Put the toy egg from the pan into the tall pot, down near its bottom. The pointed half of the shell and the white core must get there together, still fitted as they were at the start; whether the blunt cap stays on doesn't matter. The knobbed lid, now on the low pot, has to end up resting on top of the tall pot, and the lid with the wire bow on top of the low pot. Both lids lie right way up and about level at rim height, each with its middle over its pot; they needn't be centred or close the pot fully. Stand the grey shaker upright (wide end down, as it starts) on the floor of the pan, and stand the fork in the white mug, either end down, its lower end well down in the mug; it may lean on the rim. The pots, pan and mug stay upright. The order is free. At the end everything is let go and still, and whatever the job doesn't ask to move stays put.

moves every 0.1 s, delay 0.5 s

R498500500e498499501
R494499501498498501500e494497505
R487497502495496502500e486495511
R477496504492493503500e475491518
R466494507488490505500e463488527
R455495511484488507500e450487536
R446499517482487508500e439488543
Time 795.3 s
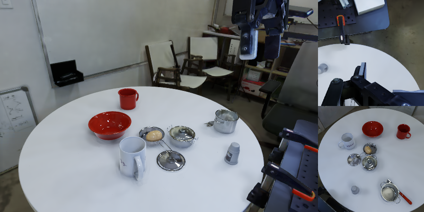C528 R539524325508596473426487434088e642425304

R439505524482486509500e428491548
R435513532482486510500e420496551
R432521540483486511500e413504552
R431531549485486511500e408512552
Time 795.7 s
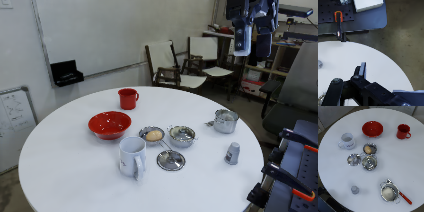C528 R535523326507595469431482430088e638424307

R432542557487486512500e405522550
R435552564490485513500e404532548
R441563569493485513500e406541545
R448572574496484513500e408551541
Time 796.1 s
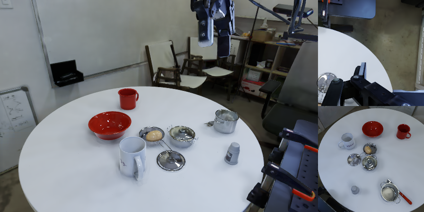C528 R521524334504589455444464425088e622421319

R455578576499484512500e413559536
R463583576502482512500e418566531
R471585575504481511500e425571526
R478584571506479510500e433575521
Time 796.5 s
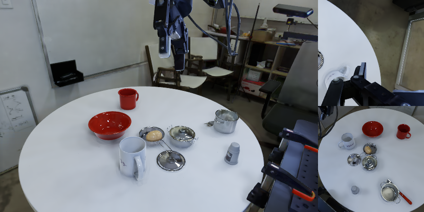C528 R506536351500583445460450424088e598426333

R485582567507477508500e441577516
R490577561508476507500e449577512
R493571555508475506500e457575508
R496564548507476505500e465571505
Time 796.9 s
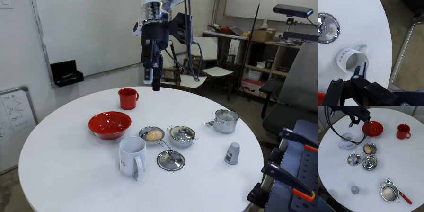C528 R496560373499583444479445419088e575441344

R498556541506477504500e472565503
R499547533505478503500e479558502
R499538526504481502500e484549501
R498527520503484501500e489538500
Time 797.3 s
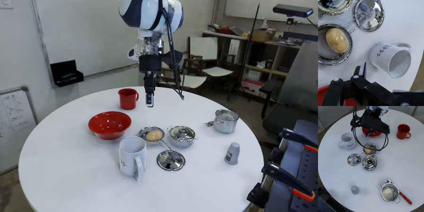C528 R495585393504587451501451413088e558461350

R496516513502489501500e493527500
R495506508501493501500e496516499
R495499504500496501500
R496495503
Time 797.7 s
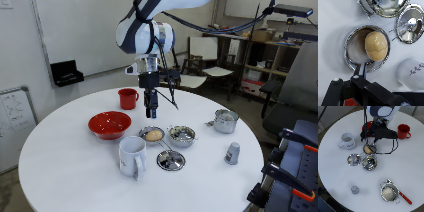C528 R497604404511590459522457412088e550478351

R497495502
R498495502
R498496501
R498497501
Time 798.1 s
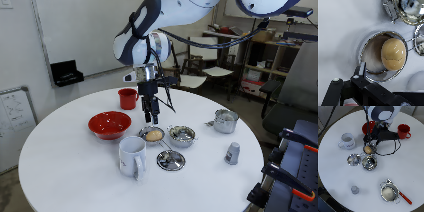C528 R498611408515592463531460414088e548486351

hold
hold
hold
hold
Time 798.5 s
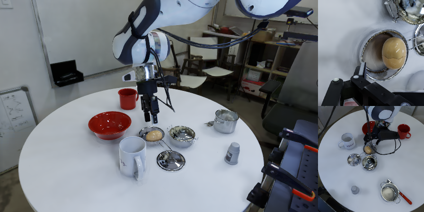C528 R497610408515592463532460414088e548486351

hold
hold
hold
hold
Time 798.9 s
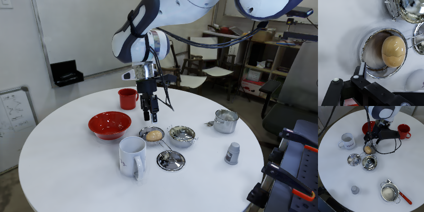C528 R497609408515591462533460415088e548486351

R502506495499498500472
R505512490499496500472
R506519487500496500473
R507524484500497500489
R506524485
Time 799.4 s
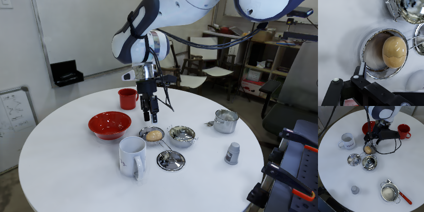C528 R497609408515591463533460415088e548487351

R506523488
R505519491
R505515492
R504510494
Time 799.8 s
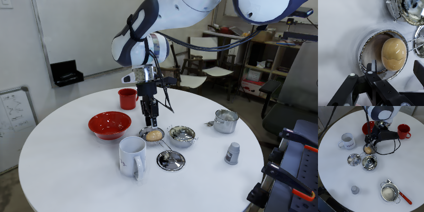C528 R497612407517591462536459416060e547488350

R503505495
R502503496
R502501496
R502501496
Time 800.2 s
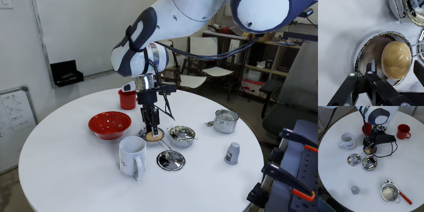C528 R499618404518591462537458417060e546491349

R502501496
R502501496500500502460
R501499495500500501460
R501497496499500501460
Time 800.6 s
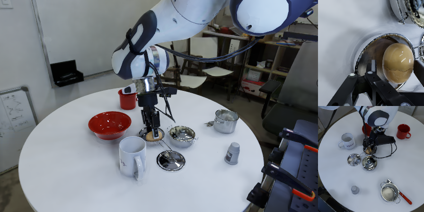C528 R499620403518591462537458417060e546492349

R501497497499501500460
R500497499500500500460
R500497501500500500460
R499498501
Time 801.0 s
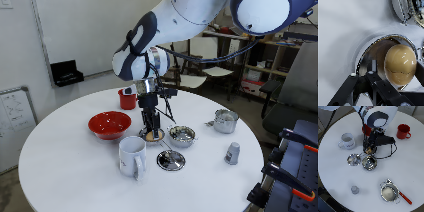C528 R499621403517591463537459416051e546492349

hold
R500493502
R500487502
R500480503
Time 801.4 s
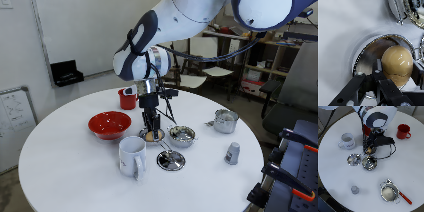C528 R500621402517591463537459417044e546490348

R502474503
R505468503
R509463503
R510471502500499497490
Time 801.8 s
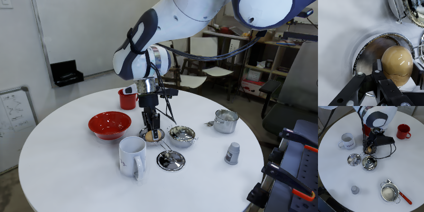C528 R499620402516591463537459417044e546489348

R510481501500498497490
R509491500500498497490
R509497501500498496490
R509500502501498496490
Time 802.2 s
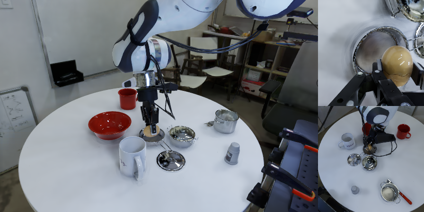C528 R497614403514592463537460416044e547486348

R508499503501498496490
R506499503501498497490
R503499502
R501500502
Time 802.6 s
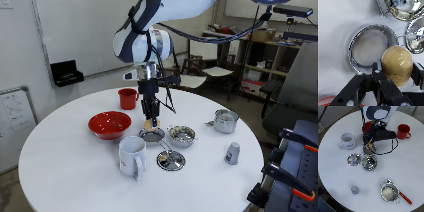C528 R498608403513592462537460416044e548481347

hold
R499502502
R499502501
R499502501
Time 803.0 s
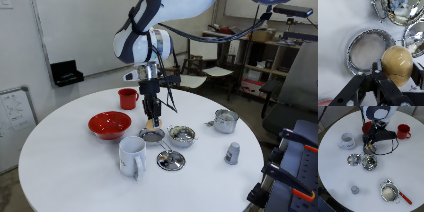C528 R500607403515591462538459417044e548481347

R499502501
R499502501
R499502501
R499502501
R498501501
R498500502
R498500502
R498500501
hold
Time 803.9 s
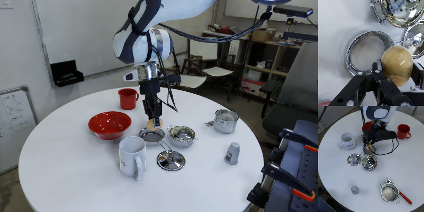C528 R500607403517591463538459417044e548481346

hold
hold
hold
R510496504
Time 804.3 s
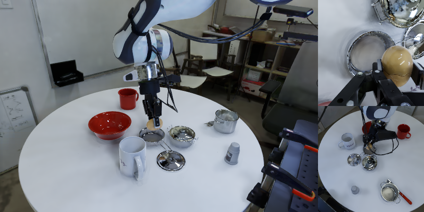C528 R500607403517591463538459417044e547481346

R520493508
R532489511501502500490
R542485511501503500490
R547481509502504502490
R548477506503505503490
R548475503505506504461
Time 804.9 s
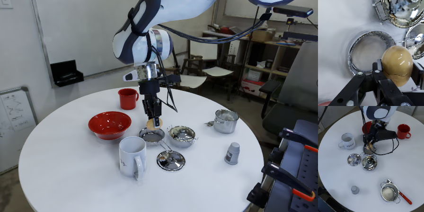C528 R500607404517592463538460417044e548481346

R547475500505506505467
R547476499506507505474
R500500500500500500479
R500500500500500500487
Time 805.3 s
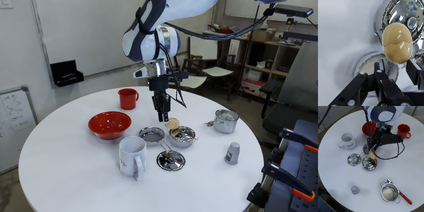C528 R510606411518592465533461414036e549479347

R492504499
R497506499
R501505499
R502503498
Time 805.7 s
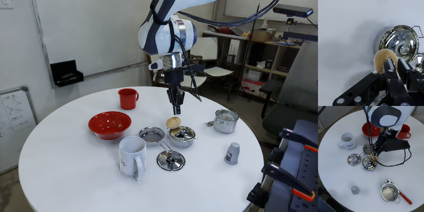C528 R522600416515594470526467409007e551471345

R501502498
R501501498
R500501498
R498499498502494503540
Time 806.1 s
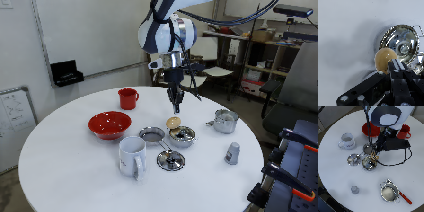C528 R521600416515594470527467410001e551471345

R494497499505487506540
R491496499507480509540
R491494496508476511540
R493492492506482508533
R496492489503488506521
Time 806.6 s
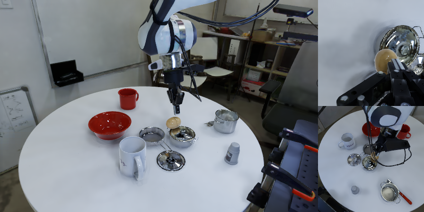C528 R521601416516594470527467410001e551471345

R498492489501493504509
R501493492501495503500
R504494494501496503500
R505494494501497502500
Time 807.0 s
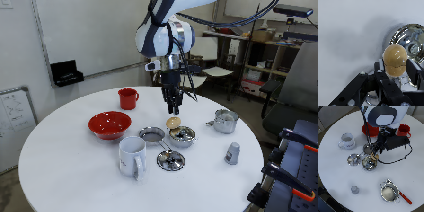C528 R518602418514597479543475413045e550471343

R505494494501497502500
R505494494501497502500
R505494494501497502500
R505494493500498502500
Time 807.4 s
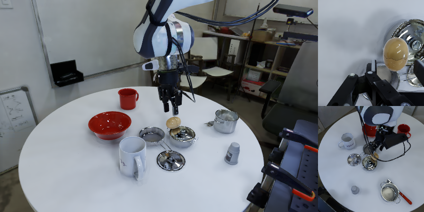C528 R515601417513597481548477415060e550469341

R506496493
R505498496
R504500499
R502501501
R500502502
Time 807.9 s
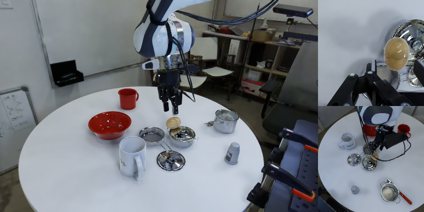C528 R515601417512598482550478416060e551468341

R499502502
R498502502
R498502502
R498502502
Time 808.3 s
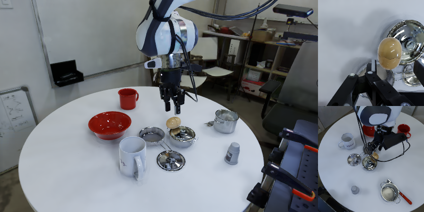C528 R517599415511598482551478417060e552466340

R498502502
R498502502
R498502502
R499512500
R500522498
R502530497
R503535497
R503532499
R501527500
R498517502
R496510503
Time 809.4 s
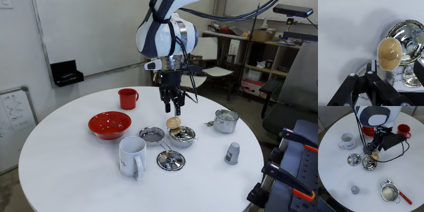C528 R517601414512598482551478417060e551466340

R495505503
R494503503499501503500
R495503503499501503500
R495503503
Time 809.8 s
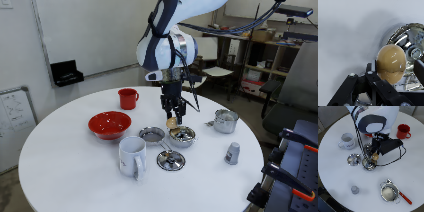C528 R519610412514597483551478417060e549471340

R496503503499500502460
R498504502499500501460
R499503501500500500460
R500502499500500500460
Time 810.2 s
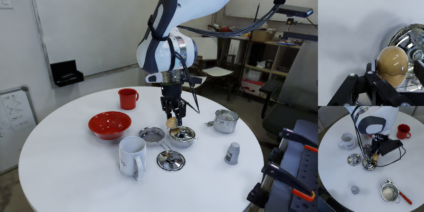C528 R519611412514598483551478417060e549472341

R501502498500500499460
R501502498500500499460
R501502498
R501502498
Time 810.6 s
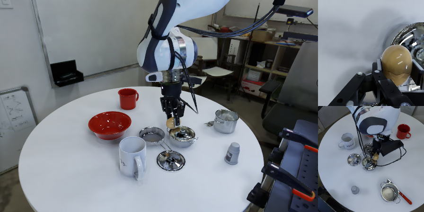C528 R518611413511598482551479417045e549472341

R501496499
R500490499
R501482500
R502475500
R506465502
R510456502
R509460500
R510467497
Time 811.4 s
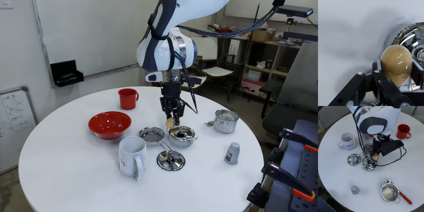C528 R518611414511598482551479417045e549472341

R511476494
R513482492
R513484492
R510485493
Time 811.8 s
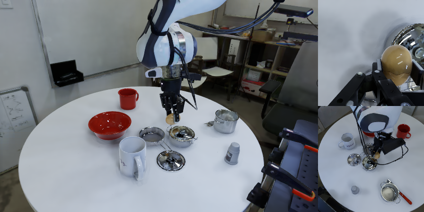C528 R517607416511598483551479416045e549471341

R506487495
R502491497
R500496499
hold
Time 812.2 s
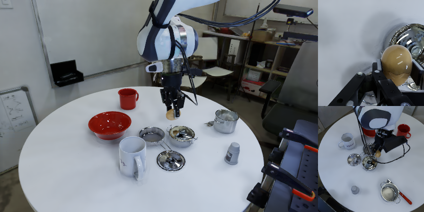C528 R518603416511598482551479417045e551468340

R499503502
R499503502
R499503502
R499503502
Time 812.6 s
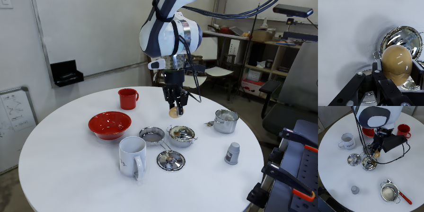C528 R520599414512598482552478417045e552464339

R499503502
R498503502
R498503502
R499503502
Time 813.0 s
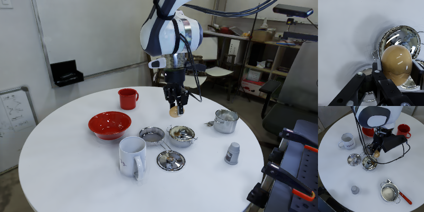C528 R520599414511598482551478417045e553463339

R509501505
R519498508
R531493510501502501490
R541489511501505501490
R546485511502508502490
R546482508503511504490
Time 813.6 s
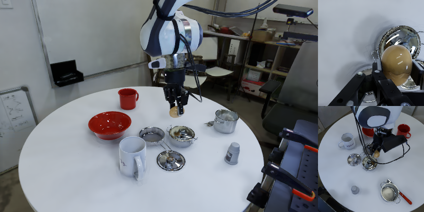C528 R521599414512598482551478416045e552464339

R544480505504514505490
R541480503504516506490
R539481502504519507490
R538483502505521507490
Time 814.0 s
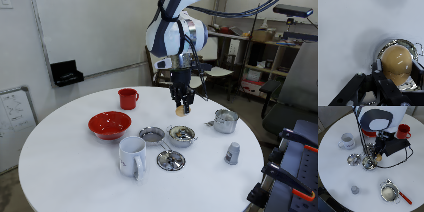C528 R529599417514597483546478414045e553463339

R539486503506522507490
R539488503506522507490
R539491504506522506490
R539493505506523506490
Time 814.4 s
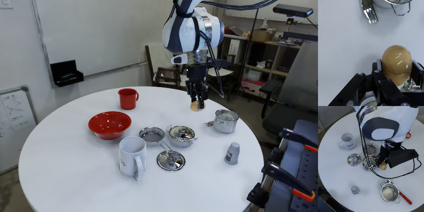C528 R543595422513598486535482408045e556459340

R538498506506522506490
R538503507506522506490
R535511508506520506490
R533518509506520506490
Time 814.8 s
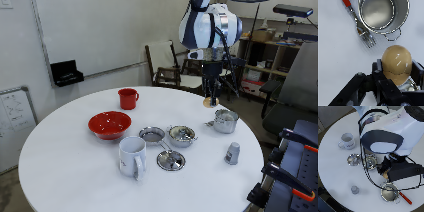C528 R556593425509599489516488402045e559455341

R525529508505517505490
R519536507505514504490
R512530505504509502490
R507530505503504501490
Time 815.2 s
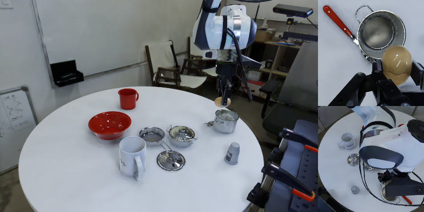C528 R568594428506600494496494400045e560454342

R502527507503501502490
R499526509503500502490
R500523510503499502490
R500520510503499502490
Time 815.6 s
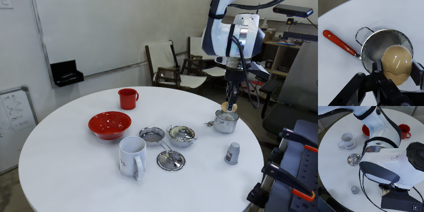C528 R575601429502600497479497402045e561456347

R500517510503499503490
R499514508502499503490
R500513508502499503490
R499512508502499503490
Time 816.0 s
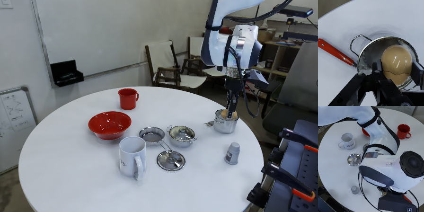C528 R576608428502600497475498403045e559461350

R499512508503499503490
R500511508503499503490
R501508508503498502490
R501505507502498502490
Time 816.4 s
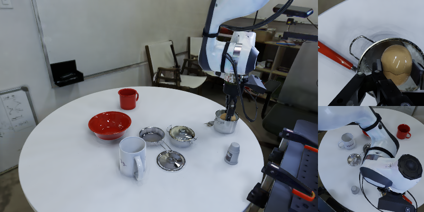C528 R576613428503600497475498403045e557464352

R501503508502499502490
R501502507502499503490
R501502507502499503490
R502502506502499502490
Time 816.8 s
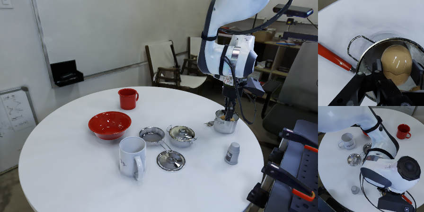C528 R575615428502600497475498403045e557466353

R501501504
R500501502
hold
hold
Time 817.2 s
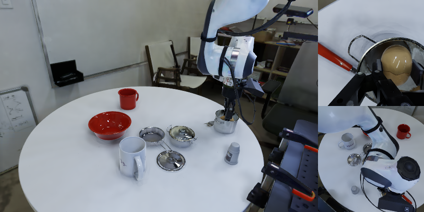C528 R575616429502600498475498403045e556467354

hold
hold
hold
hold
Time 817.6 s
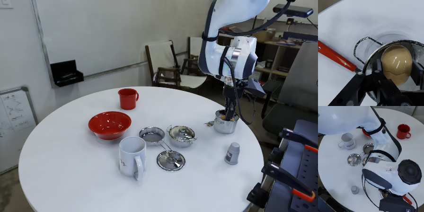C528 R576617430500600499476499403045e557467355

R500497500
R500494500
R500493500500500500514
R500493499500500500505
R500493499500500500505
R500493499
R500492499
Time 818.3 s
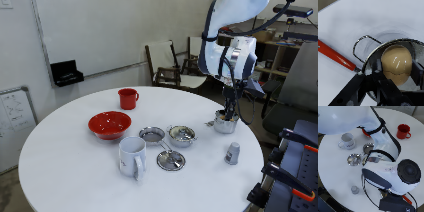C528 R576617430500600499476499403045e557467355

R500492498
R500486493
R500481487
R501473485
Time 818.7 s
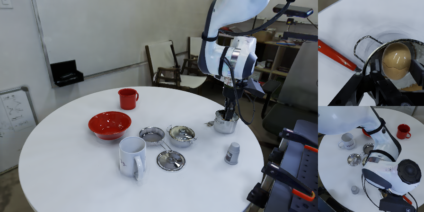C528 R576617430500600499476499403049e557467355

R503466483
R501461485
R499458488497501501500
R489459486496501501500
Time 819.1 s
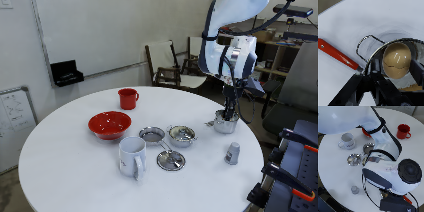C528 R576616431501600500476500403049e557467354

R481461482496502501500
R473466475496502501500
R468469470496502500500
R467473465496502500493
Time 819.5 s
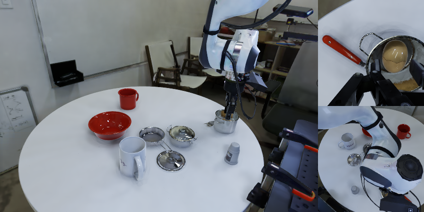C528 R576609432501600503478503402049e557463350

R467475464496502500493
R468477464496503500490
R469478464496503500500
R469479465496503500495
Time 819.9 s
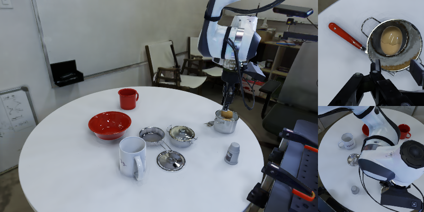C528 R570599431500600503479503402049e559457345

R469481465496502499500
R469483465496502499500
R469486465496502499500
R468490466497502499500
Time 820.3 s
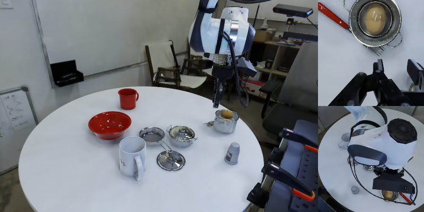C528 R558594425500600503479503402041e559453336

R467494468497502499500
R467501472497502499500
R466508476497502499500
R471517482497502499500
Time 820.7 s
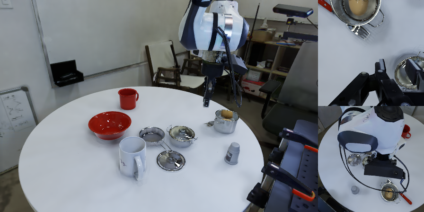C528 R547590418500600502479502402037e559450329

R478522488498503498500
R484524494499503498500
R491520500499504498500
R494519503500504498500
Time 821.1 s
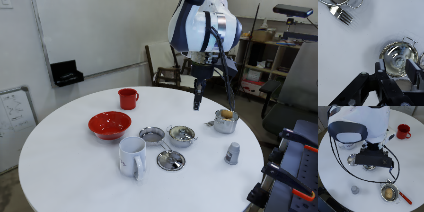C528 R536590410499600502479501402037e559450323

R496518503500504499500
R496517502500504499500
R496516502500503499500
R496514502
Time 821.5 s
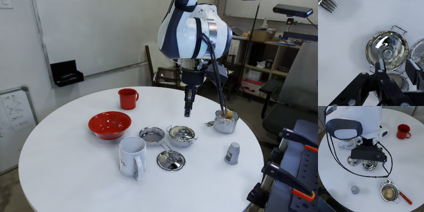C528 R528594405499600500480499402037e557453322

R496513502
R496513502
R496512502
R497510502
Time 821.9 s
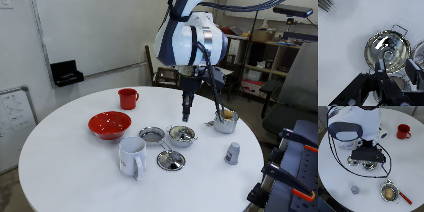C528 R528599405500600500479500402037e554456322

R498507503
R499505503
R499504502
R499503502
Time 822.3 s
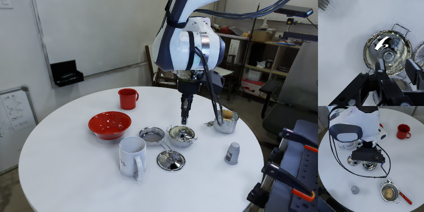C528 R527602404501600500479500402037e553458323

R499503502
R499503501
R499502501
hold
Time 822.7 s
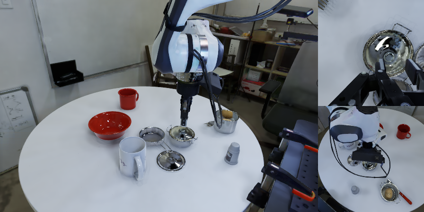C528 R527603405501600500479500402037e552460323

hold
hold
hold
hold
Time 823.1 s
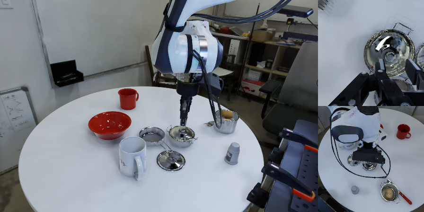C528 R526604405500600499478500403037e552460324

R501508500
R501516500
R500522500
R501525502
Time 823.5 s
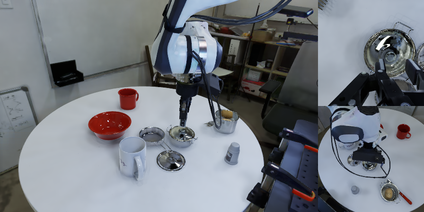C528 R526604405501600500477500403037e552461324

R500522503
R500519504
R499511503
R499505503499497502500
R499503501499497502500
R500503500499497501500
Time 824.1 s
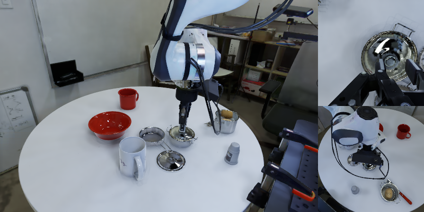C528 R526609404501600500475500403037e550463325

R500503499499497501500
R500503499499497501500
R500503499499497501464
R501503499499498501464
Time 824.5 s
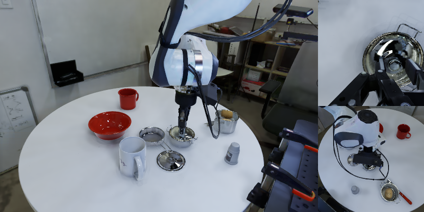C528 R526613405501600500474501403037e549466326

R501503498499499500464
R503505497499499500481
R503504497499499499483
R503504497499499499483
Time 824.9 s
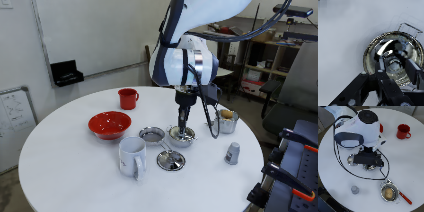C528 R526613406501600500476500403037e549466326

R503498497499499499483
R504491497
R505483497
R506475497
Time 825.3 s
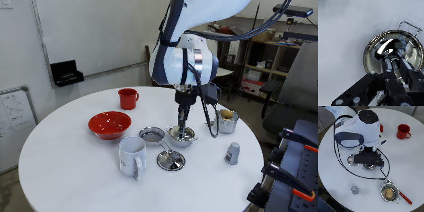C528 R525612406500600500476500403018e549466327

R510464499
R513455498
R512460494
R511468488497500500490
R510478485497501500490
R510484486497500499490
R509486487
R508486488
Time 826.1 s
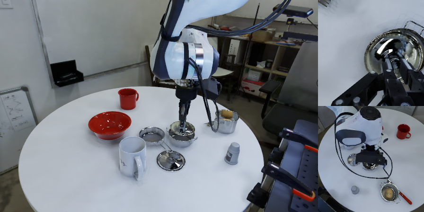C528 R526607409500600502477502403018e550464326

R506487490
R503489492
R502493495
R501497499
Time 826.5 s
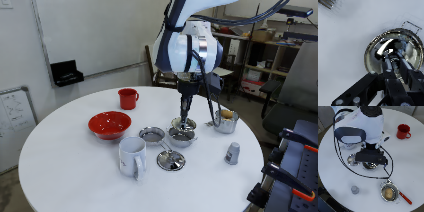C528 R527604409499600501477501403018e552461325

hold
R500502503
R499503503
R499503503
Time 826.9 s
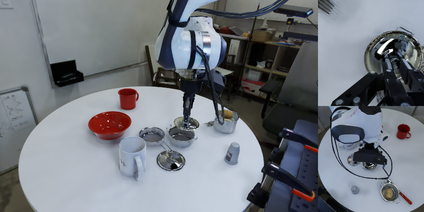C528 R529601406500600499478499402018e553458324

R499503503
R499503503
R499503503
R499503503
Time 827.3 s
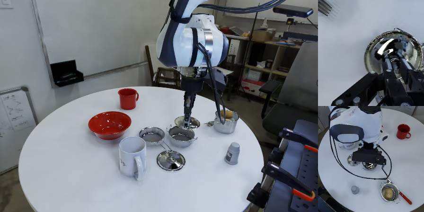C528 R529600405500600499477499403018e554456324

R499503503
R509499508
R518495513
R530490519
R538486522
R543483522
R544481519
R543480516498498502490
R541479513497497503490
R540481512497497504490
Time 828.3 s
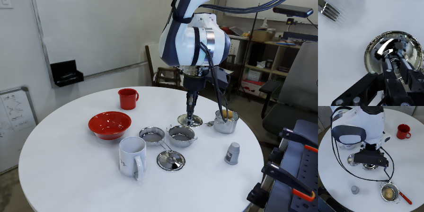C528 R533599409501600500475500403018e555456325

R539482511497497505490
R540486512497497505490
R540490512497497505490
R539498512497497505490
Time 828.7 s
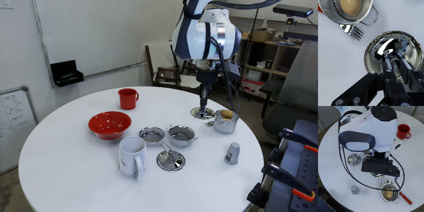C528 R547596418504600502475503403018e556455329

R536505512498497505490
R524505506498497505490
R515512504499498505490
R507516502500498505490
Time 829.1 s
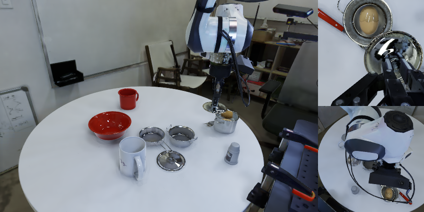C528 R560592424504600501475502403018e559453334

R504519503500498505490
R504518506501498504490
R503517508502498503490
R501516510503498502490
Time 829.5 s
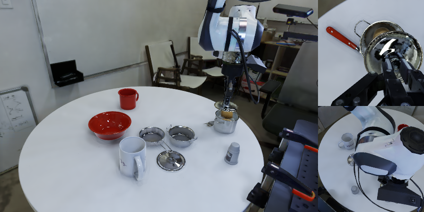C528 R572594428504600499475500403018e561453341

R500515509503498502490
R499514509503498502490
R499514508503498502490
R500513509503498503490
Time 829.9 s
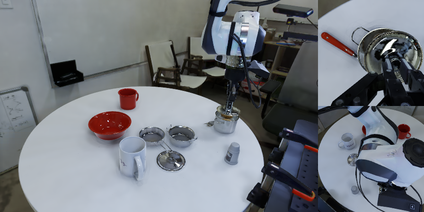C528 R574598427502600497475497403018e561454345

R500512509503498503490
R499509508503498503490
R499506508502498502490
R498504507502498502490
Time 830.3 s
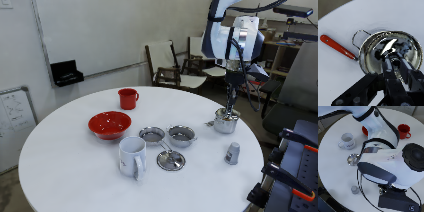C528 R575601428503600497475498403018e560456347

R497503507502498503490
R497503506502498503490
R498503505502498503490
R499502505502498502490
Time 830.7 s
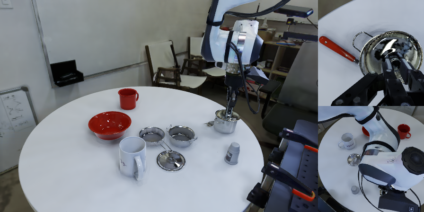C528 R576604428502600497475498403018e559458348

R500502504
R499501502
hold
hold
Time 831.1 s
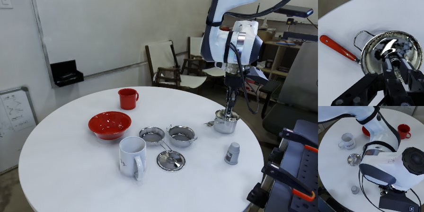C528 R575604429502600498476498403018e559459349

hold
hold
hold
R500500499500500500522
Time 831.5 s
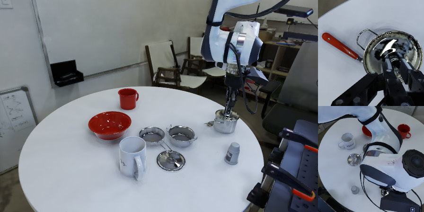C528 R575605430500600499477499403018e559459350

R500500499500500500522
R500500499500500500522
R501500499500500500512
R500491497
R499482494
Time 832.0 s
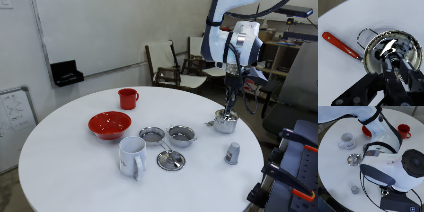C528 R575605430500600499477499403018e559459350

R498471489
R497461482
R496456469
R495454458497502501500
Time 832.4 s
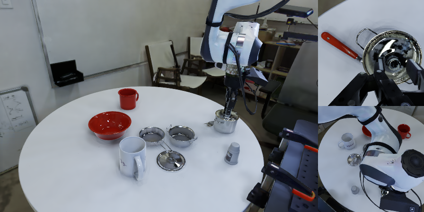C528 R575605430500600499477499403040e559459349

R494459447496503501500
R494465440496503502500
R496474436496503502510
R497480435496502502510
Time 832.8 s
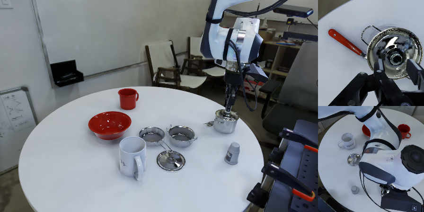C528 R574600431501600502479502402040e559457346

R498486435497502501516
R498490436497502501506
R498495437497502501510
R498499438497502501500
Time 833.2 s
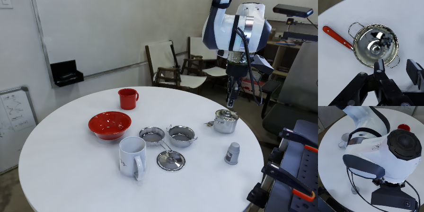C528 R572591422502600502479503402040e563448335

R498506441497502502500
R497511443497503502500
R497518451497503503500
R497520460498503503500
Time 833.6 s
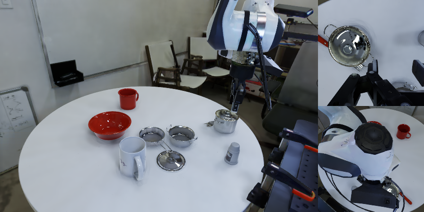C528 R570588407502600502479502402056e568441325

R498520469498502502500
R501513481
R504512490
R504512495
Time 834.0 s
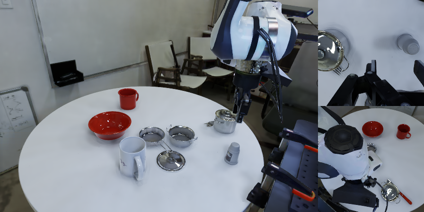C528 R569591392503600501479502402061e572438320

R503513497
R502512498
R501512500
R500511500
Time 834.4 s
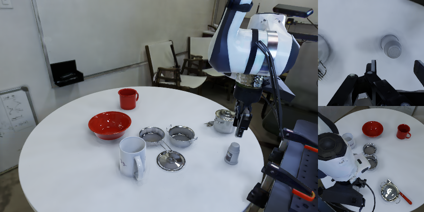C528 R567597383501600500477500403061e570439320

R499511500
R499511500
R499508500
R500505500
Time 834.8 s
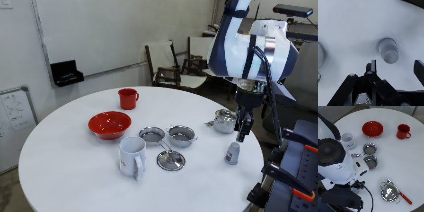C528 R568600381500600499477500403061e568441320

R499503501
R499501500
hold
hold
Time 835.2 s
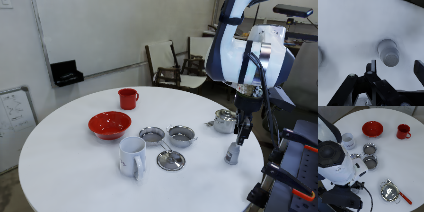C528 R568603381501600500477500403061e565444320

hold
hold
R498500499
R498500498
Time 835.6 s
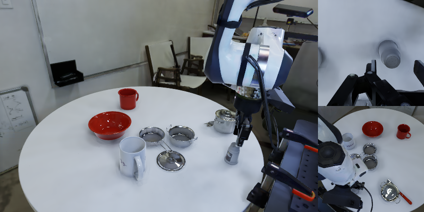C528 R568603381502600501477501403061e564445320

R499499498
hold
hold
hold
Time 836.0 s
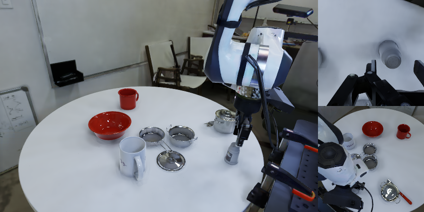C528 R568604381501600500477500403061e564445321

R500508499
R500516499
R501524500
R503530504
R504531506
R505530507501499497500
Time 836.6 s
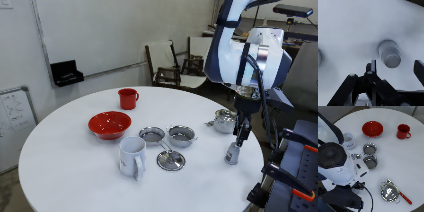C528 R568604381501600499477500403061e564445321

R505526507501499497500
R505522506
R504516505
R504510504
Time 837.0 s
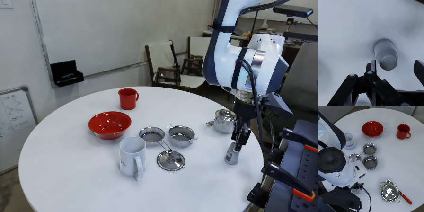C528 R567608379498600498476498403061e561448322

R503506504
R503504503
R503503503
R504503503
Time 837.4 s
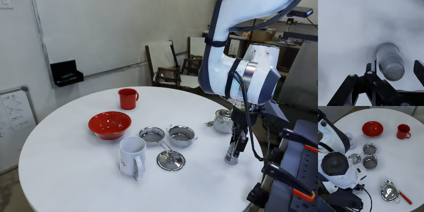C528 R567615380499600499477499403061e555455323

R504503503500500499460
R503503502500500499460
R502503502500500500460
R501502501500500500460
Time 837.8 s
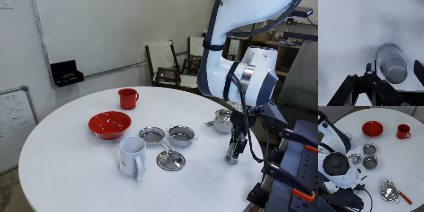C528 R567616380500600499477499403061e554457323

R500501501500500500463
R500501500500500500463
R500496500500500500463
R500491501
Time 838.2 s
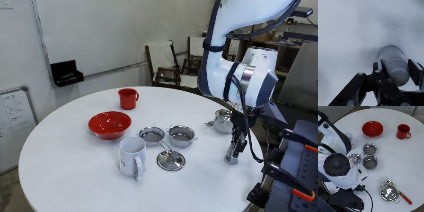C528 R568616381500600499477499403040e554457323

R499481501
R497472501
R492463501
R486456498
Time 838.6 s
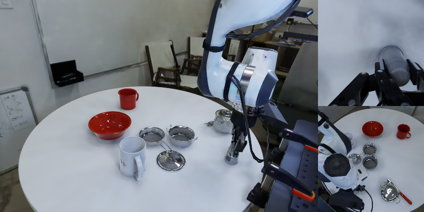C528 R568616381500600499477499403038e554457323

R488461492
R493470487
R500479485
R504484486
R505487489
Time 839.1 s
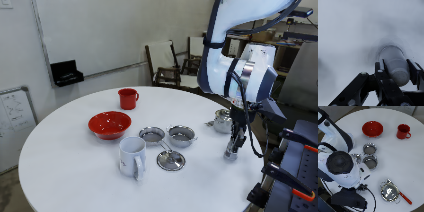C528 R567613385501600500478500402038e555455323

R503487490
R500488490
R497489492
R495492494
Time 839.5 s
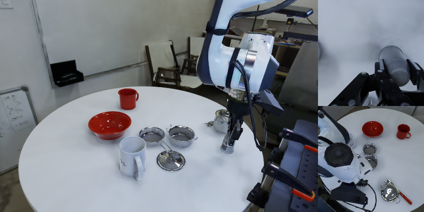C528 R564608385499600500478499402038e559450322

R496495498
R497498501
R499501503
R500502503
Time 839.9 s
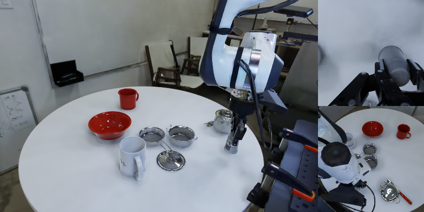C528 R566606383502600500478500403038e561448321

R501503503
R501503503
R501503503
R501503503
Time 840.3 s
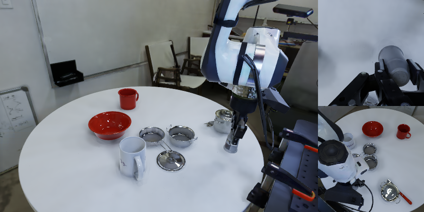C528 R565604381499600499477499403038e564445321

R501503503
R501503502
R500503502
R500503502
R500503502
R499503501
R498502501
R498502500
R498501500
hold
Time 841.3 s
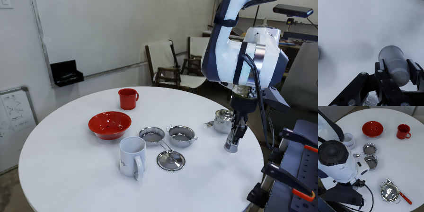C528 R565604382500600499477499403038e564445322

hold
hold
hold
R488498503
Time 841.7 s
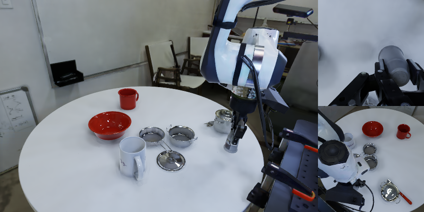C528 R565605382500600499477499403038e563446321

R477496506
R465493511
R458492514
R456490515
R456490516
R457490516
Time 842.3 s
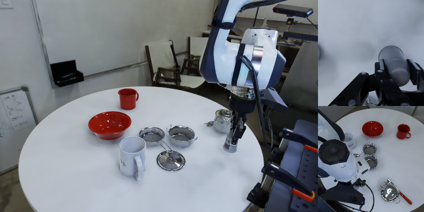C528 R564605383500600499477499403038e563446321

R457491516
R456491516
R456491517
R455491517
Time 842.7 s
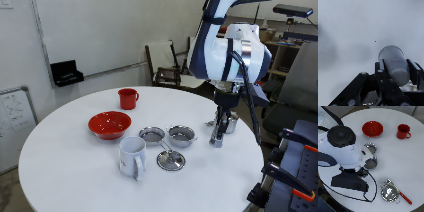C528 R552602387499600498477498403038e562446321

R455492517
R455493517
R454494517
R454496518
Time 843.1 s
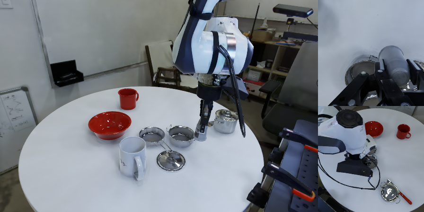C528 R538600391498600498476497403038e561448320

R453498518
R453503519
R453507520
R456516519
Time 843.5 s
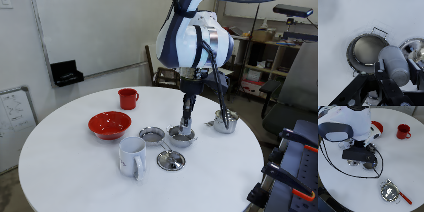C528 R525597396498600498476498403038e557452319

R459524516
R470521511
R478524507
R483524504
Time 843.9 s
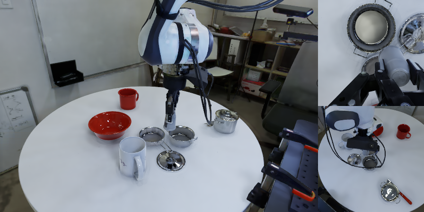C528 R512597400499600498476498403038e553458320

R485522502
R485519501
R487515501
R488512500
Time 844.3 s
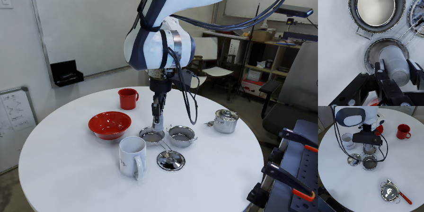C528 R503602405500600499476499403038e548467323

R489510499
R489509499
R488509499
R488509499
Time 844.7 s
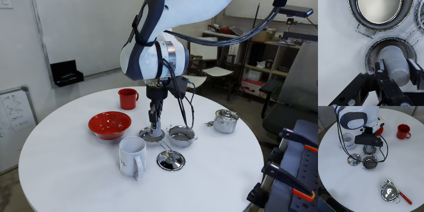C528 R501609406502600499477499403038e546473325

R488508500
R489506500501501503490
R489503500502501503490
R489501500502501503490
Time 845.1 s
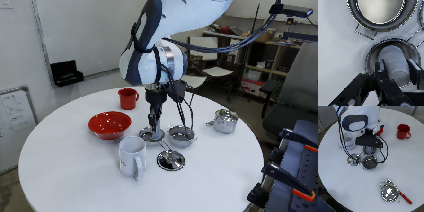C528 R501613406503600498477499403038e545476326

R489499499501500503490
R490499499
R490499499
R492500499
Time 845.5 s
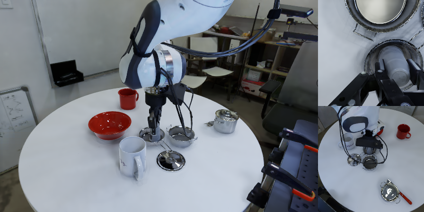C528 R501615406503600498477499403038e544478327

R495500499
R498500499
hold
hold
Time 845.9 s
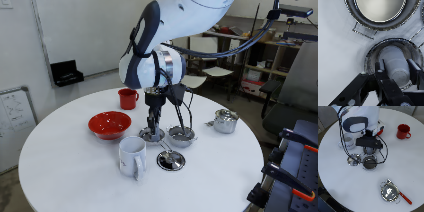C528 R500615406502600498477499403038e544478327

hold
hold
hold
R502499501
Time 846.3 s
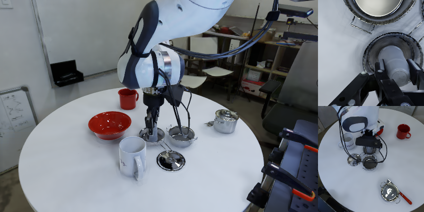C528 R498616406500600499476499403038e544478327

R502499501
R502499501501501499531
R502499500501501499531
R501499500500501499531
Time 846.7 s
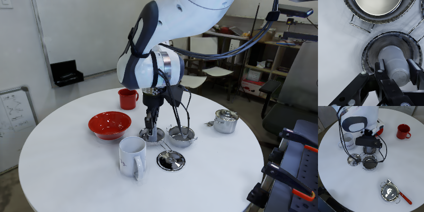C528 R498616406500600499477499403038e544479326

R501500499500501500522
R501500499500501500510
hold
R502491496
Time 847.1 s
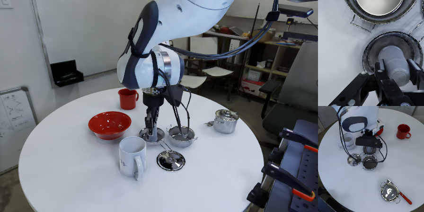C528 R498615406500600499477499403042e544479326

R502481494
R504469492
R507459489499499500500
R513454482497498500500
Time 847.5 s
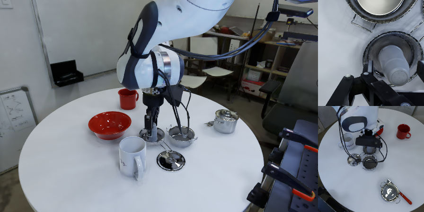C528 R498615406500600500478500403068e544479325

R520453477496497500500
R527459469496495499489
R532466462496493499489
R534476456496492499474
R533482454497491499484
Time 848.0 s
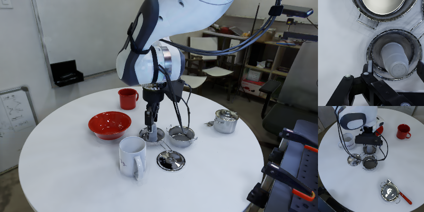C528 R498610407500600503478503402068e545476322

R532491454498491499469
R530498455498490500484
R527507458498491500480
R523514460498491501495
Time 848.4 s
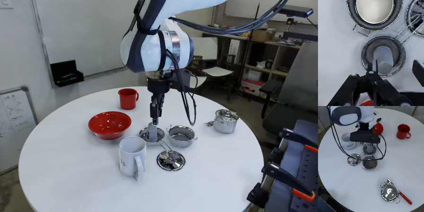C528 R503600401500600502480502402057e548466317

R516520466497492502495
R511521472498493502500
R506518479498494503500
R502511487498496503500
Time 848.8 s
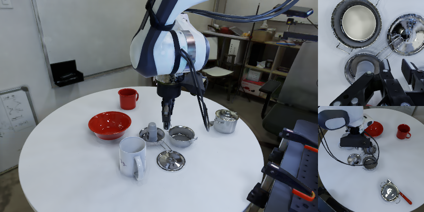C528 R511599390502600501486502401026e553459311

R500511493498497502500
R498511497498497502500
R497512498498497502500
R497513498499497502500
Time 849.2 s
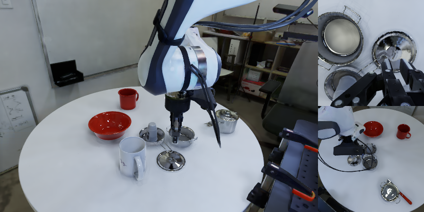C528 R517606380503600501492501400020e553459308

R496513498499497501500
R494513498499497501500
R493513499499497502500
R491512500499498502500
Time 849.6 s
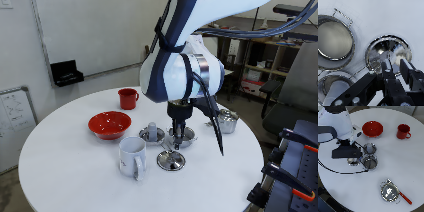C528 R518609378502600500494501400020e553459308

R491509501499498502500
R490507502499498502500
R490504501499498502500
R490503501499498502500
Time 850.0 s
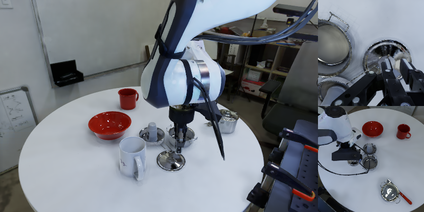C528 R520612377502600500494500400020e552461309

R490503501498498502500
R490503501498498502500
R491503501499498502500
R494502501
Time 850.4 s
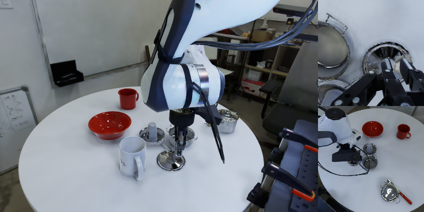C528 R520614377503600501494501400020e551462309

R497501500
hold
hold
hold
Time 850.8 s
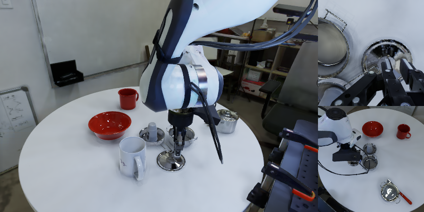C528 R519614377502600500495500400020e551463310

hold
hold
hold
hold
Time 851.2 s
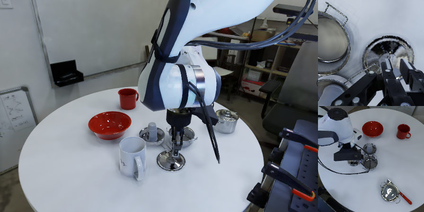C528 R517615377500600500496500400021e551463312

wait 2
R502506499
R503512498
R504519498
R504523499
R503524502
R500522504
R498516506
R497511506
R498510504
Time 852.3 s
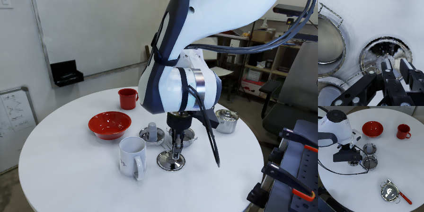C528 R518617375500600500496500400021e550464311

R499510503
R499510502
R499510502
R499510502499500500480
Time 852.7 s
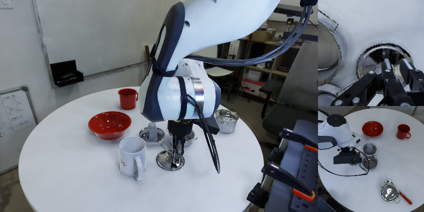C528 R519621375500600501496501400021e549467311

R500510502499500499480
R500510501499500499481
R500508501
R499504502
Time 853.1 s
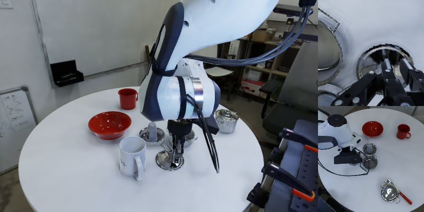C528 R518621376500600500496500400021e548467312

R500502501
R503500496
R505498491
R508497486
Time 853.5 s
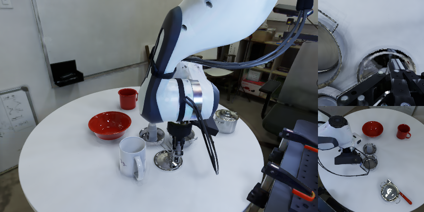C528 R518623376500600500496500400001e548468312

R511496480
R514496474
R518495469
R521493464
R523491463
R524484467
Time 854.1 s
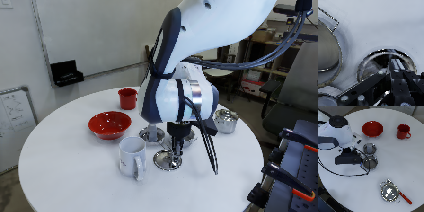C528 R518623376500600500496500400001e548469312

R524477472
R523467481
R521456489
R516458493
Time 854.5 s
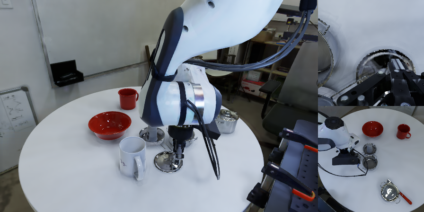C528 R519623373499600501496501400001e548468311

R513465493
R511474491
R511481491
R511484492
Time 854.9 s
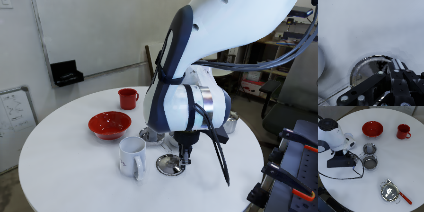C528 R523622367501600501497501400001e550465308

R510485493
R508485493
R504487493
R501490494
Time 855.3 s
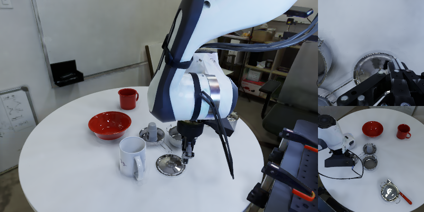C528 R524616367500600501496501400001e553459308

R500495497
hold
R499502502
R499504503
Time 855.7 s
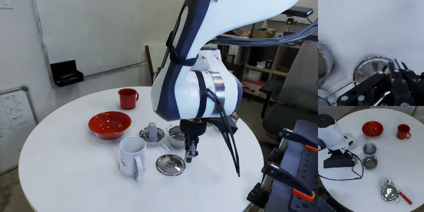C528 R527614367501600500497501400001e555457307

R499504503
R499504503
R499504503
R499504503
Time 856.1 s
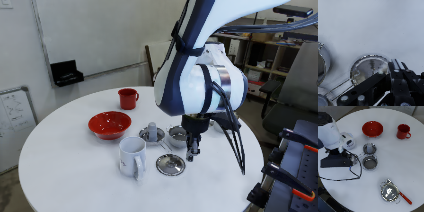C528 R527611365500600499496499400001e557454308

R499504503
R499504503
R498504503
R497503502
R497502502
R497501501
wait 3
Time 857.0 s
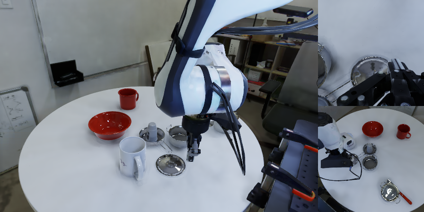C528 R528612365501600500496500400001e557454307

hold
hold
hold
R492500504500501500526
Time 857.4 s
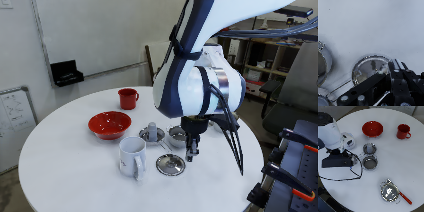C528 R527612366501600500496500400001e556455307

R483500509500503500526
R476503514500504500524
R473507518500505500512
R476515518500504500500
R481520517501503499500
R486520514
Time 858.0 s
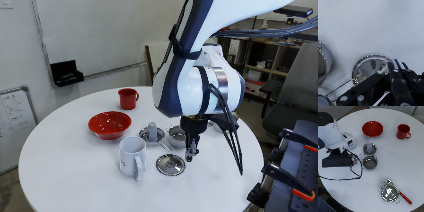C528 R526612366501600499495500400008e556456308

R490521509
R493519504
R494517501
R495514501
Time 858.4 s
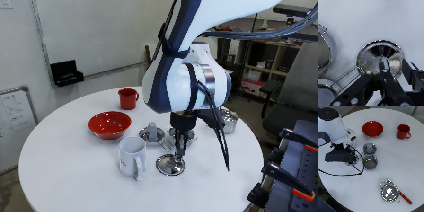C528 R519613370499600498490498400027e554459309

R495510501
R496509501
R496510500
R497511499
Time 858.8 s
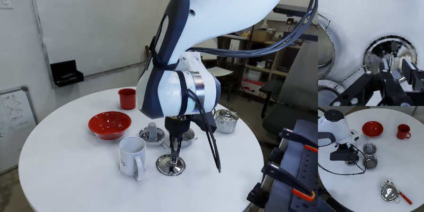C528 R516618373501600499490499401027e550464310

R497509499
R497507500
R497505500
R496503500
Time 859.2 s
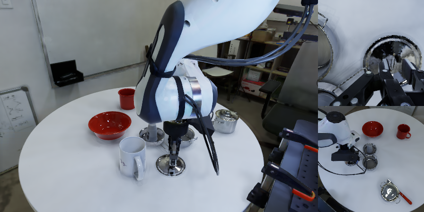C528 R516621373502600499490499401027e549467310

R496503499
R497503499
R497503499
R499502501
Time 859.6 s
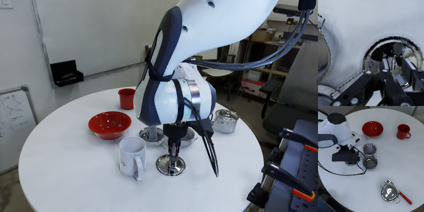C528 R516622373502600499490499400027e548468311

hold
hold
hold
hold
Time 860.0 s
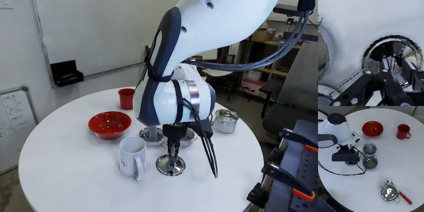C528 R515623373501600499489499401027e548469311

hold
R501502500500500500474
R501502500500501500474
R501502500500501500475
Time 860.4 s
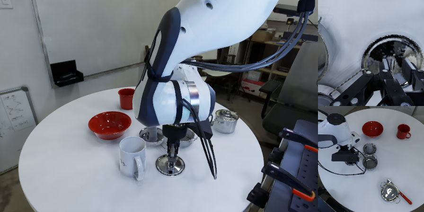C528 R515623373501600499488499401027e548469311

R501503498499500500491
R501502498
R501502498
R501502498
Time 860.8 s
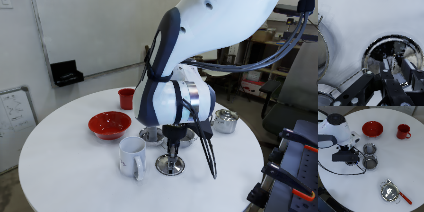C528 R515623373500600500489500401018e548469311

R502502498
R502499495
R502495493
R502494488
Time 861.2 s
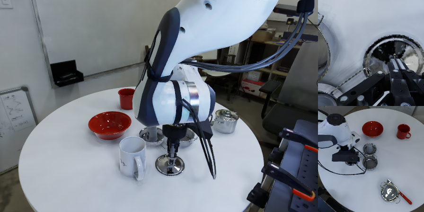C528 R514623373500600500489500401002e548469311

R503493484
R503492479
R504491475
R505488473
R507484472
R509477476
R510470481499503499498
R510460489499504500498
R510451496499504500498
R510456497499503500498
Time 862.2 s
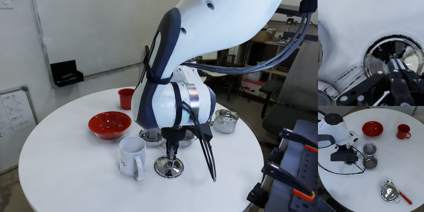C528 R514623371500600500491500400002e548469309

R511465494498503499498
R511475490497502499498
R512481489497502498498
R511484490498502498498
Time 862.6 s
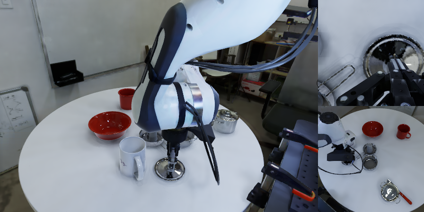C528 R514620368500600501491501400002e550466307

R510484490498502498498
R507485491498502498498
R504487492
R501491495
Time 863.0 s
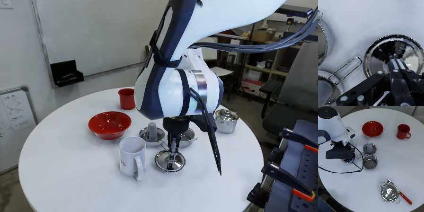C528 R514614369498600501491501400002e552461306

R499495498
R499499501
R499502503
R499504503
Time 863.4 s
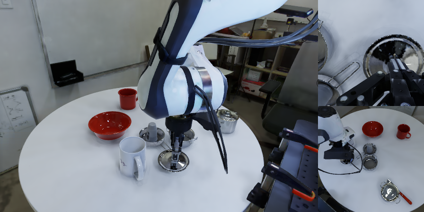C528 R516612367501600500490500401002e554459306

R499504503
R499504503
R499504503
R499504503
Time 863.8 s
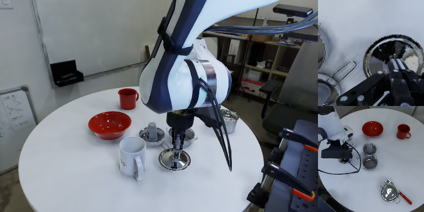C528 R517609366500600499489499401002e556456306

R499504503
R499504503
R498503503
R497503502
R496502502
R496501501
R497500500
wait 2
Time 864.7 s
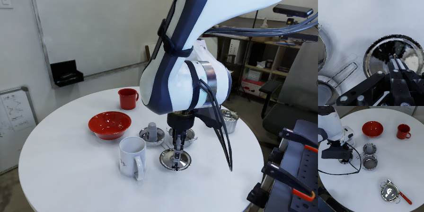C528 R517610366501600499489499401002e555457305

hold
hold
R503495508
R505491517
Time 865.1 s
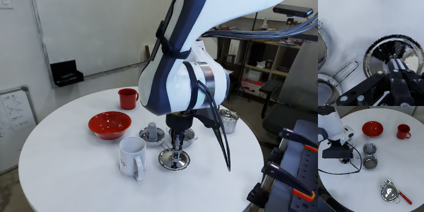C528 R517610367501600500489500401002e555457305

R508485529
R509480536
R510477538
R509476537498498502498
R509476536498497502498
R509477535498497502498
R509481535497497502498
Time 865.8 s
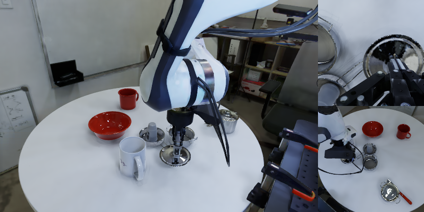C528 R518609372502600501488501401002e555457307

R508486536497497503498
R508495535497496503498
R507502535498496502498
R504504524499496502498
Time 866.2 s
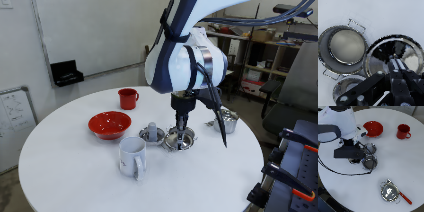C528 R522605385503600502486502401002e554456313

R502513518499496501498
R500519512500496500498
R499522510500496500498
R499520510500496501498
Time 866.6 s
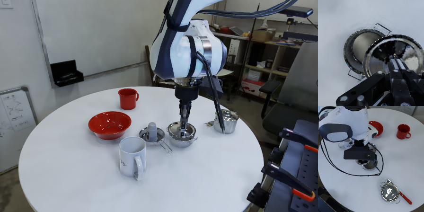C528 R525602396502600500486500401002e554456319

R498518508500497501498
R497515507500497502498
R495512505501498503498
R495511503501497503498
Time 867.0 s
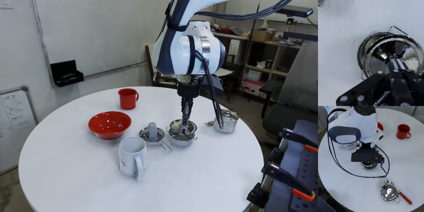C528 R527605402501600499486499401002e553458325

R495510503501497503498
R496510504501497503498
R496508504501498503498
R496506504501498503498
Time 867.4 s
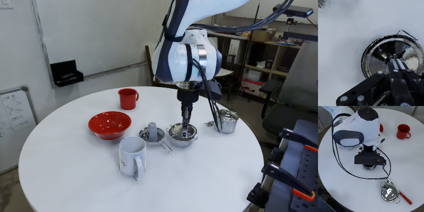C528 R528610404503600499487499401002e551463327

R496503504502498503498
R496501503502498503498
R496501503502497503498
R497501503502497502498
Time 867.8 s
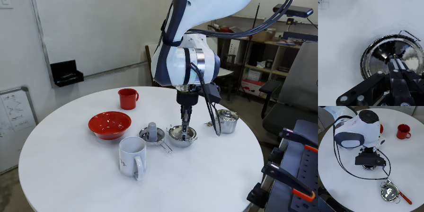C528 R528613404503600498487498401002e550465328

R498501502501498502498
R499501501
hold
hold
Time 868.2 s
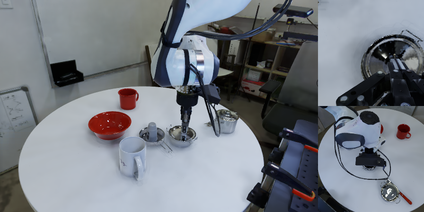C528 R528613405502600498487498401002e549466329

hold
hold
hold
hold
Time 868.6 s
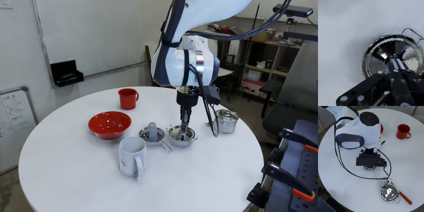C528 R527614405500600499488499401002e549466329

R499499500500500500524
R499499500500500500524
R500499500500500500523
R500499500500500500511
R500491497
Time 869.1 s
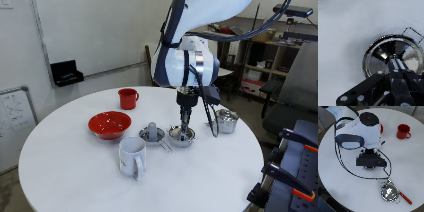C528 R527614405500600499489499401002e549466329

R500483495
R503472494
R505461492
R514454494
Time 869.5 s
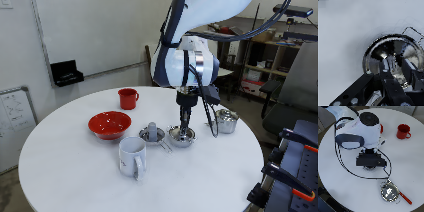C528 R527614406500600499489499401026e549466329

R523450495497501499500
R531454500496499500500
R536459505495497501500
R539468510494494502500
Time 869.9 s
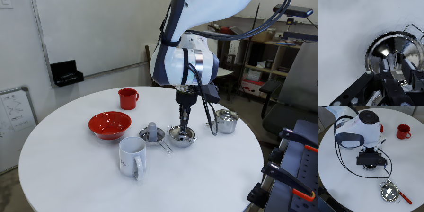C528 R526612407500600501490501401026e549465327

R540474514493491503500
R540480518493489503505
R539483520493488504505
R538485521493487505506
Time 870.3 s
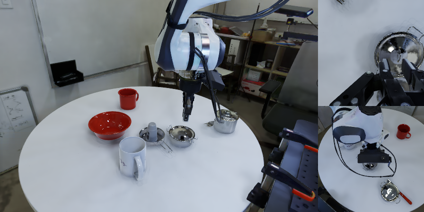C528 R529600411500600503491503400026e553459325

R536486521493486505500
R534488522493485506500
R531489524493485506500
R529491526493485506500
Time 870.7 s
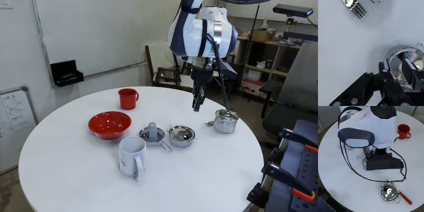C528 R540595418497600501499501400029e557453331

R528493526494484506500
R527495527494484506500
R528498527494484506500
R529501528494484506500
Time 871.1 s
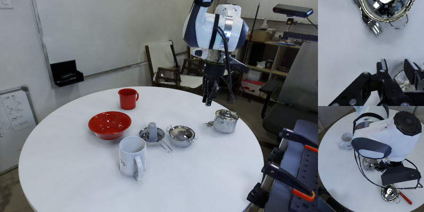C528 R552593427494600497512498401033e561452340

R531504529494484505500
R533509530495484504500
R533513529495485503500
R533519528495485502500
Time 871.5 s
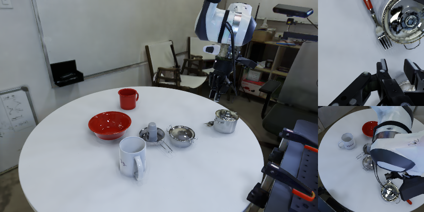C528 R561592436488599493527496404033e566452351

R532523526495485501500
R530530523495486501500
R528535520495486501500
R523541513495488501500
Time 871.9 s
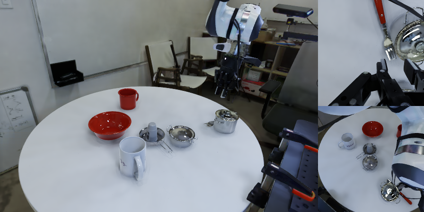C528 R570592445482598488541497409033e571454361

R518544509495489501500
R511533504495492501500e513524525
R504530501496495500500e512520520
R501525500497497500500
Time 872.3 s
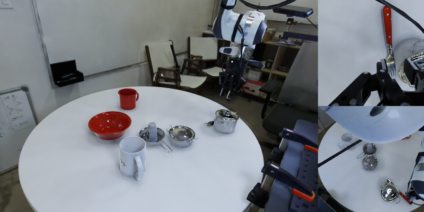C528 R579599453480597484553497415033e574461371

R501519500498497499500
R502518499498497499500
R502517498499498498500
R503515498e510505509
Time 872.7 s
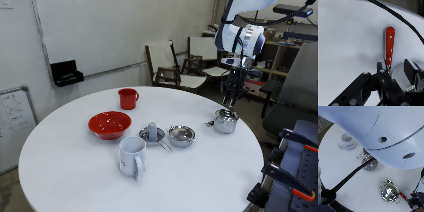C528 R584611455480596480560496420033e577471380

R503513498e512503509
R503511498
R503508498
R504505499
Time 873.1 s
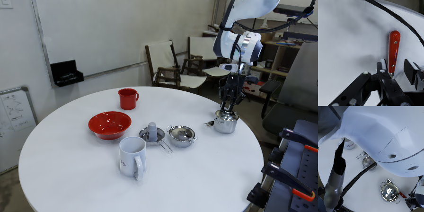C528 R583617455479595479562496421033e578474383

R503506499
R503508498e511502508
R503507499e513501508
R504505499
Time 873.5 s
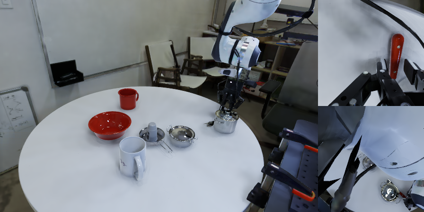C528 R582621454480596479562496422033e579476384

R504501500
R504500500
R504500499498501498500
R504500498498501498500
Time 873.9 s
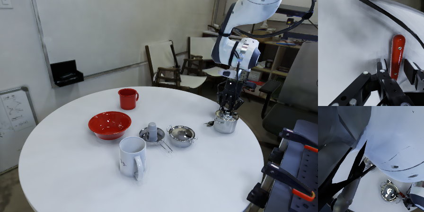C528 R582623454480596479563496422033e580477385

R504500498498501498500
R504500498
R504500498
R504500498
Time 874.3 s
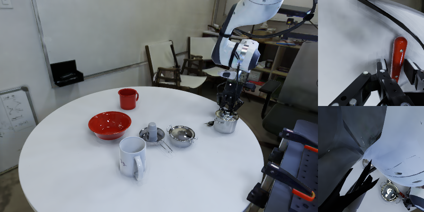C528 R582624454479596479563497422033e582477386

R503500498
R502500498
R501500498
R501500498
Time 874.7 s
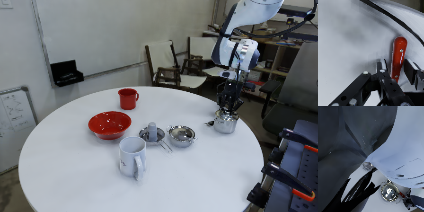C528 R582624454480596478563495422033e583477386

R500500498
R500500498
R500500498
R500500498
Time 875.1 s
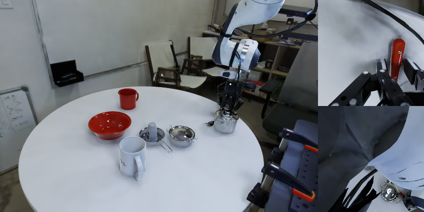C528 R582624454481596478562495422033e583477387

R500500498
R500500498
R500500498
R500500498500499500468
R500499498500499500468
R500499498500499500469
R500500498500500500485
R500500498500500500485
R500500498500500500485
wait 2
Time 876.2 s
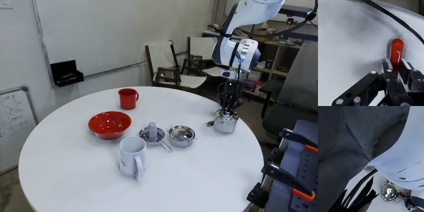C528 R583624454481596478562495422016e583476387

R498495501
R496491503
R492483505e505488498
R489475507e506483496
R485465508
R481458508
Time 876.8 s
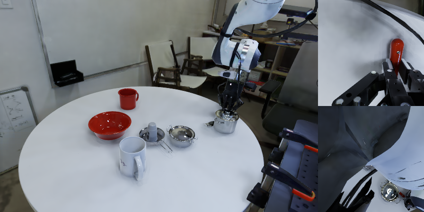C528 R583624454481596478562494422016e583476386

R485464506
R489473503
R494482502
R497488502
R499491503
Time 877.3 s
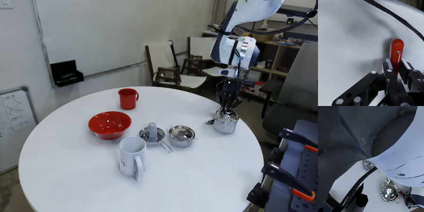C528 R581620454483596477563493423016e583474386

R499493503
R500495503
R500498503
R500500502
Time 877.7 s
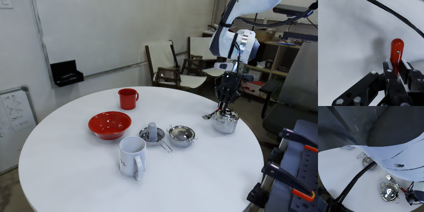C528 R578614455482596478563495422016e584469384

hold
hold
hold
hold
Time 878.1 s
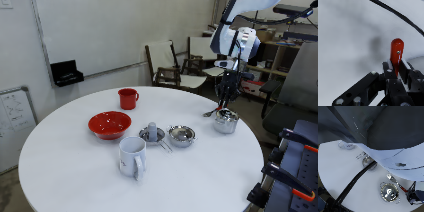C528 R578612455481596478562494422016e584468383

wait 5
R489497498499501498490
R480492494499503497490
R469486488499506495490
R462481483499508493490
R462476476499509492490
R466474470499510491490
R473473464499511491490
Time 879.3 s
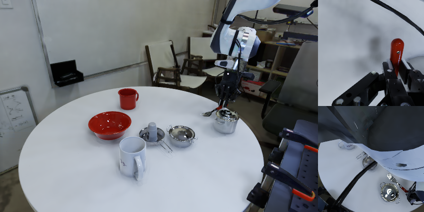C528 R577612455481596477561494421016e584468383

R478473461498511490490
R481473458498512490490
R483473457498513490490
R484474456498513490490
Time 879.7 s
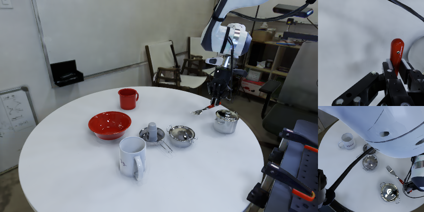C528 R566608452485596477555489417016e579466379

R484474456498513490490
R484474455499514489490
R484475456499515489490
R484475455499515489490
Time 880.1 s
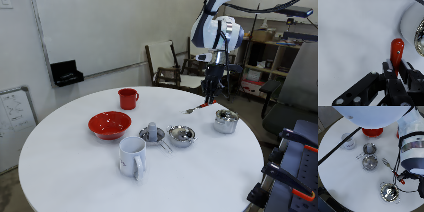C528 R557602443492597476543482412016e573461370

R484475456498515489490
R485475456498515489490
R484475457498515489490
R484475458498516489490
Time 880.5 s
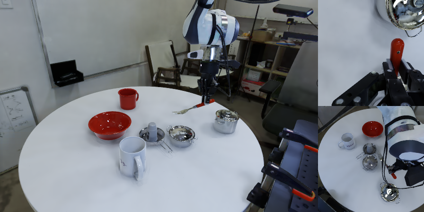C528 R551596432499597474528475407016e570455361

R483476458498516489490
R482476459499516489490
R482477459499516489490
R481477459499516489490
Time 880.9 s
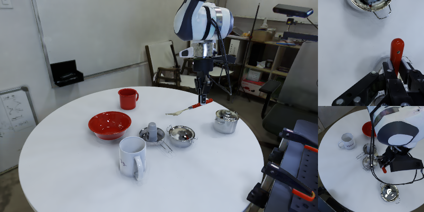C528 R544591420507595471510470405016e567451352

R480477459498516489490
R479477460498516489490
R478477462498516489490
R476477464499516489490
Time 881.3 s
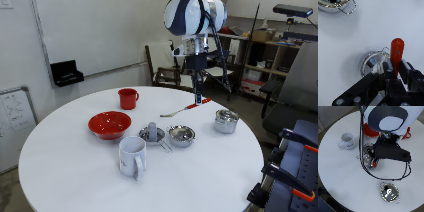C528 R538585409514593466491467406016e566449345

R474477465499515489490
R473478465499515489490
R472478464499515489490
R471480464498515489490
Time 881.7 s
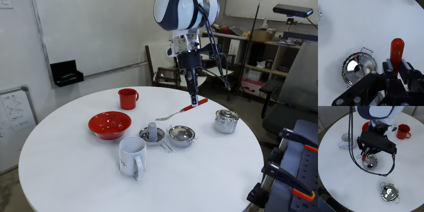C528 R532580396519590460470467410016e565447340

R470481464498515490490
R467483464498516491490
R464486463498516491490
R461489461498516492490
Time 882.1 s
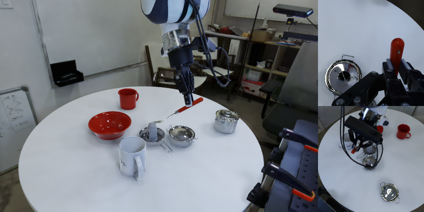C528 R526574385524586454452470418016e565446336

R459492461497516492490
R457497463497515492490
R456500465497515492490
R453508469498514492490
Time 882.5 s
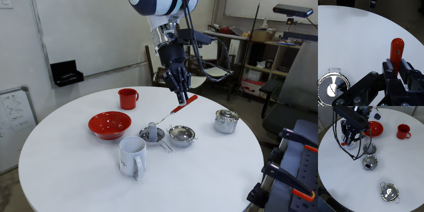C528 R520568375528581449437476426016e564446333

R451513472498514492490e472533493
R451523478498513492490
R452531485498512492490
R457541492498511493490
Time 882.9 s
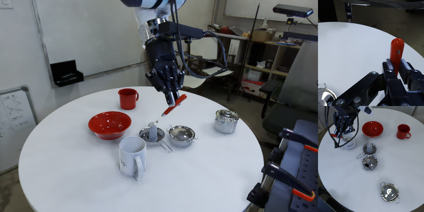C528 R511564365528577443424482438016e562448331

R462545497497511494490
R471536500497508496490
R477533502497507497490
R479527501497507498490
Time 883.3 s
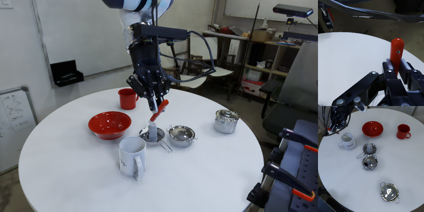C528 R500565357527573437414489450016e557454331

R480524499497507499490
R481521498497506500490
R483519497497504501490
R484517496498503502490
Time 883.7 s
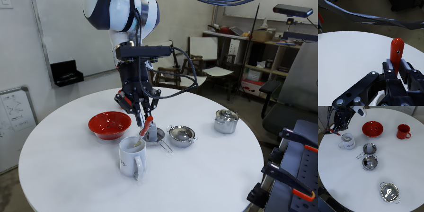C528 R494577357528570435410496457016e550465333

R485515495498503502490
R485514495498503502490
R485514495498503502490
R485515496498503502490
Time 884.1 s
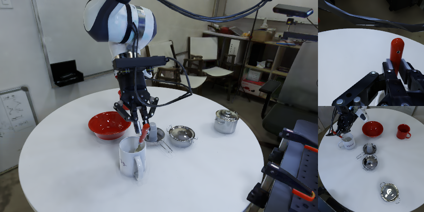C528 R492583358527569433408499462016e548471336

R485514496498503503490
R486511496498503503490
R486509496499503503490
R486506495499502503490
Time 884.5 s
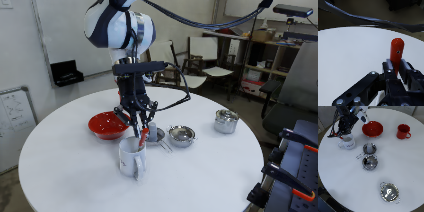C528 R492586358528568432407500462016e547474337

R485506495499502503490
R486506495499502503490
R486506495499502503490
R489506496499502503490
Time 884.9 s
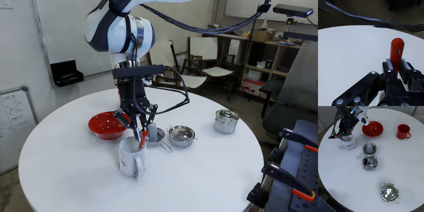C528 R492588358528568432407500463016e546476337

R492505498
R496504500
R498502501
hold
hold
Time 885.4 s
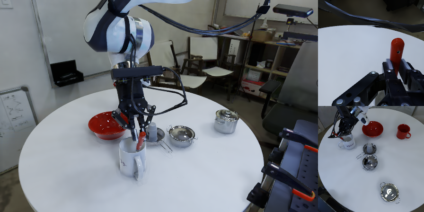C528 R490589358526567431407498464016e546477337

hold
hold
R501498500
R501498500
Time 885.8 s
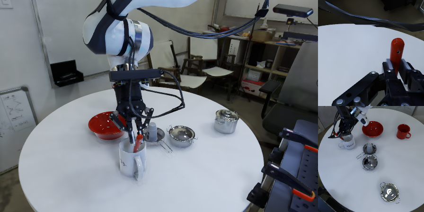C528 R488590357524568430406497465016e546478337

R501498500
R501498500
R501498500
R501498500500500500523
R501498500500500500523
R501498500500500500523
R501498499500500500513
R497488508
R494478517
R492468524
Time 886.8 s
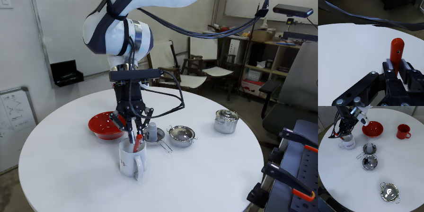C528 R488590357524568431406497465021e546478337

R491462528
R492459528
R494459527500499497500
R498472518501498496500
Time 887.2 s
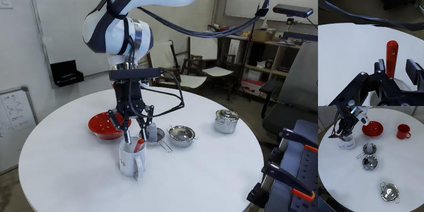C528 R488589358523568431406497465039e546478338

R501486510502498495500
R504497504502498495500
R506503500502497495500
R507504500502497495500
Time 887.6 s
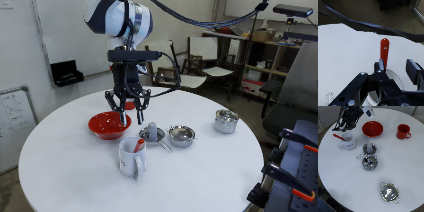C528 R484578366520568429406493466039e547477342

R506504500502497495500
R504504499502498496500
R501504499501499497500
R501504500
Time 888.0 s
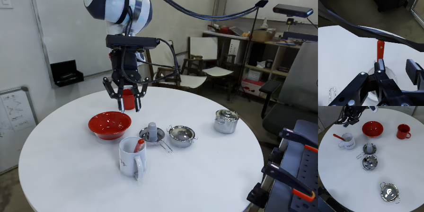C528 R482572369520568429406492467039e549476345

R500503501
R500502501
hold
hold
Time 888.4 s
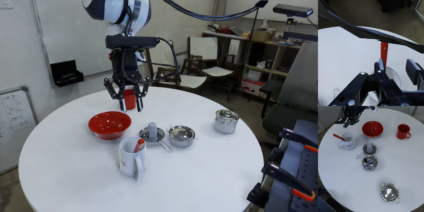C528 R484572369523568430406496465039e548477345

R500498502
R500498502
R501498502
R501499501
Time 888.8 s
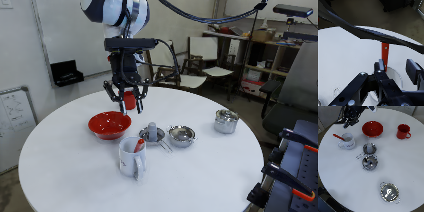C528 R484573369525568431407498465039e548478345

hold
hold
hold
hold
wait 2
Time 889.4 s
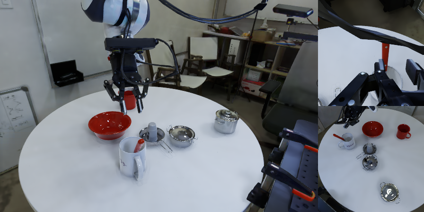C528 R484573370524568430406497465039e548478346

hold
hold
hold
hold
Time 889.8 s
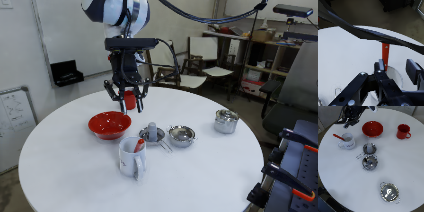C528 R484573370524568430406497465039e548478346

hold
hold
hold
hold
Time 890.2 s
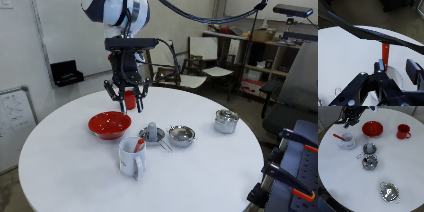C528 R484573370524568430406497465039e548478346

done
